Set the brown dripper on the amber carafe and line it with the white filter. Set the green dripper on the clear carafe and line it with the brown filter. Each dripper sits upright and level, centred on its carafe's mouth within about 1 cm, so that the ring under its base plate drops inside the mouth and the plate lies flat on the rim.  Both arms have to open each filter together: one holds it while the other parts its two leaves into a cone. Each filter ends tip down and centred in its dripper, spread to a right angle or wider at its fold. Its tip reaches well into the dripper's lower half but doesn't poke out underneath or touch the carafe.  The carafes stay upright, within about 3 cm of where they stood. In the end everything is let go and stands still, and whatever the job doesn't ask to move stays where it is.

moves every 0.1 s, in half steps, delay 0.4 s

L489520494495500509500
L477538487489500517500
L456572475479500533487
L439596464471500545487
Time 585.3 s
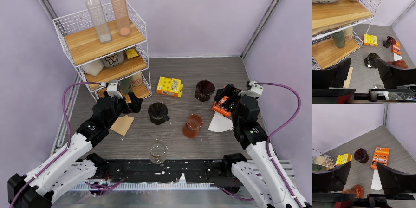C561 R579659358515524596592531477087 L468662352534529590592470475086

L426614453463502554482
L421622443457506559490
L416626434452508559486
L412626427448510560491
L415618424447510555493
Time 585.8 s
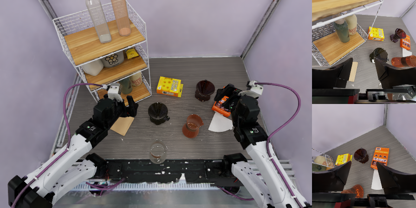C561 R579659358515524596592531477087 L463671349529542586596481478073

L420610423447512551500
L435586433455510541500
L447566442463510531500
L468536460476508519500
L481520476485506511500
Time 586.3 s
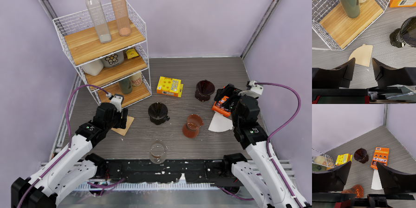C561 R579659358515524596592531477087 L448691338512570570597506477057

L490508488493504506500
L495506492494502504500
L496504492
L496504492
L496502494
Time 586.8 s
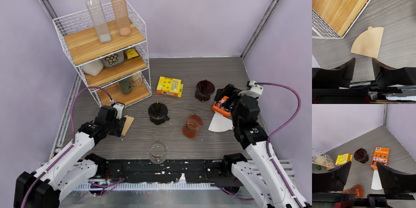C561 R579659358515524596592531477087 L441701331503583556594516471056

hold
hold
hold
hold
L501498503
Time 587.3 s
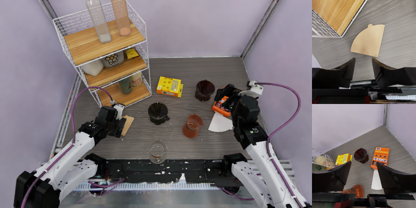C561 R579659358515524596592531477087 L440702330502584554594517470056

L501498503
L501498503
L501498503
L501498503
L501498503
L501498503
L501498503
L501498503
L501498503
L501498503
L501498503
L501498503
L501498503
R480500503491490495495 L501498503
R459498508482482491495 L501498503
R425496513470464482489
R396484515462450475492 L501498503
R379484508458440469486
R375492498453436465491
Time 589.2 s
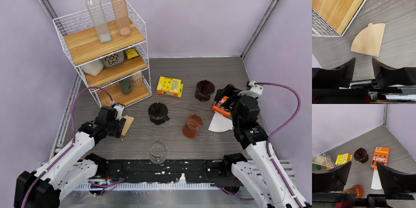C561 R578660357515526595593530477085 L440702329502585553594517470056

R377504486453432461486
R381512477453430459491
R385522464457428456486
R391522455458426457492
R397534444462424458488
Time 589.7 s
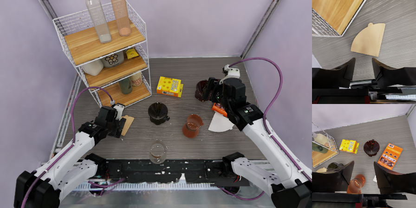C561 R557659362490549587599514503067 L440702329502585553594517470056

R402542436462422458493
R413560414464424465492
R421570398464428470500
R437580393467438479500
R450584400471448485500
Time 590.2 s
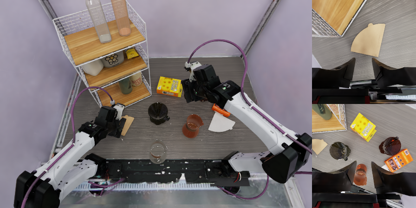C561 R534664357472575560590497544049 L440702329502585553594517470056

R467582434478466490500
R474572467486478493500
R477540493496488499500
R480516503501492503500
R485500501502494505500
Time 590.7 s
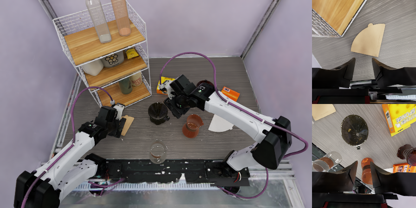C561 R520679340468589531566498576044 L440702330502584553594517470056

R487498500502494505500
R491498497503494503500
R491498497501494503500
R493498495502494501500
R494498498
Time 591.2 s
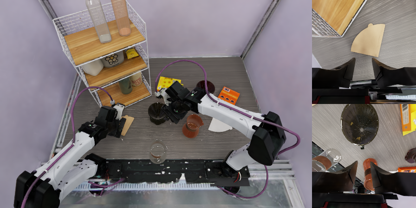C561 R518686338469592525562500578044 L440702330502584553594517470056

hold
hold
hold
hold
R492520505
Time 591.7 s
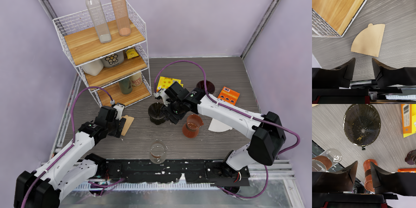C561 R517686338468591525560500580044 L440702330502584554594517470056

R483536511499498502500
R483540511
R483546511
R483542511500498500500
R483536511
R486534510
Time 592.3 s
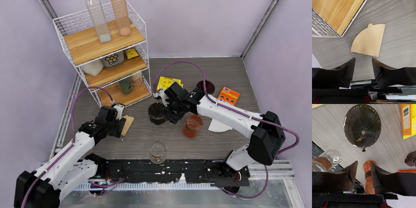C561 R516688339467591525559500581044 L440702330502584554594517470056

R488528508
R490526509
R491526507
R492526505
R494528504
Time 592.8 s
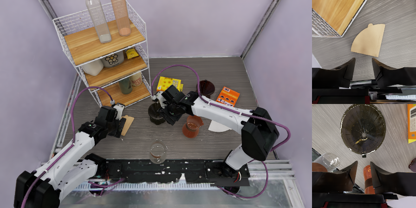C561 R513695340466591524558500581044 L440702330502584554594517470056

R497522503
R497518501
R499512502
R500510500
R502512501
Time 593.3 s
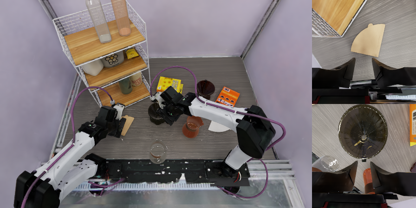C561 R512698341466591525558500581044 L440702330502584554594517470056

R503512499
R503510499
R503506499
hold
hold
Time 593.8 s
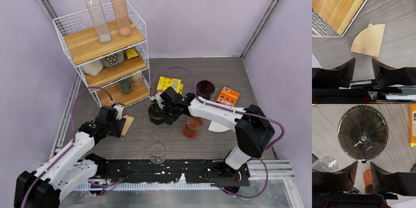C561 R511699341465591525558500581044 L440702330502584554594517470056

hold
R500500500500500500460
R500500500500500500460
R502500501500500500470
R500500500500500500487
R500500500500500500487
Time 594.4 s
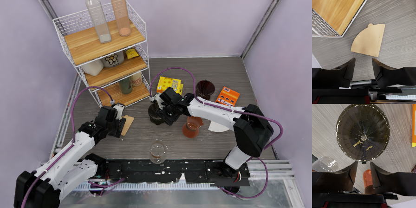C561 R511700341466591524558500581037 L440702330502584554594517470056

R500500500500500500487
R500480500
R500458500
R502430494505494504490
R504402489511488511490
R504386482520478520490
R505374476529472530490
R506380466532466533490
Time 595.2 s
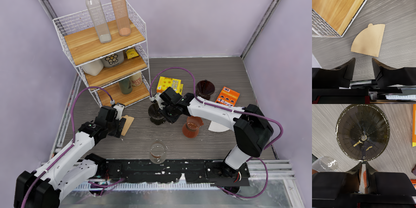C561 R512699341467592523558500581013 L440702330502584554594517470056

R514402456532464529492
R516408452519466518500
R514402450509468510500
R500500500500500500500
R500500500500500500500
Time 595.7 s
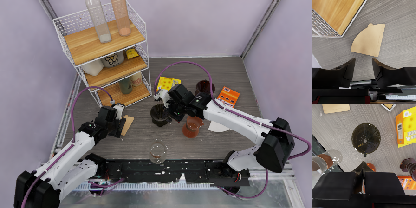C561 R514681337453583530549496587000 L440702330502584554594517470056

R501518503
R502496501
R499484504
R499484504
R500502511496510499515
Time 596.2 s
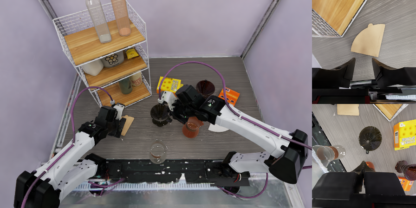C561 R516675333447580529539493592000 L440702330502584554594517470056

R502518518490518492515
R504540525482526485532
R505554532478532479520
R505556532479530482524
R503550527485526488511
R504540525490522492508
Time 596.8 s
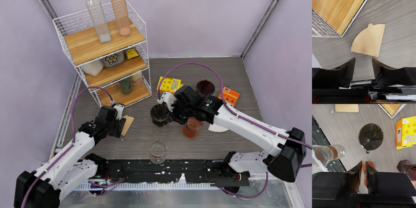C561 R516678333450582527541495591016 L440702330502584554594517470056

R495528524497516497500
R492524522500512500500
R492520522501510503500
R493516519503508503500
R496518516501508503500
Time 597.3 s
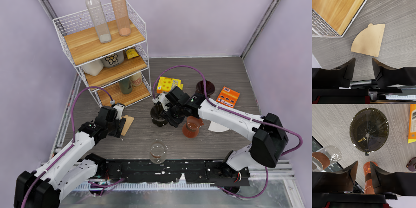C561 R516691335463590522551500586042 L440702330502584554594517470056

R499520515502508501500
R497520514500508500500
R497522514500508500500
R497518514500506500500
R500512511500506500500
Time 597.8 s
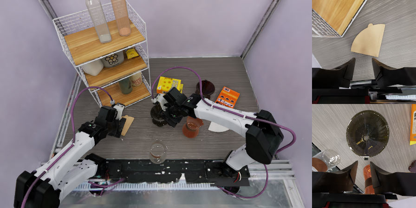C561 R514694337463590523553500585042 L440702330502584554594517470056

R503506510
R504504508
R506504507
R504504506
R506504507
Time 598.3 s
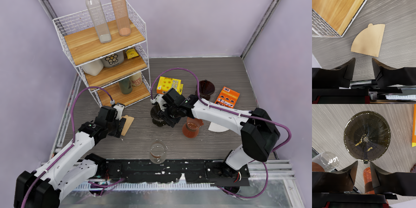C561 R513697338463590523553500585042 L440702330502584554594517470056

R505504504
R505502504
hold
hold
hold
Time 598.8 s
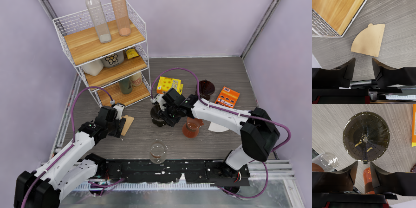C561 R513698339463590524555500584042 L440702330502584554594517470056

R503506499
R503512499
R504516500
R502510501
R499504502
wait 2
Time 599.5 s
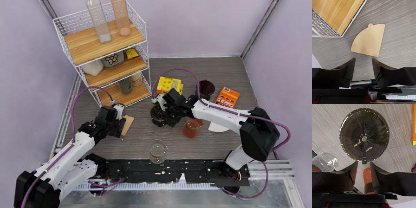C561 R514699339464590524556500583042 L440702330502584554594517470056

R498498499502498501460
R498498499500498500460
R500498500500498500470
R498498499500498500488
R498498499500498500488
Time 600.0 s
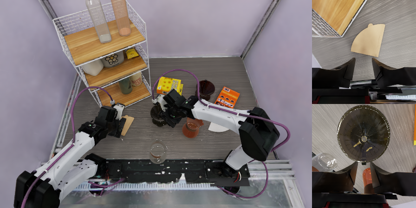C561 R514700339464590524556500583036 L440702330502584554594517470056

R500498500500500500487
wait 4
R498474499
R498450499502498501490
R495422490509496510490
R489398483518496520490
R488388470529492532490
R486388458536490541490
R490396441527492538490
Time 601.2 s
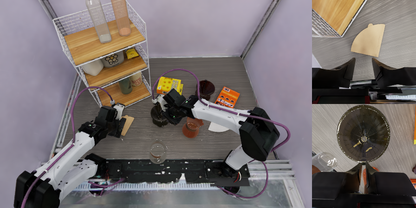C561 R514699339465591523556500583013 L440702330502584554594517470056

R487394438519494535490
R487396450502502518490
R498408454487506501490
R506414460478506485490
R514422456474504478490
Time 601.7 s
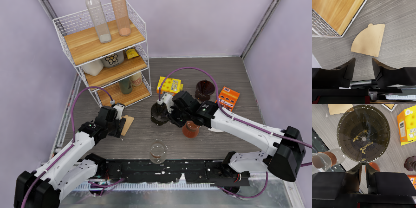C561 R514681331449579534552497586013 L440702330502584554594517470056

R523430438477490470490
R526430424482478468490
R524438419490464471490
R519448420496454475490
R517472421499446478490
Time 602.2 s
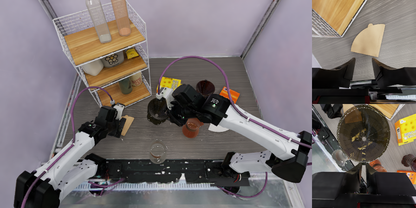C561 R512662325448580529551502586013 L440702330502584554594517470056

R511488425500446483490
R505494442500456489490
R501498451498462493490
R496498460499468497490
R493498461500470500490
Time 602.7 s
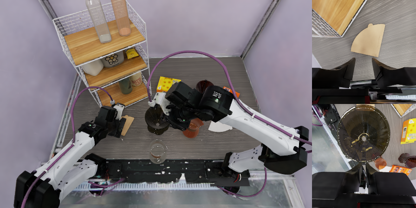C561 R513652312456588516532499595013 L440702330502584554594517470056

R492498463499474502490
R493500467497476501490
R496500475497482501490
R496504475498484499490
R498506471496482499490
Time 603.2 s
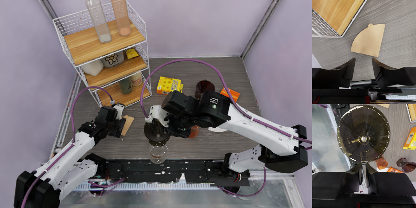C561 R514653305459591507513498599013 L440702330502584554594517470056

R499508470496482499490
R500508472496484499490
R499506478496486499490
R500502483498490499490
R501502485497492501490
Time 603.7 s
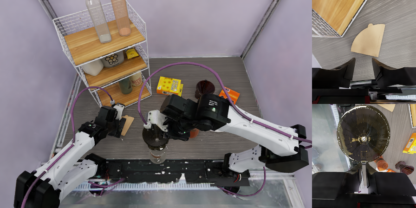C561 R513653302458591504505498600013 L440702330502584554594517470056

R501502485497492501490
R501502485497492501490
R500498489497494501490
R499496491
R500496496
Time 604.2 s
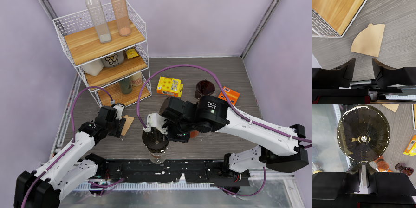C561 R513654300459591502502499600013 L440702330502584554594517470056

R501496498
R502496501
R502496501
R502496501
R502496501
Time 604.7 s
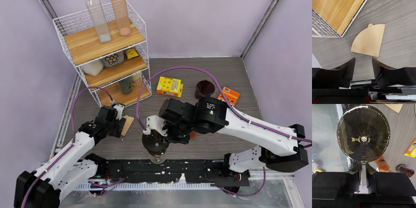C561 R513655299459591499499500600013 L440702330502584554594517470056

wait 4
R499514502
R499532502
R499546502
R494550504
R485536507
R482528508504500508490
R482522508504500508490
R485518507502500507490
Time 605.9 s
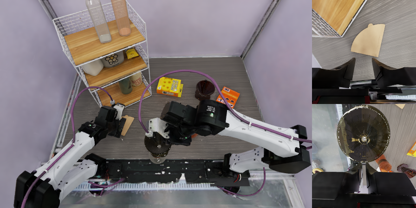C561 R515659298461592499499501600013 L440702330502584554594517470056

R486516508
R486520508
R489522507
R490522505
R490522505
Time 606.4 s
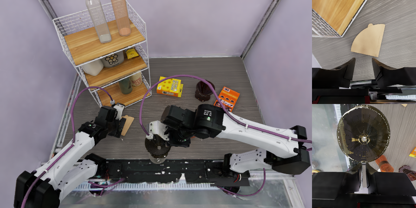C561 R515664298460592499499501600013 L440702330502584554594517470056

R490520505
R492518505
R492518505
R492514505
R492512505
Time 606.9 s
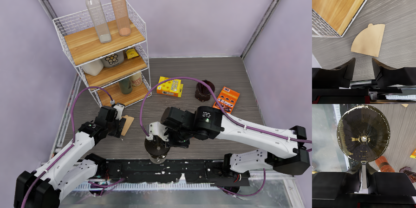C561 R514666298459591499499501600013 L440702330502584554594517470056

R492512505
R492512505
R493512506
R494508504
R494506504
R497504501
hold
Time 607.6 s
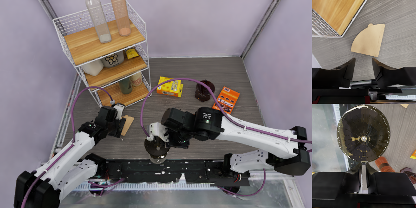C561 R514667298458591499498500600013 L440702330502584554594517470056

hold
hold
hold
hold
hold
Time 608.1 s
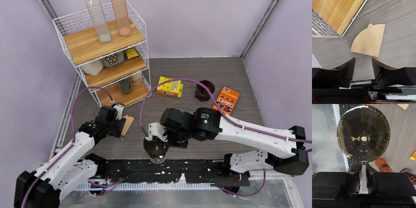C561 R513668298458591499498500600013 L440702330502584554594517470056

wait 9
R503502499501500498526
R503502499501500498526
R502502501501500498524
hold
R499496502
R499494502
R497494501
R507474503
R516454504
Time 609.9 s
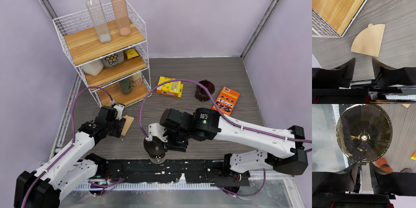C561 R513669298459591499498501600038 L440702330502584554594517470056

R537446522500524500500
R556448540499544502500
R573474555498566499500
R578492559496580499500
R572508559496586500500
R568524559493590497500
R560526563494590500500
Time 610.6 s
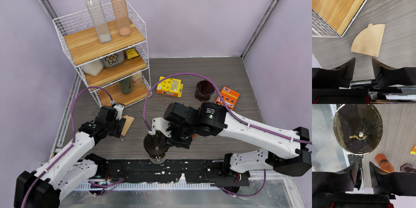C561 R518664302460592502508501600038 L440702330502584554594517470056

R551520568494592504500
R547516573497592507500
R543510580500592511500
R539510583501590513500
R539510585503590514500
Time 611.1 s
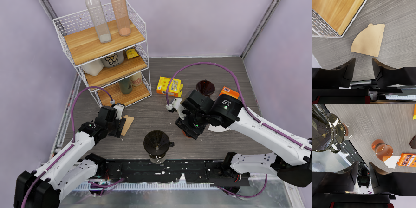C561 R532666313468593518555503583038 L440702330502584554594517470056

R540514587503590514500
R541516590503590516500
R544516593504590517500
R545516596506592517500
R547514598509590521500
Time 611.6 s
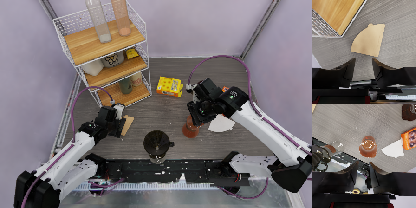C561 R542669327478593530590508542038 L440702330502584554594517470056

R550514602511590521500
R555514604512590524500
R556514606514590525500
R560514608515588527500
R561514610517588528500
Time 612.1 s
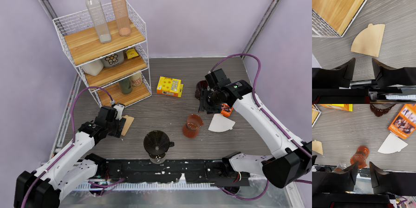C561 R552673342489592537598516489038 L440702330502584554594517470056

R564520609520582527500
R564526609521578525500
R546532590519556518500
R528532574515536512500
R512518549515520506500
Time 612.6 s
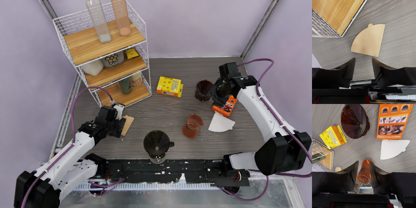C561 R565677359499590543577528443038 L440702330502584554594517470056

R508504537514514503500
R504494525512510502500
R506492519510508502500
R505492515508508501500
R505494515506508500500
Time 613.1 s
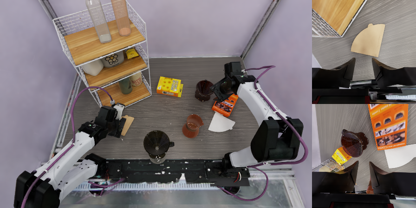C561 R571684370503588547557537426038 L440702330502584554594517470056

R507494511506506500500
R505496508504504500500
R505498504
R504500501
hold
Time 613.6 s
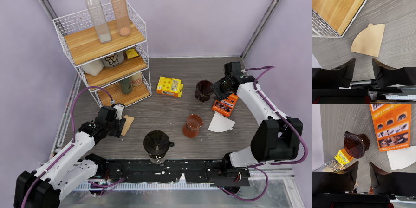C561 R571683372503587549555539426038 L440702330502584554594517470056

hold
hold
hold
hold
R502516507
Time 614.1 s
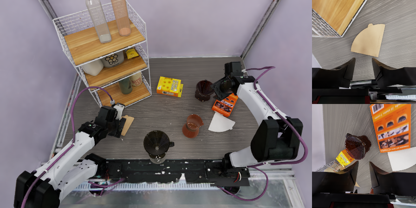C561 R572683373504586550554541426038 L440702330502584554594517470056

R502532518
R503546527
R503554531
R503546527
R502536524
R498526523
R498524523
R498524516
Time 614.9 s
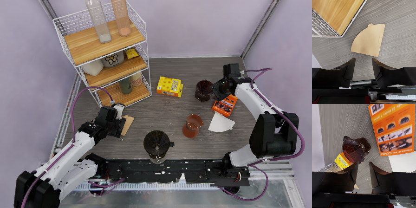C561 R573690375505587550553540425038 L440702330502584554594517470056

R498524512
R498522510
R498524512
R498526512
R497522509
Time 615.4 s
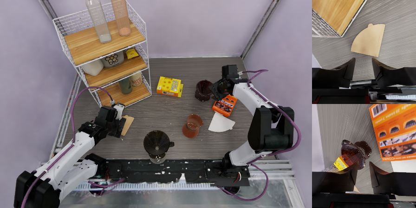C561 R573694379505586551552541425038 L440702330502584554594517470056

R496516505
R497510503
R497508501
R496510499498496499462
R496510499498496499462
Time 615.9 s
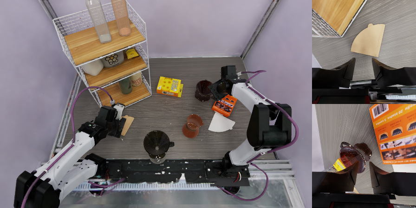C561 R573696380505586551552541425038 L440702330502584554594517470056

R496508499498496499475
R496506499498498499494
R496504499497498501494
R497504497496498500494
R498504495
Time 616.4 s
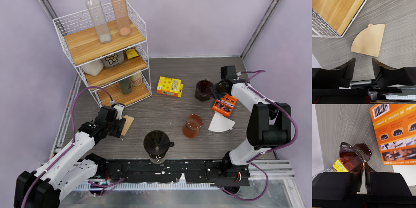C561 R573697381505586551553541426007 L440702330502584554594517470056

R498504495
R500504496
R500504496
R500504496
R500504494
R501504492
R501502492
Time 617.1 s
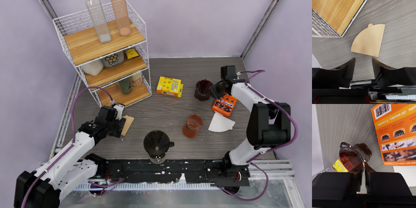C561 R573697381505586552553542426007 L440702330502584554594517470056

R501502492
R501502492
R502502494
R502502494
R502502494
R500502496
R500502496
R500502496
R501502496
R501502496
R501502496
hold
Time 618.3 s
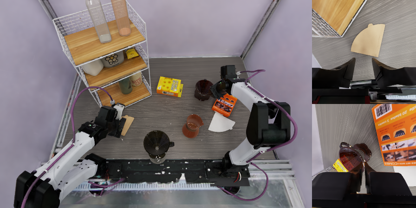C561 R573697381504586551553541426007 L440702330502584554594517470056

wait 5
R501478498
R501456498
R498426493512500502494
R496398494526500505494
R491374490547498511494
R485356490563494515494
R478350485552490515494
R474344488540486513494
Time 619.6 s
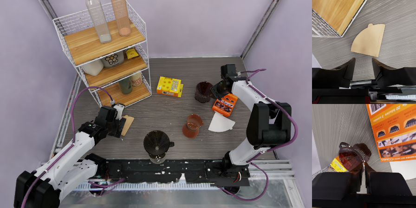C561 R573696377505589545554536423007 L440702330502584554594517470056

R471346487524482511494
R469350475514480507494
R461350456512472507494
R456352435512464507494
R447364425517454506494
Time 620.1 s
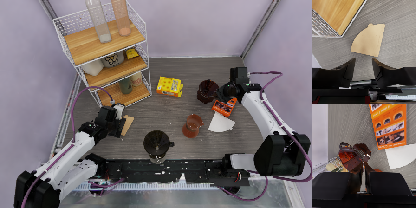C561 R572678366500583556554547430007 L440702330502584554594517470056

R437376423521444506494
R434406426524440505494
R432428432524438505494
R436452442522440504494
R441464457522444504494
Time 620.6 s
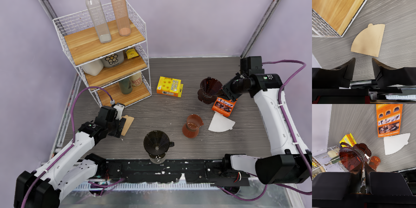C561 R568658354491585551564544438007 L440702330502584554594517470056

R450472475522454504494
R456480486522462504494
R460486492521468506494
R465486497521472508494
R466482505522476508494
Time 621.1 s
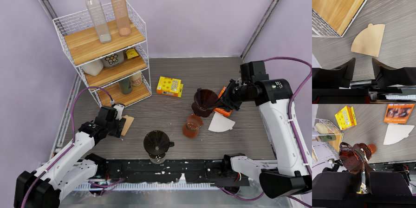C561 R559652337476586544582543462007 L440702330502584554594517470056

R469478510522480510494
R468476516524484511494
R470476517524484511494
R469476514524484511494
R469478514524484511494
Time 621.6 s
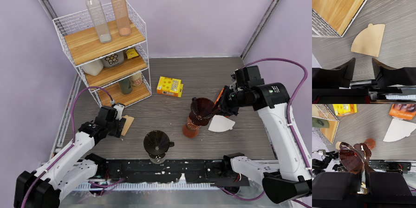C561 R556655331472588538588539475007 L440702330502584554594517470056

R470476517521486512494
R473474522521488512494
R473470526522492515494
R473470526522494515494
R472470528522494515494
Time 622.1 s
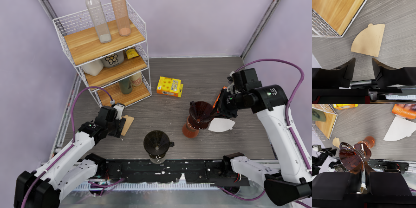C561 R555657328471588536591538481007 L440702330502584554594517470056

R474470529522494515494
R476472530522496515494
R480476531519496511494
R485482529516498508494
R490488526513500505494
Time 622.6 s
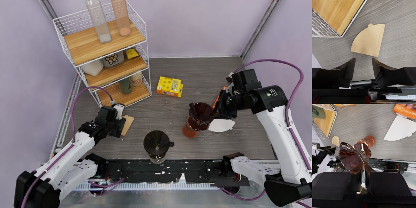C561 R554657327469588536591539483007 L440702330502584554594517470056

R494490521510500502494
R499494515506502500494
R500498506
hold
hold
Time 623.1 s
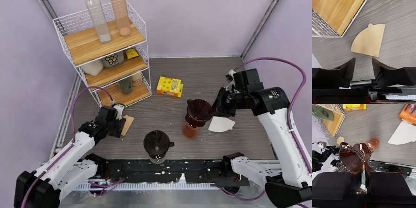C561 R552654330464584541589544488007 L440702330502584554594517470056

R504502500
R504502500
R504502500
R504502500
hold
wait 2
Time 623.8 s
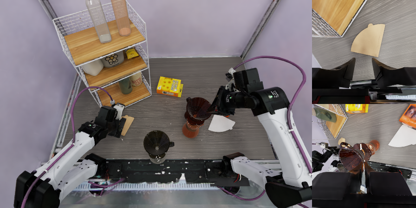C561 R551653331463582543589545490007 L440702330502584554594517470056

hold
R503518497
R503534497
R505546498
R504540501
R501522509507498503494
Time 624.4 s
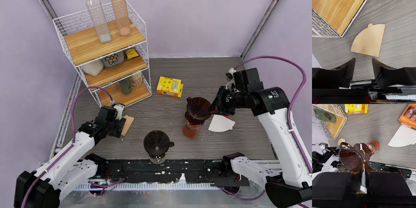C561 R552653331464583543589545489007 L440702330502584554594517470056

R500514511507498503494
R500512513507498503494
R498508510507498503494
R498510506506498502494
R498508506507498503494
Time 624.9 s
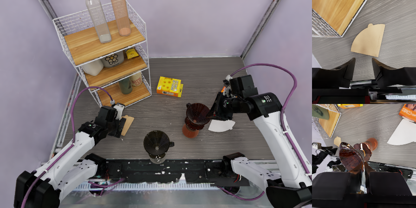C561 R552662329465585540589543487007 L440702330502584554594517470056

R498510506506498502494
R498512506506498502494
R498512506506498502494
R498512506506498502494
R498506506506498502494
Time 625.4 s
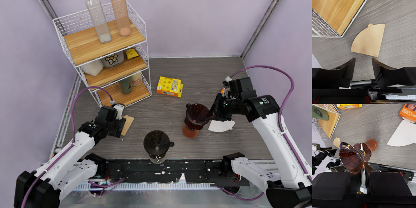C561 R552665330465584541589543487007 L440702330502584554594517470056

R500504506
R500504506
R500504506
R500504504
R500504504
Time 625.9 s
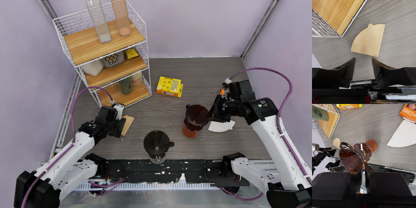C561 R552666330464583542589544488007 L440702330502584554594517470056

R500504504
R501504503
R502504501
R503504499
R503504499
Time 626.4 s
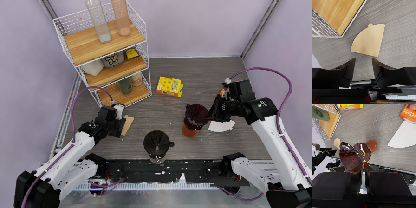C561 R552666330464583543589545488007 L440702330502584554594517470056

R503504499
R503504499
R503504497
R501502496
R501502496
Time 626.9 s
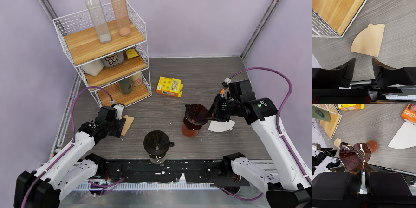C561 R552666331463582543588546489007 L440702330502584554594517470056

R501504496
R501504496
R501502498
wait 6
R503500499498500499530
R503500499498500499530
R501500498500500500526
R496496499
R496496500
R495496502
R495496502
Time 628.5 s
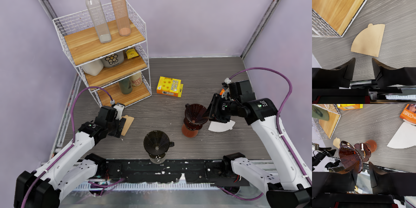C561 R552667330464583543589544490035 L440702330502584554594517470056

R503474497
R509454493
R523424483
R534400477501498503500
R567418476497500501500
R593446473489502502500
R585508478471518502505
R559550484458530504505
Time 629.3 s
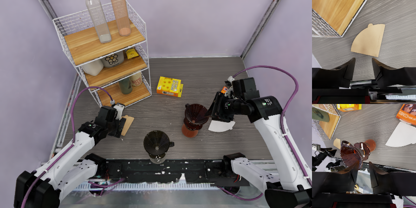C561 R555661330465583544589544487036 L440702330502584554594517470056

R527576491454540504508
R529590498452556501505
R534594506455570494508
R542592518460578487506
R547594524466584481508
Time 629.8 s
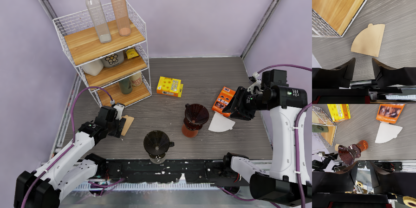C561 R572657330472588539586541468040 L440702330502584554594517470056

R550596527470586478505
R552600526476590474505
R553600528480590469500
R550604527486582469500
R546608526492572469500
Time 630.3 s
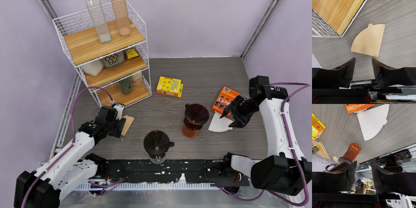C561 R578679329489598515563519425052 L440702330502584554594517470056

R535592521498552476500
R524572522504534482500
R517536523509518486500
R511514521508510490500
R508502514505506493500
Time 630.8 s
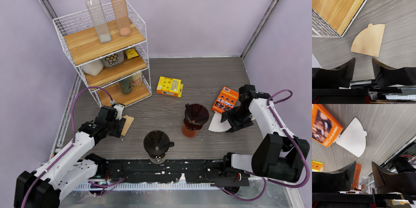C561 R584698329506600501530499405054 L440702330502584554594517470056

R504500508502504494500
R503500503500504496500
R504500501500504496500
hold
hold
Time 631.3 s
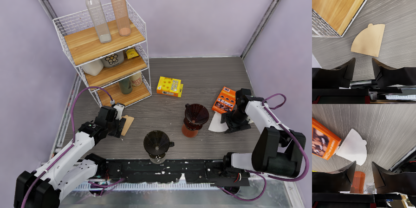C561 R586705332510599503521501402054 L440702330502584554594517470056

hold
hold
hold
hold
R498512499
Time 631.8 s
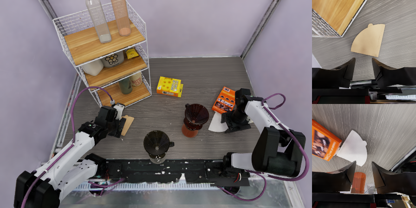C561 R587705332512599502519500402054 L440702330502584554594517470056

R498524499
R499534497
R498540495
R499538497
R499534502
R499532502
R499532502
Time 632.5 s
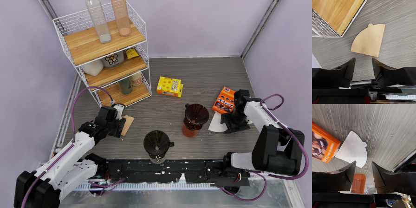C561 R587708332513599502519499402054 L440702330502584554594517470056

R500530500
R500524500
R500524500
R500520500
R500518500
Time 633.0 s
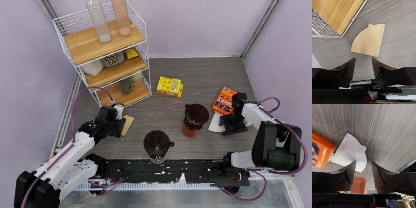C561 R587713332513599502519499402054 L440702330502584554594517470056

R501516498500500500487
R501514498500500500487
R500514496500500500490
R500514489
R500514487
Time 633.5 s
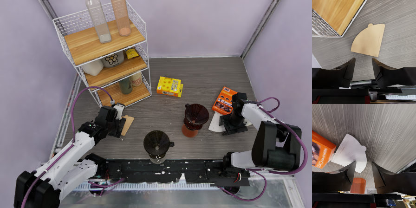C561 R587713332513599502519500402053 L440702330502584554594517470056

R500514487
R500514487
R500512487496500500486
R500510487496500500486
R499510485494500500489
R501512481494500500500
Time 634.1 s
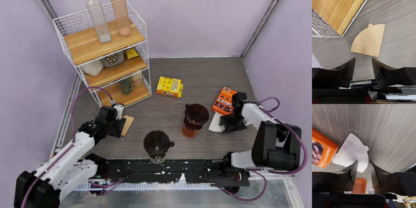C561 R587713333513599504519502402042 L440702330502584554594517470056

R501512481494500500500
R501512481492500499500
R499510478492500499500
R499510478492500499485
R499510478492500499485
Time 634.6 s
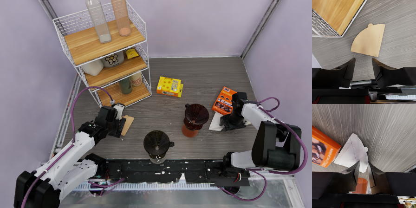C561 R587713334513599506519504402029 L440702330502584554594517470056

R500510477492500499489
R500512470487500500500
R500512470487500500500
R500512470487500500500
R500510470487500500485
R500510470487500500485
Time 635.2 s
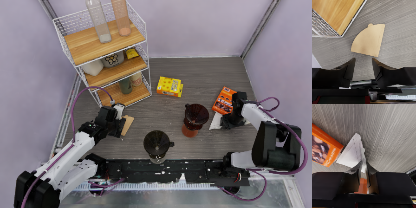C561 R587713336513599508519506402015 L440702330502584554594517470056

R501512468487498500491
R502512467487498500491
R502512467487498500491
R501510468487498500491
R501510468487498500491
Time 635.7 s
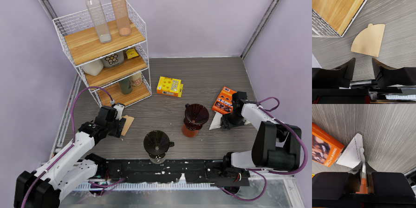C561 R587713336513599509518506402010 L440702330502584554594517470056

R502510467487498500491
R502512467487498500491
R501512468487498500491
R501512468487498500491
R500500500500500500491
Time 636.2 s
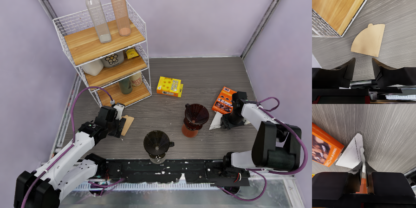C561 R587713336513599509518506402010 L440702330502584554594517470056

hold
hold
hold
hold
hold
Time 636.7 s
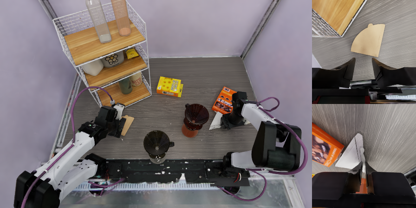C561 R587713336513599509518506402010 L440702330502584554594517470056

hold
hold
hold
hold
hold
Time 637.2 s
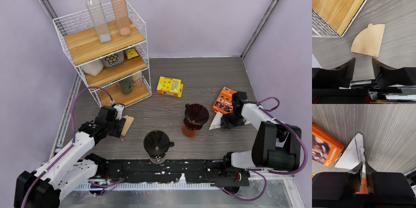C561 R587713336513599509518506402010 L440702330502584554594517470056

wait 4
R501480503
R502458507
R502418511
R502382518503498499491
R496354516508490495491
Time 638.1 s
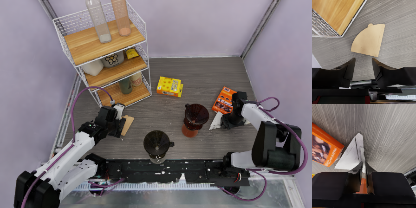C561 R587713336513599509518506402010 L440702330502584554594517470056

R487346500512482492492
R478348479514468486492
R473350464513458481492
R474352450518446475492
R474350443522440470492
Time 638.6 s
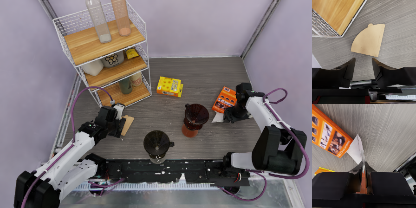C561 R587697340514598511520508402008 L440702330502584554594517470056

R481356431528434466492
R485360426533432463492
R495368421535430464492
R500372419537430465492
R501378423539430470492 L515480495498504493500
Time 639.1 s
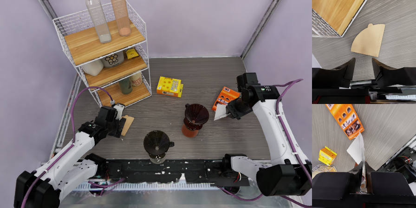C561 R580670335520593530548517414008 L440702330502584554594517470056

R498382425540426472492 L528460489494508487500
R477392442536424484492 L548424473490514475495
R458396457530422494492 L563394462487516465495
R431412474523420502492 L572378439480520461494
R408426483518418509492 L571380420475522459500
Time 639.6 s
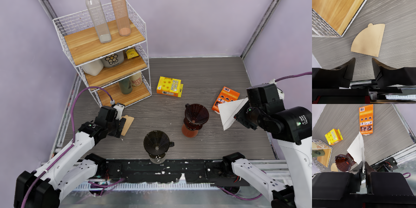C561 R576645320515578561583524450008 L441701329503585553594516469056

R384448480514410509492 L567386406469524458495
R376458477512410513492 L564388396466526460500
R373460468517410517492 L561386393466526460495
R374460461519412522492 L559384392467528458500
R368468449519408522492 L556382391467528458495
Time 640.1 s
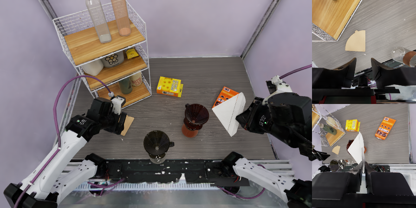C561 R567630313482567573596526499008 L452680325526583549591496459049

R364476441518410522492 L554380390467528458500
R358478430516412521492 L555378388467532458500
R351480423514416520492 L552380389464534459500
R348490420509426516492 L548378390462536458500
R348500420507434511492 L543376390462538460500
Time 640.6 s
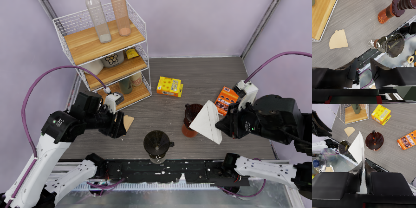C561 R546629305445564553582527551008 L463655311554577534579469447043

R360506418503444510492 L545386391461540462500
R373508418503452510492 L549394392462540464500
R400500431501462513493 L547438415469530474500
R423490443500470517493 L545470442477516483500
R449476466499480519493 L533488474485504490500
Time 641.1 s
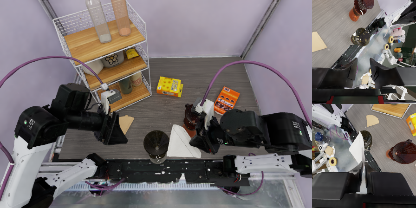C561 R523635291428565524549524584008 L472631295576564512556444439042

R466464477499486521493 L523494496492498493500
R476464485497488518493 L515492510498494495500
R480466486497490518493 L511496511500494496500
R479466488497490518493 L507498509
R479466488497490518493 L506500507
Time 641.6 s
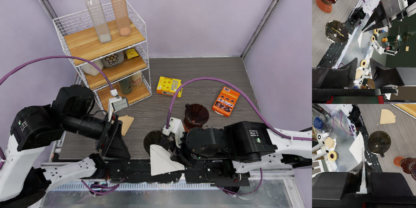C561 R509642281428569511535522591008 L479623281583554488538429440042

R483470489499492515493 L504500506
R489476494500494513493 L503500503
R495480496499498508493
R498484499500500506493
R502490501
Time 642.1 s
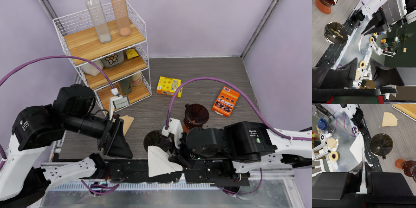C561 R507640279425566508531524592008 L480622281584552489538428442042

R502494501
R502496501
hold
hold
hold
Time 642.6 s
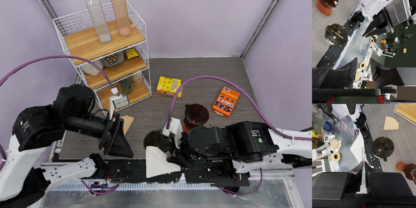C561 R506638279423563507529525592008 L481622282585552490538428442042

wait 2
L509506503506512500500
L520514510515522499500
L533522510517526500500
L542524507516526497500
L540522500512522496500
L533514502513516494500
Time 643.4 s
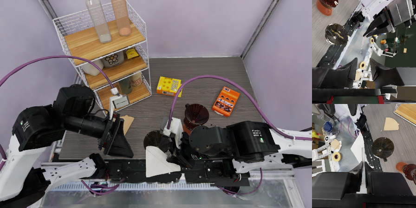C561 R506637279422562507529525593008 L481622282585552490537428441042

L524504505511510493500
L521502506510506495490
L522504504508504496490
L523510502505504498493
L523510500
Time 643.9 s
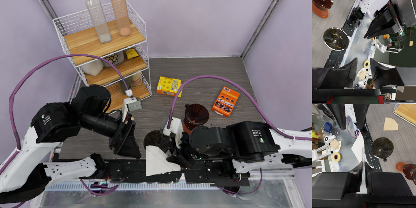C561 R506637279422562508529525593008 L486627283583554483530432433042

L523510502
L519504501
L514500503
L509498503
L507498503
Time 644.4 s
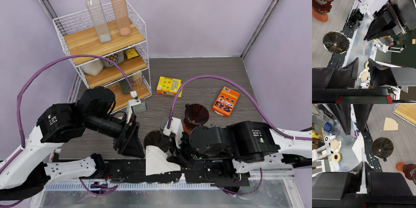C561 R506637279422562508529525592008 L489628283583553483527434430032

L506498500
L506500500
L504500500
hold
hold
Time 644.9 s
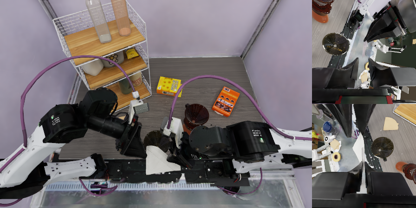C561 R506637279422563508529525592008 L491629283583552483527434430032

hold
hold
L503504503500500500486
L507510509500500500486
L507510509499500502490
L505508508
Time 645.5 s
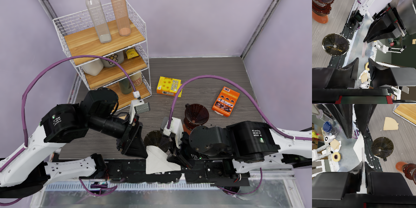C561 R506637279422563508529525592007 L491629283584552483527434430032

L503502503
hold
L497498501501502498482
L497496501501500496482
L496496500501502496491
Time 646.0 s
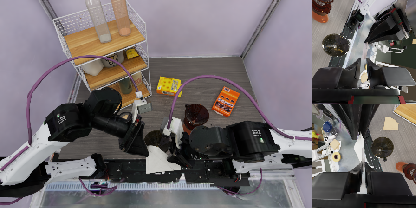C561 R506637279422563508529525592007 L493630284583554482528434431018

R498500499500500500495 L496496499
R498500499500500500495 L496496499
R498500499500498500495 L496498499
hold
hold
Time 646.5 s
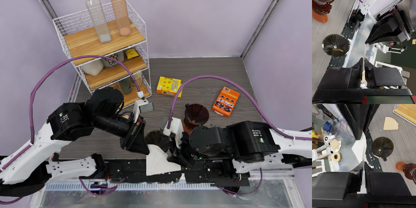C561 R506637279423563508529525592006 L493631284582554482528434431004

R501500498500498500521
R501502498498498499521
R501502498498500499518
hold
L502504501
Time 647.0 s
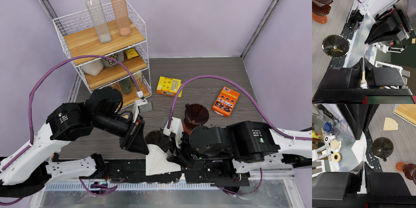C561 R506637279422562508529525592006 L493630284583553481526433430003

L502504501
L502504501
L502506501507506498498
L499506502516514491498
L497508501531530480498
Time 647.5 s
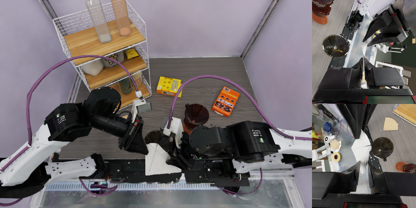C561 R506637279422562508529525592026 L492630284584552482526434430003

L499506504543542469498
R516488502500498500500 L499498502551550459498
R532476501 L501490498556554453498
R541478509495490496494 L501486496550548457498
R545480517491484497494 L502486494542540462498
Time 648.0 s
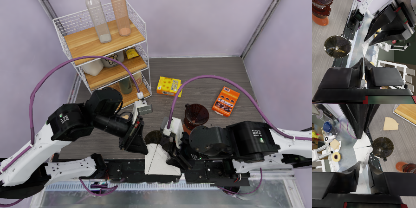C561 R506637279422563508529525592026 L492633284583552480520438424003

R540492525486478497489 L503484493527528474498
R534504519485470499493 L503488493517520483498
R525502507483464504491 L503488493509512488498
R521500501484460509495 L502490494505508491498
R519496501484460515493 L502490494503506493498
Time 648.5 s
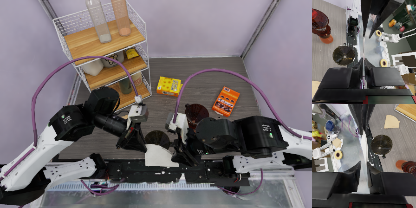C561 R511635283423564503529529591019 L492633286587541471488461409003

R519496501485460518500 L502492494502504494498
R517494496486464520492 L501494496
R514490490488466521500 L500496496
R511494483492472516500 L500498496
R507496481496478511500
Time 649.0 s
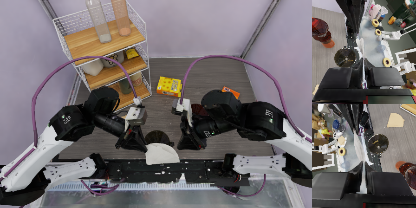C561 R515634289421560490518540590006 L492633285587539469483465408003

R505502481498482506500
R504504484499488502500
R504506489499490502500
R503508491500492500500
R505508493498494499500
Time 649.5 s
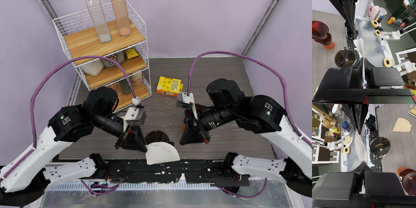C561 R516631290417551478504546589000 L492632285587537468481466408003

R504506495
R503504497
hold
hold
hold
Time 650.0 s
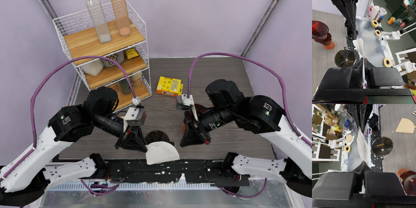C561 R516632288417550474500546589000 L492632285587537468481466408003

hold
R481512495
R464524489
R445532486
R431530491
R425522500504508506500
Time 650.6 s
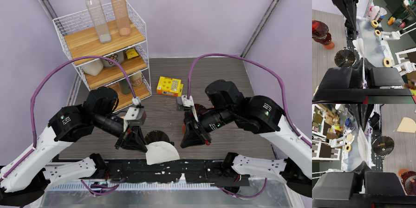C561 R517632288418550473499547588000 L492632285587537468481466408003

R422520503504512506500
R431512515505502508514
R442506523507490509514
R451500533506480513530
R458492531506468517519
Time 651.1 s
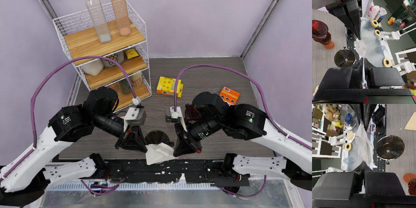C561 R510640282421552468496548588000 L492632285587537468482465408003

R464478529508466524530
R471472521507466526519
R480474514504470525513
R486476508503476520500
R486478508502480518514
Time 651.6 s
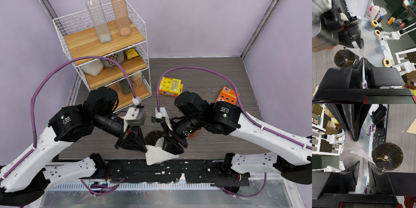C561 R501646286424552461489549587032 L492632285587537468482465408003

R486478510502480518514
R486478514500482517510
R486482514499484515500
R491484507500488511500
R496482500501492509500
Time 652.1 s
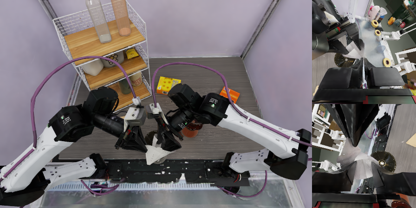C561 R498645289426545450472546584056 L492632285587538469482465408003

R498480499502494507500
R498482499500496506500
R497482501
R497484503
R497486503
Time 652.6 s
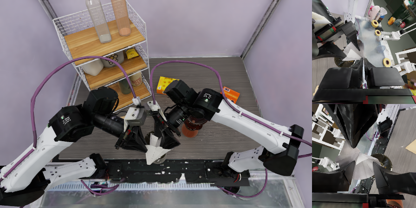C561 R497645291427541445464545582061 L492632285587538469482465408003

R497492501
hold
hold
hold
hold
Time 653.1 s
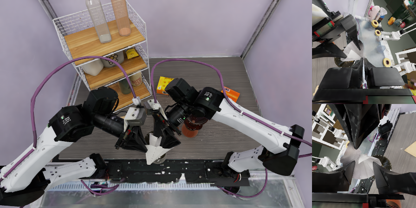C561 R496642291427539444461544581061 L492632285587538469482465408003

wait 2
R510492514501502498490
R519484529503500499490
R534464540506500502480
R549452542507498505486
R558434522516494514484 L509492510503502493498
R564420500524492522492 L517484517507506488498
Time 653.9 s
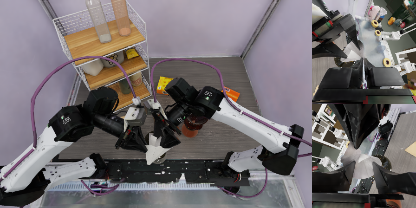C561 R497642292427539444462544581056 L492632285587538469482465408003

R568404472539488534493 L531474531515510476498
R571390454550488542500 L540462541521516467498
R573384442557490547500 L548456548528518459498
R571386437557490549500 L549452550533522457498
R557416449545494538500 L546452547540522455498
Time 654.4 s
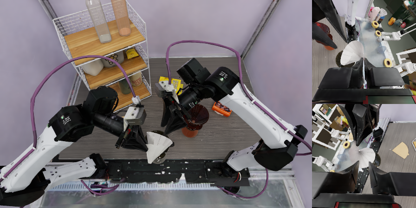C561 R504628301422538450459529586033 L493631287588535469480468407003

R539446465533496527500 L543456546545524455498
R518480487517498513500 L540458543547522455498
R504496500509500505500 L539464544548522456498
R498504506 L541474545549520461498
R496506505 L543482546550518463498
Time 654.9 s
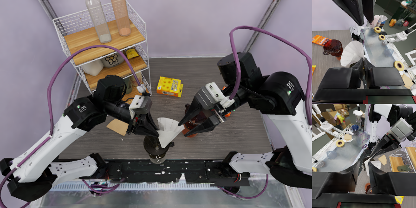C561 R516607291414530458452487587031 L502627297591524467470485406003

R496506505 L546494547551516466498
R496508505 L550498549552512468498
R496508505 L564516558550508474498
R496508505 L576532565549504478498
R495506507 L585552564536500490498
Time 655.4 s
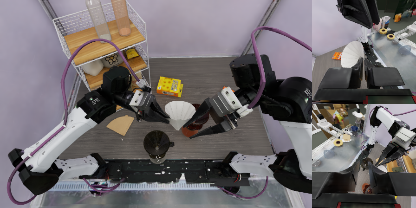C561 R518604289413528458452480586031 L510623307592513463462519410003

R498502506 L585560559525496496498
R499502504 L569550545516492502498
L551532534513492500498
L528504521511494498498
L515488510510496495498
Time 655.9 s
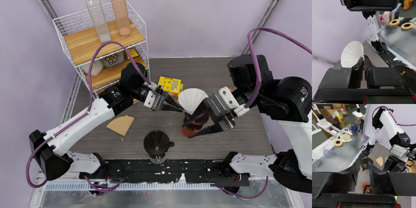C561 R518605289414528458452480586031 L523629319592511463462544418003

L509484505508498496498
L506486502507498498498
L504488500
L505492498
L503498497
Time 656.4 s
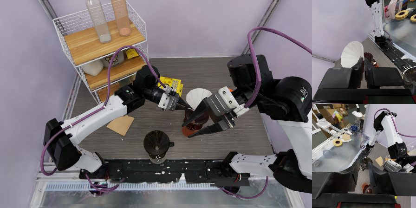C561 R517605290413528459453480586031 L531637324593515466463546419003

hold
hold
L498504499
hold
hold
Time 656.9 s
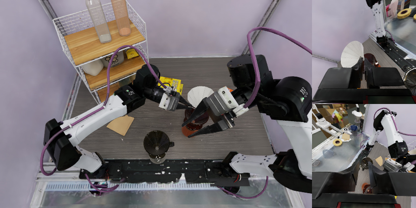C561 R517606290413529459453480586031 L531635324593515467465549421003

hold
hold
hold
L499520502501502498498
L497542501503502497498
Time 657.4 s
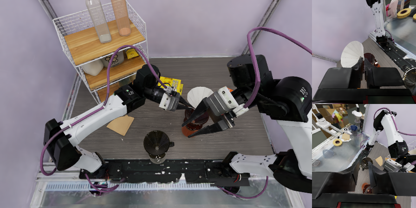C561 R517606290413529459453480586031 L531636324593515468464548420003

L496566500505502498498
L494582500
L496560500506502496498
L497544503507502492498
L499536504507502492498
L497538501505502493498
L498536499504504495498
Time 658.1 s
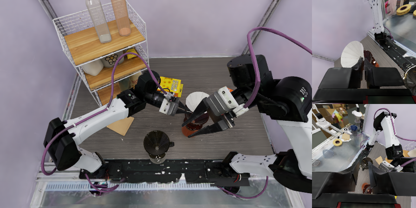C561 R517606290413529459453480586031 L531645323593517467463547420003

L496532499
L496530499
L493530495
L493532495
L493532495
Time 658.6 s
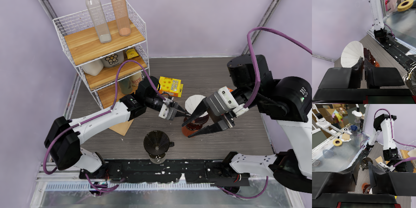C561 R517606290413529459453480586031 L531650324593516468464551422003

L494526493
L494520493
L494516493
L493514495
L493514495
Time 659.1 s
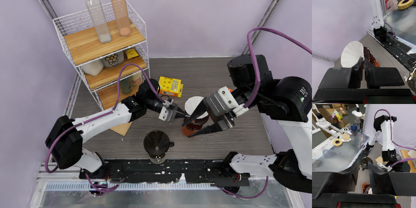C561 R517606290413529459453480586031 L531654324593516467464552422003

L494516493
L493514495
L496508499
hold
hold
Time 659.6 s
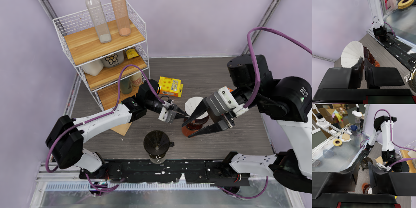C561 R517606290413529459453480586031 L531655323593515467464552423003

hold
hold
hold
hold
L500502500497498501516
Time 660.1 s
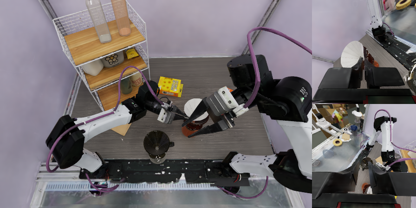C561 R517606290413529459453480586031 L531656323593514466463552423003

L500502500497498501516
L500502500499498502514
hold
hold
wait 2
L482488508
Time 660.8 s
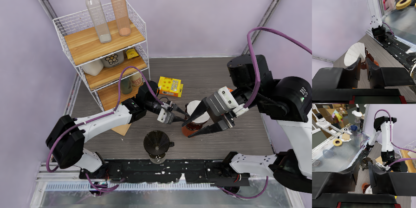C561 R517606290413529459453480586031 L530656323593514466463552423017

L464476516
L438472524499494504500
L420462521499490504500
L403480513497480509509
L392510504491470518509
L385556504479458533513
L385588511471448543508
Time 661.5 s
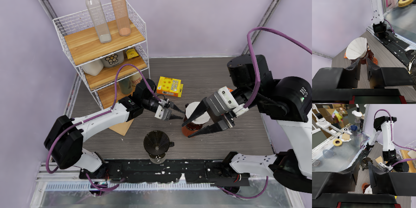C561 R517606290413529459453480586031 L525657327594517470466548419017

L391598517466444551511
L391602517462442556507
L390600514459442557511
L385602511458442561507
L377600503459442564510
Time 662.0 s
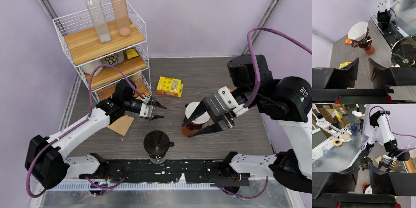C561 R517606290413529459453480586031 L505660331595529492480539410034

L374596500458444566506
L369590496462446567508
L365584495463448570505
L364578494465452572500
L360570493466456573500
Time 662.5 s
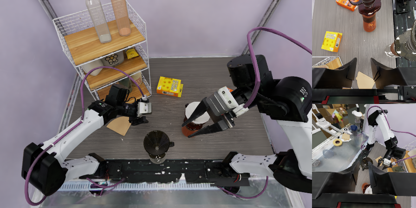C561 R517606290413529459453480586031 L483679335576564514507513401050

L371566492470462568500
L380566489474468563500
L418560491483480545500
L450556492490488528500
L474538490495494513500
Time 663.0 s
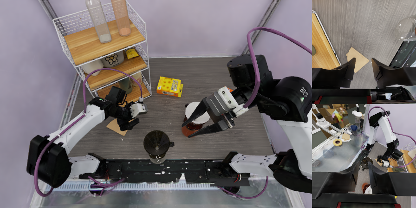C561 R517606290413529459453480586031 L462695334542590514530500405054

L487520500500496506500
L495504507
L498500506
hold
hold
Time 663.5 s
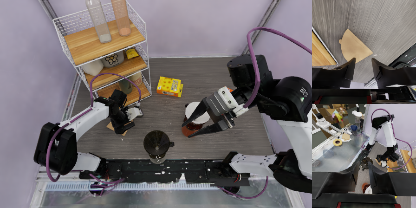C561 R517606290413529459453480586031 L450705332519598507539499408054

hold
L498514499
L498528499
L499540497
L498542499
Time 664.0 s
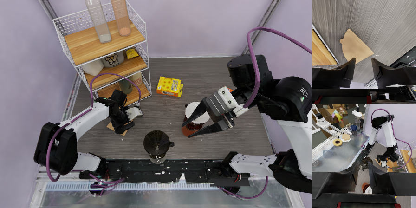C561 R517606290413529459453480586031 L449706332518598508540500408054

L501530503
L502518507
L502512507
L500510504
L500512500
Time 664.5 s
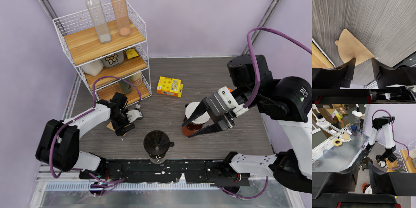C561 R517606290413529459453480586031 L449711331517598507541499409054

L500510500
L512510485
L522508470
L529506455
L533504446
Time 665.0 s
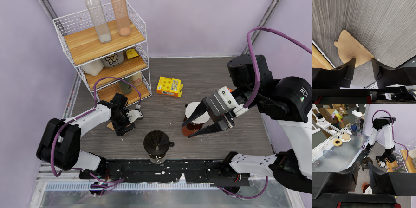C561 R517606290413529459453480586031 L449712332518598508541500409054

L527504444
L520504452494498500500
L513504458494498500500
L510504463
L507502464
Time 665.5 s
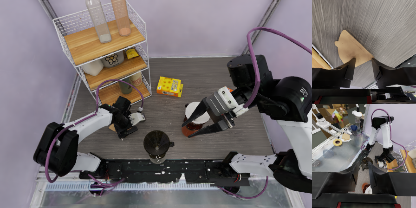C561 R517606290413529459453480586031 L453712328518598511540503409054

L507502464
L507502464
L506502466
L502502471
L500502477
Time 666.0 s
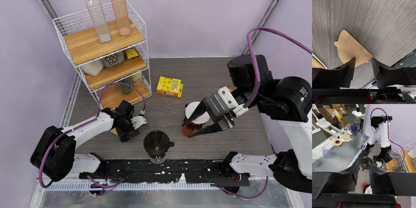C561 R517606290413529459453480586031 L455712324518598510542502409054

L497502480
L496502482
L500500500500500500500
hold
hold
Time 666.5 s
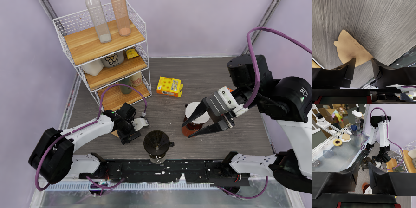C561 R517606290413529459453480586031 L457712321518598510542501409054

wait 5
L497478507
L494456515499500502500
L485452535498502506500
L480454552498502506500
L474470552497504507500
L473482539495506509500
L480484531495508507500
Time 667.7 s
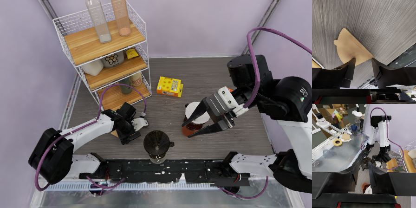C561 R517606290413529459453480586031 L456709322518598509543501410054

L484484530498508506500
L488486527499508504500
L486490525499506504500
L487490523499506502500
L489490524
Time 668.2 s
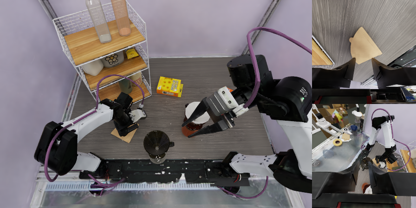C561 R517606290413529459453480586031 L453706330514599507544500410054

L488488526499506502500
L494488521
L496488518
L498490510
L498488510
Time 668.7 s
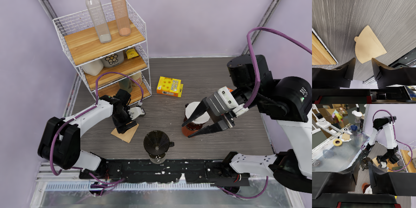C561 R517606290413529459453480586031 L450706333512599505543500410054

L498490510
L498488510
L501490509
L500496504
hold
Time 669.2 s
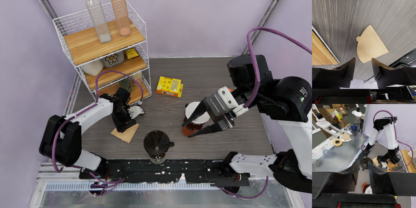C561 R517606290413529459453480586031 L450706334512599505542499409054

hold
hold
hold
hold
L501510503
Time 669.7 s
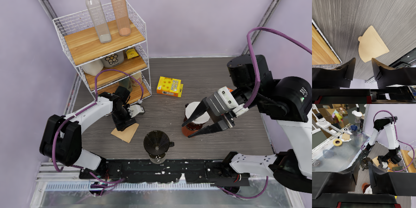C561 R517606290413529459453480586031 L449705335512599505541500409054

L500522504
L502532507
L502538507
L500540504
L500538500
L498538499
L500538500
L499538497
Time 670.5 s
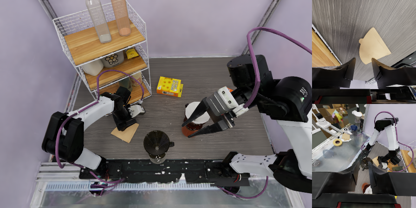C561 R517606290413529459453480586031 L450708336512599504541499409054

L499532497
L499524497
L499524497
L499522497
L499520497503500499487
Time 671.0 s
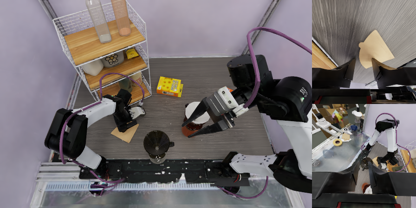C561 R517606290413529459453480586031 L450713337512599504541499409054

L499518497503500499487
L499518497503500499490
L497518501
L497518501
L497518501
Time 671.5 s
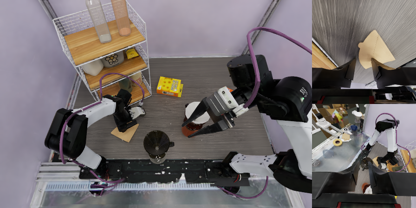C561 R517606290413529459453480586031 L450713336512599504541498409047

L497514501504500501486
L497512501504500501486
L497512501504500501489
L499512504
L498512506506500500500
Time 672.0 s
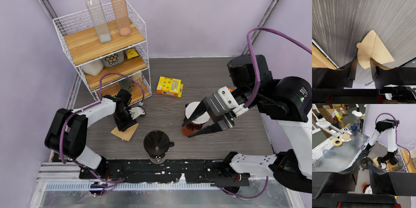C561 R517606290413529459453480586031 L450713336512599503541498409041

L498512506506500500500
L498512506506500500500
L496508505506500500485
L496506505506500500485
L496506505506500502489
L496508505506500502500
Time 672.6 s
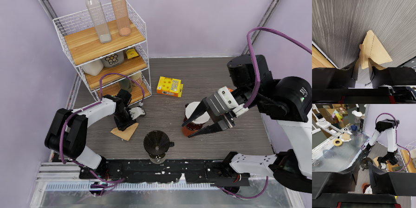C561 R517606290413529459453480586031 L450713336513599502541497409029

L496508505506498502500
L498508506506500500500
L498504506506500500485
L498504506506500500485
L498506506506500500489
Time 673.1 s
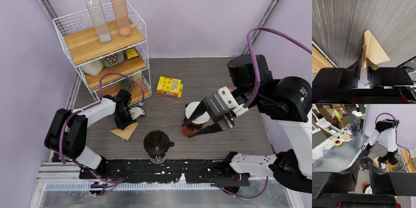C561 R517606290413529459453480586031 L450712335513599502541497409015

L499506504504500501490
L499506504504500500490
L499504504
L499504504
L499504504
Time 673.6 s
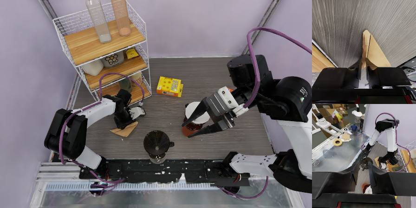C561 R517606290413529459453480586031 L450712336513599503541497409011

L499502504
hold
hold
L500500500500500500490
hold
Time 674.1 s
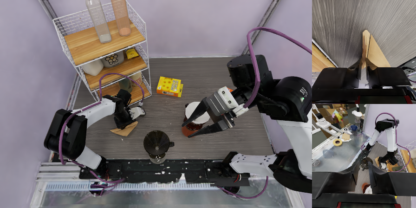C561 R517606290413529459453480586031 L450712336513599503541498409011

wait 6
L498480499
L498458499
R495514507501510492500 L494420493
R491528512501520485500 L492386488
R481544527501544479500 L492360476501502496490
R475550538501562479500 L488356457497504497490
R468544550496582488504 L502358443497514490490
R465534566491596497500 L515362437499522485490
R459526576481602510505 L545364442508538473490
R455516581475606521500 L568368449515548465490
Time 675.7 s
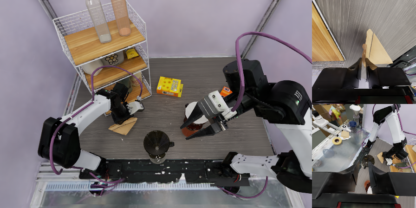C561 R516612290414536465457486589031 L449697338514599509541503409011

R457508580471604532500 L588370454522560459490
R458500574468602539500 L594372458525562456490
R463492570468600550500 L596370461528564455490
R469484567468598558500 L596368461532566454490
R469482567468592563500 L590370459533564457490
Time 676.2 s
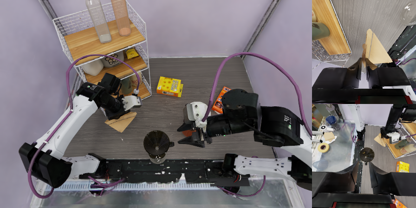C561 R513626294410544501499495600036 L454671334527595518527511404011

R468478569467586567500 L586376457532562459490
R462466567476566557500 L570396460525552467490
R457462563485546546500 L557418462519542471490
R465454547493530536500 L537446469510530480490
R479462533497520526500 L525466473505520487490
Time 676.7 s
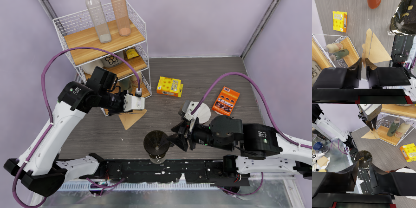C561 R507635300414534538545516588036 L469648331555580524497531405011

R493466523501514522500 L521472478502514488490
R500468517500512517500 L517478478499512491490
R502470518503512516500 L516478480499510491490
R503472516501512515500 L516478480499510491490
R503476514501510513500 L513484483498508493490
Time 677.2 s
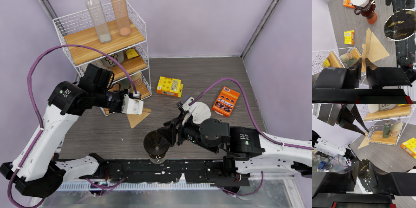C561 R501636306418526551557531576036 L476639329567571522485542410011

R503484510501506509500 L507492486498506495490
R502492505 L501498492
R499500502 L500500496
R498504499
R498506499
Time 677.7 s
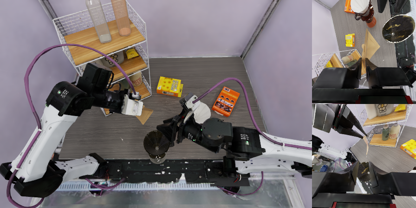C561 R501632308419520555558534574036 L478636327570569520483543411011

R498506499
R498506499
R499506497
R499504497
R499504497
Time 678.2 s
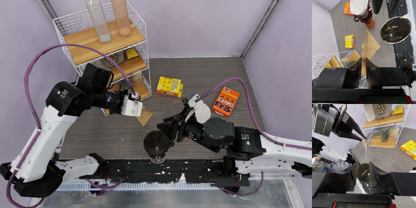C561 R501631309419518556559535573036 L478636326571568518482542411011

R499502497
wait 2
R489500511493504497500
R480500525485510494500
R482496525485510494500
R477494521488508498500
R482494515491504501500
R486484514494502504500
R484478515496502505500
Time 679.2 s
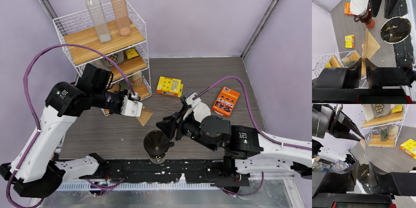C561 R498633312422523559563536569036 L478636326571568518482542411011

R488476510498500506500
R486476508500500506495
R486476508499500508495
R484474509499500508500
R481472512501500509500
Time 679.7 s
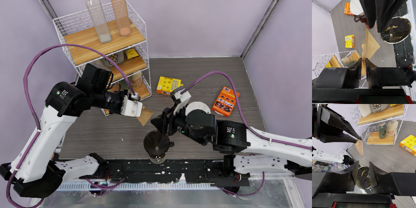C561 R495636315424528559565536566036 L478636326571568518482542411011

R484466509502500511500
R487462506501500513500
R493460502501500513500
R493460502502500511500
R495462502502500511500
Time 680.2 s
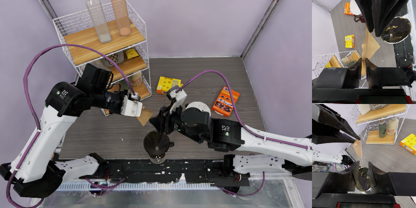C561 R493638317425531559566536566032 L478636326571568518482542411011

R495462502502500511500
R495468502503500510500
R497478501502500507500
R498490499
hold
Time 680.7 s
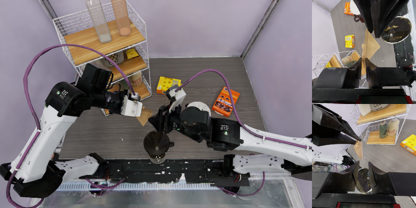C561 R493636317424529558565537566032 L478636326571568518482542411011

hold
hold
R499500502500500500485
R497500503500500500485
R497500503500500500489
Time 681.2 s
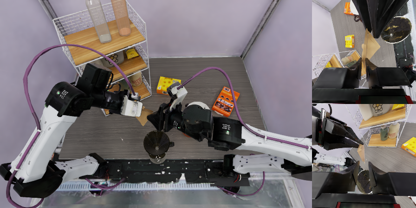C561 R492634317423526559564539566032 L478636326571568518482542411011

R497500503
hold
hold
R499502502501500498483
R499502502501500498483
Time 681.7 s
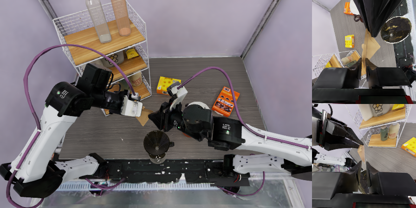C561 R492633317423526559564539566017 L478636326571568518482542411011

R500500500500500500490
hold
hold
hold
hold
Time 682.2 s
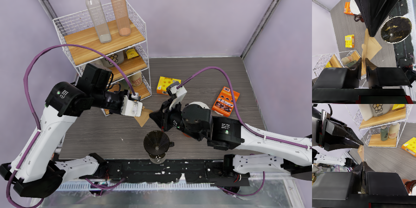C561 R492633318423526559564539566003 L478636326571568518482542411011

hold
L501500498500500500516
L501500498500500500516
L500500500500500500515
hold
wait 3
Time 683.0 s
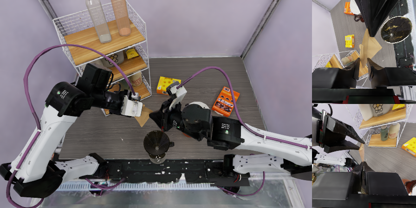C561 R491633318423526559564539566003 L478636326571568518482543411025

R501502503509494493498
R501504503519486488498
R503506503539472480498
R503506503554460475498
R503506503566450471498
R500506500574446468498
R497504497576444468498 L483486494
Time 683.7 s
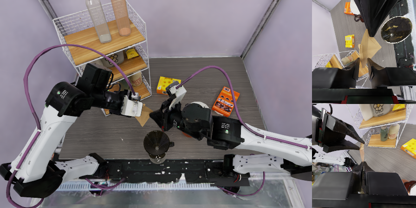C561 R492633318422526557563535569003 L478636326571568519482543411026

R496506492575444470498 L467472490
R495506490565450475498 L456460469501494498486
R496506488555458480498 L453452448504492495486
R495508485537470486498 L463464433502492494478
R496512488522480491498 L464470431505490493488
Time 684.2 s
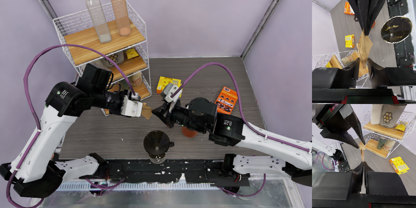C561 R493634321414521546546498589003 L477636326570569519482543411026

R498516489513488494498 L477480453501490496495
R499516491506492496498 L488494476496492499500
R500516494503494497498 L496506494493494502500
R500516494503494497498 L499508504492494504500
R500514494 L499508502493494502500
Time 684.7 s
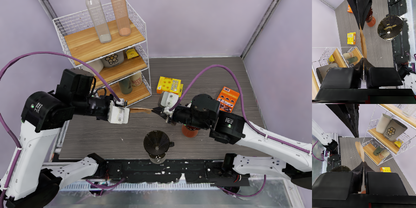C561 R493632321408519534528472592003 L469628318571565526488548413000

R500508496 L499506502493496502500
hold
hold
hold
L499496497
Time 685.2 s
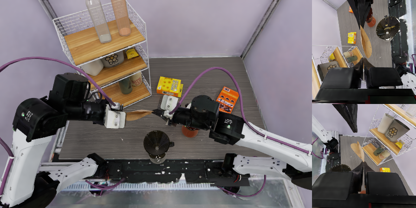C561 R493634320407520532525470592003 L468628316571565528490548413000

L499494497
L499494497
L499494497
L501494498
L500494500
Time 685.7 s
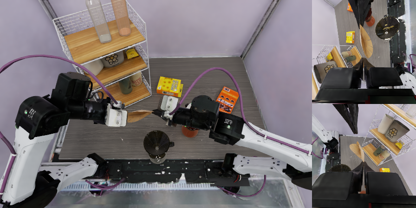C561 R493634320407520532525469592003 L468629316570566526491545411000

L500494500
L500496500
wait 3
L508514490
L514526480
L528540487
L535544504
L541538532503490499500
L546536549503488499500
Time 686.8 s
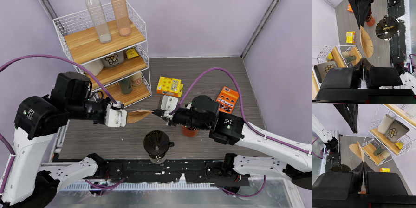C561 R493634320407520532525469592003 L469629315571566526490545411000

L546530555505490498500
L546528554505492498500
L539526538506486500514
L532522523508480501511
L526520510509472499523
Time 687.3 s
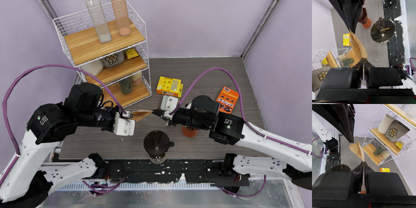C561 R493634320407520532525469592003 L474636313571567523488544411000

L520516510510464497512
L516508508512458492522
L515504510514456486514
L511502517511462487509
L510498519510464485513
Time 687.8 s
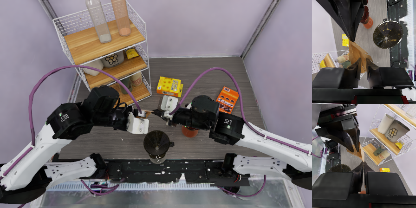C561 R493634320407520532525469592003 L481642316568569527490545411019

L510494519509464482513
L514496509509466482510
L512496509508474484500
L509492510507474481510
L508494512507472481510
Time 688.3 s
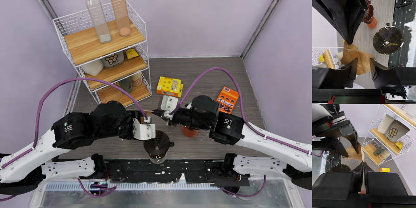C561 R493634320407520532525469592003 L484644313565565540505549413044

L509494505507474481507
L511494506506480485500
L506494513507482488500
L502496518505486491500
L503498514505488493500
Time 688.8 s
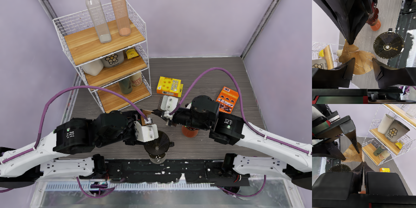C561 R493634320407520532525469592003 L485644311565559548517550415059

L504498512505492493500
L504498512504492495500
L503498510504494495500
L502498507503496497500
hold
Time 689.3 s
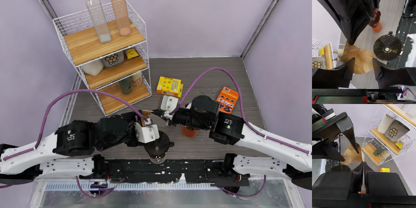C561 R493634320407520532525469592003 L486643311564557552523550417059

hold
hold
hold
hold
hold
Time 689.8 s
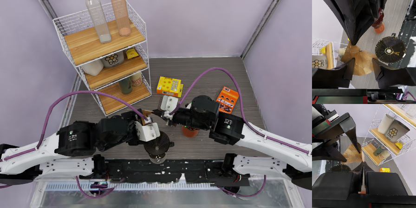C561 R493634320407520532525469592003 L486643313564554555527551418059

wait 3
L492488482497500501491
L485476467497500501491
L469452458500496500480
L452430463504490500486
L453444483504486500491
R503498497495502502498 L445446509510476502493
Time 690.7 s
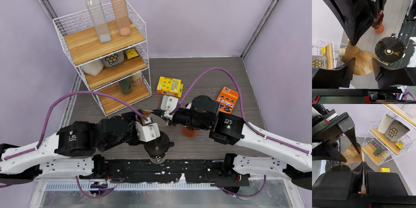C561 R493634320407520532525469592003 L486643311564554554526551418054

R507496494490504505498 L437448532516470502494
R509494493487506506498 L439440537520470499495
R516490487479508509498 L442430542523468496500
R520490482474512512498 L439430550525464496500
R520492482474512512498 L444436547524466498500
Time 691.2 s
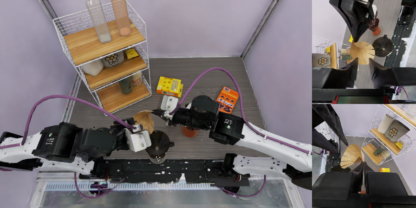C561 R493634320407520532525470592003 L482632304567550555528552419034

R522494476467514515498 L450446541522470499500
R524494475461516518498 L454456536518472503500
R528496472454518519498 L466468528513480505500
R529496468451518522498 L475478521511486506500
R530502471449518522498 L484488513508490507500
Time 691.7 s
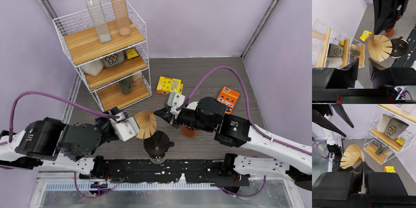C561 R496631318407516534531482593002 L473620311559539571544558432031

R530512471447518521498 L488494510506492507500
R529520473448518519498 L488494508505494508500
R524524475451516516498 L489496507504494508500
R520522482460514511498 L492496505504496506500
R516520487465512508498 L494496504
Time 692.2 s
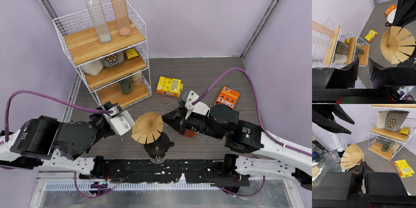C561 R502629311409512539540513591002 L470616314553534577550561439031

R512522490471510504498 L494498504
R511526489473508503498 L497498501
R511524489476508502498 L497498501
R508518490482506502498
R508516490484506503498
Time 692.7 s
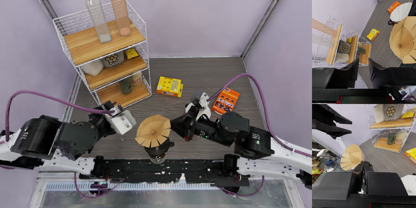C561 R506630307410512542544537582002 L469615314551534579550564441031

R510518491484506503498
R507516494487506501498
R505512498492504499498
R500508500494504498498
R500508500
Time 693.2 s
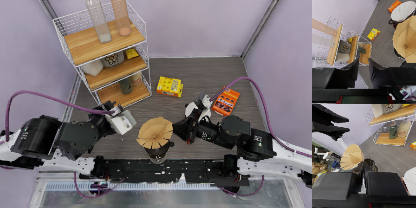C561 R508633305411514543545546577002 L468615314550534580549564441031

R500508500
R500508500
R500506500
R500504500
hold
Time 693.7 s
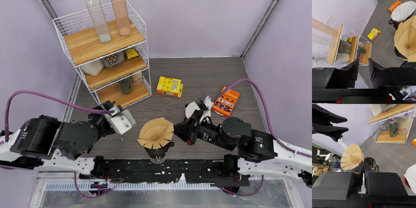C561 R508634305412515544545550574002 L468615315550534580550564442031

hold
hold
hold
hold
hold
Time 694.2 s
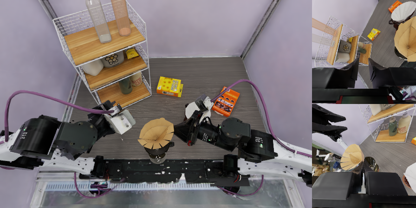C561 R509634305412516545547550573002 L468615315550534580550564442031

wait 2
R501518496501500503498
R502538494502500505498
R503560493502500507498
R504558495503500510498
R501530498503502514498
R498512499503502514498
R497504501503502514498
R497508501503502514498
R499510502502502511498
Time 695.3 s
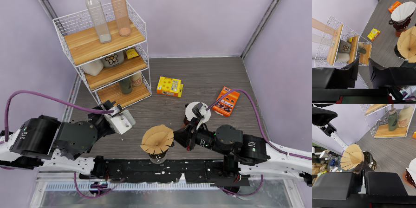C561 R510647303412520544548549573002 L468615315551534579550564441031

R499506502502500511498
R497500501502500511498
R497500501502500511498
R499502502501500509498
R499504502501500509498
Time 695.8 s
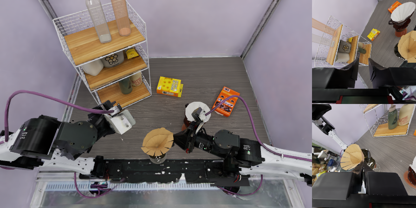C561 R510653303412517545547549573002 L468615314551534579550564441031

R499498502501500509498
R499494502501500509498
R499488502502500507498
R499486502502500507498
R499488502502500507498
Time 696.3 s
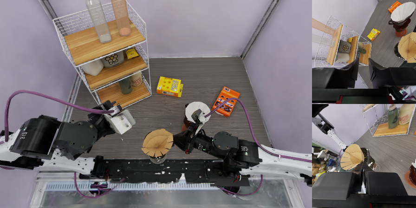C561 R509656303412516545547549573002 L468615314551534579550564441031

R499488502502500507498
R499490502502500507498
R499494502
hold
hold
hold
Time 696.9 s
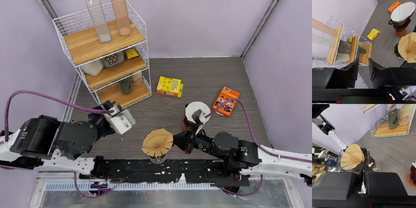C561 R509655303412514545546550574002 L468615314551534579550564441031

hold
hold
hold
hold
R500502500498500499516
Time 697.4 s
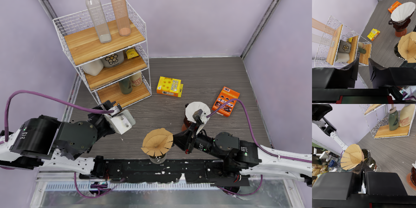C561 R509654303411512545545551574002 L468615314551534579550564441031

R500502500498500499516
R500502500500500500514
hold
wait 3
R509478503
R517456506
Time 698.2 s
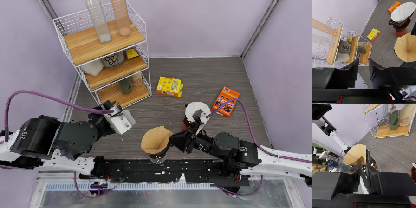C561 R509655303411513545545551574017 L468615314551534579550564441031

R529432509
R538410506
R540418500
R540442496498496493500
R526478493498496489500
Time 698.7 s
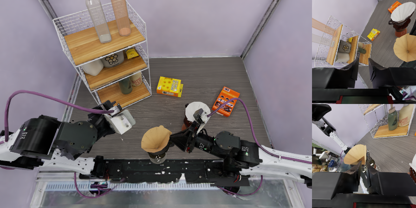C561 R510653304412513546545551573017 L468615314551534579550564441031

R516498491498496489500
R508506490499496491500
R507500494500496494500
R506494496
R506492496
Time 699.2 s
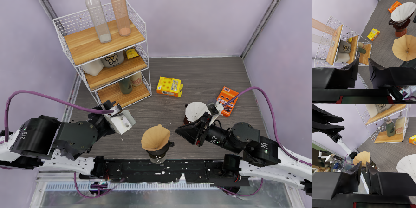C561 R516639305412511546544552573017 L468615314551534579550564441031

R503490497
R503490499
R502494501
hold
hold
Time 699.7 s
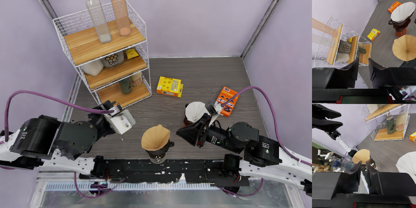C561 R517640305412513545545552573017 L468615314551534579550564441031

hold
hold
hold
hold
hold
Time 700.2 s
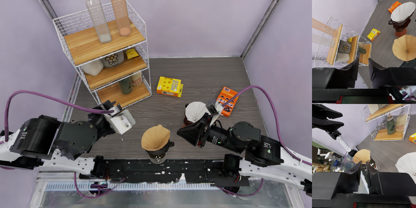C561 R517640304411513544544551574017 L468615314551534579550564441031

hold
hold
hold
hold
hold
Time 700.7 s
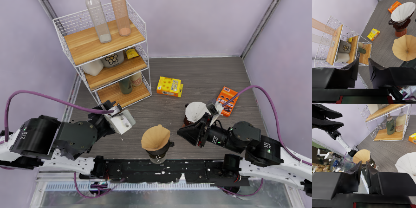C561 R517640305411513545545551574017 L468615314551534579550564441031

hold
hold
hold
hold
hold
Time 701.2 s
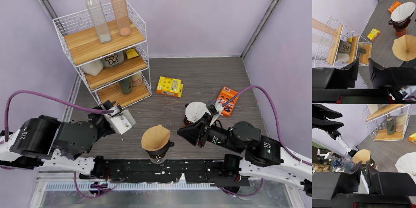C561 R517640305411513545545551574017 L468615314551534579550564441031

done
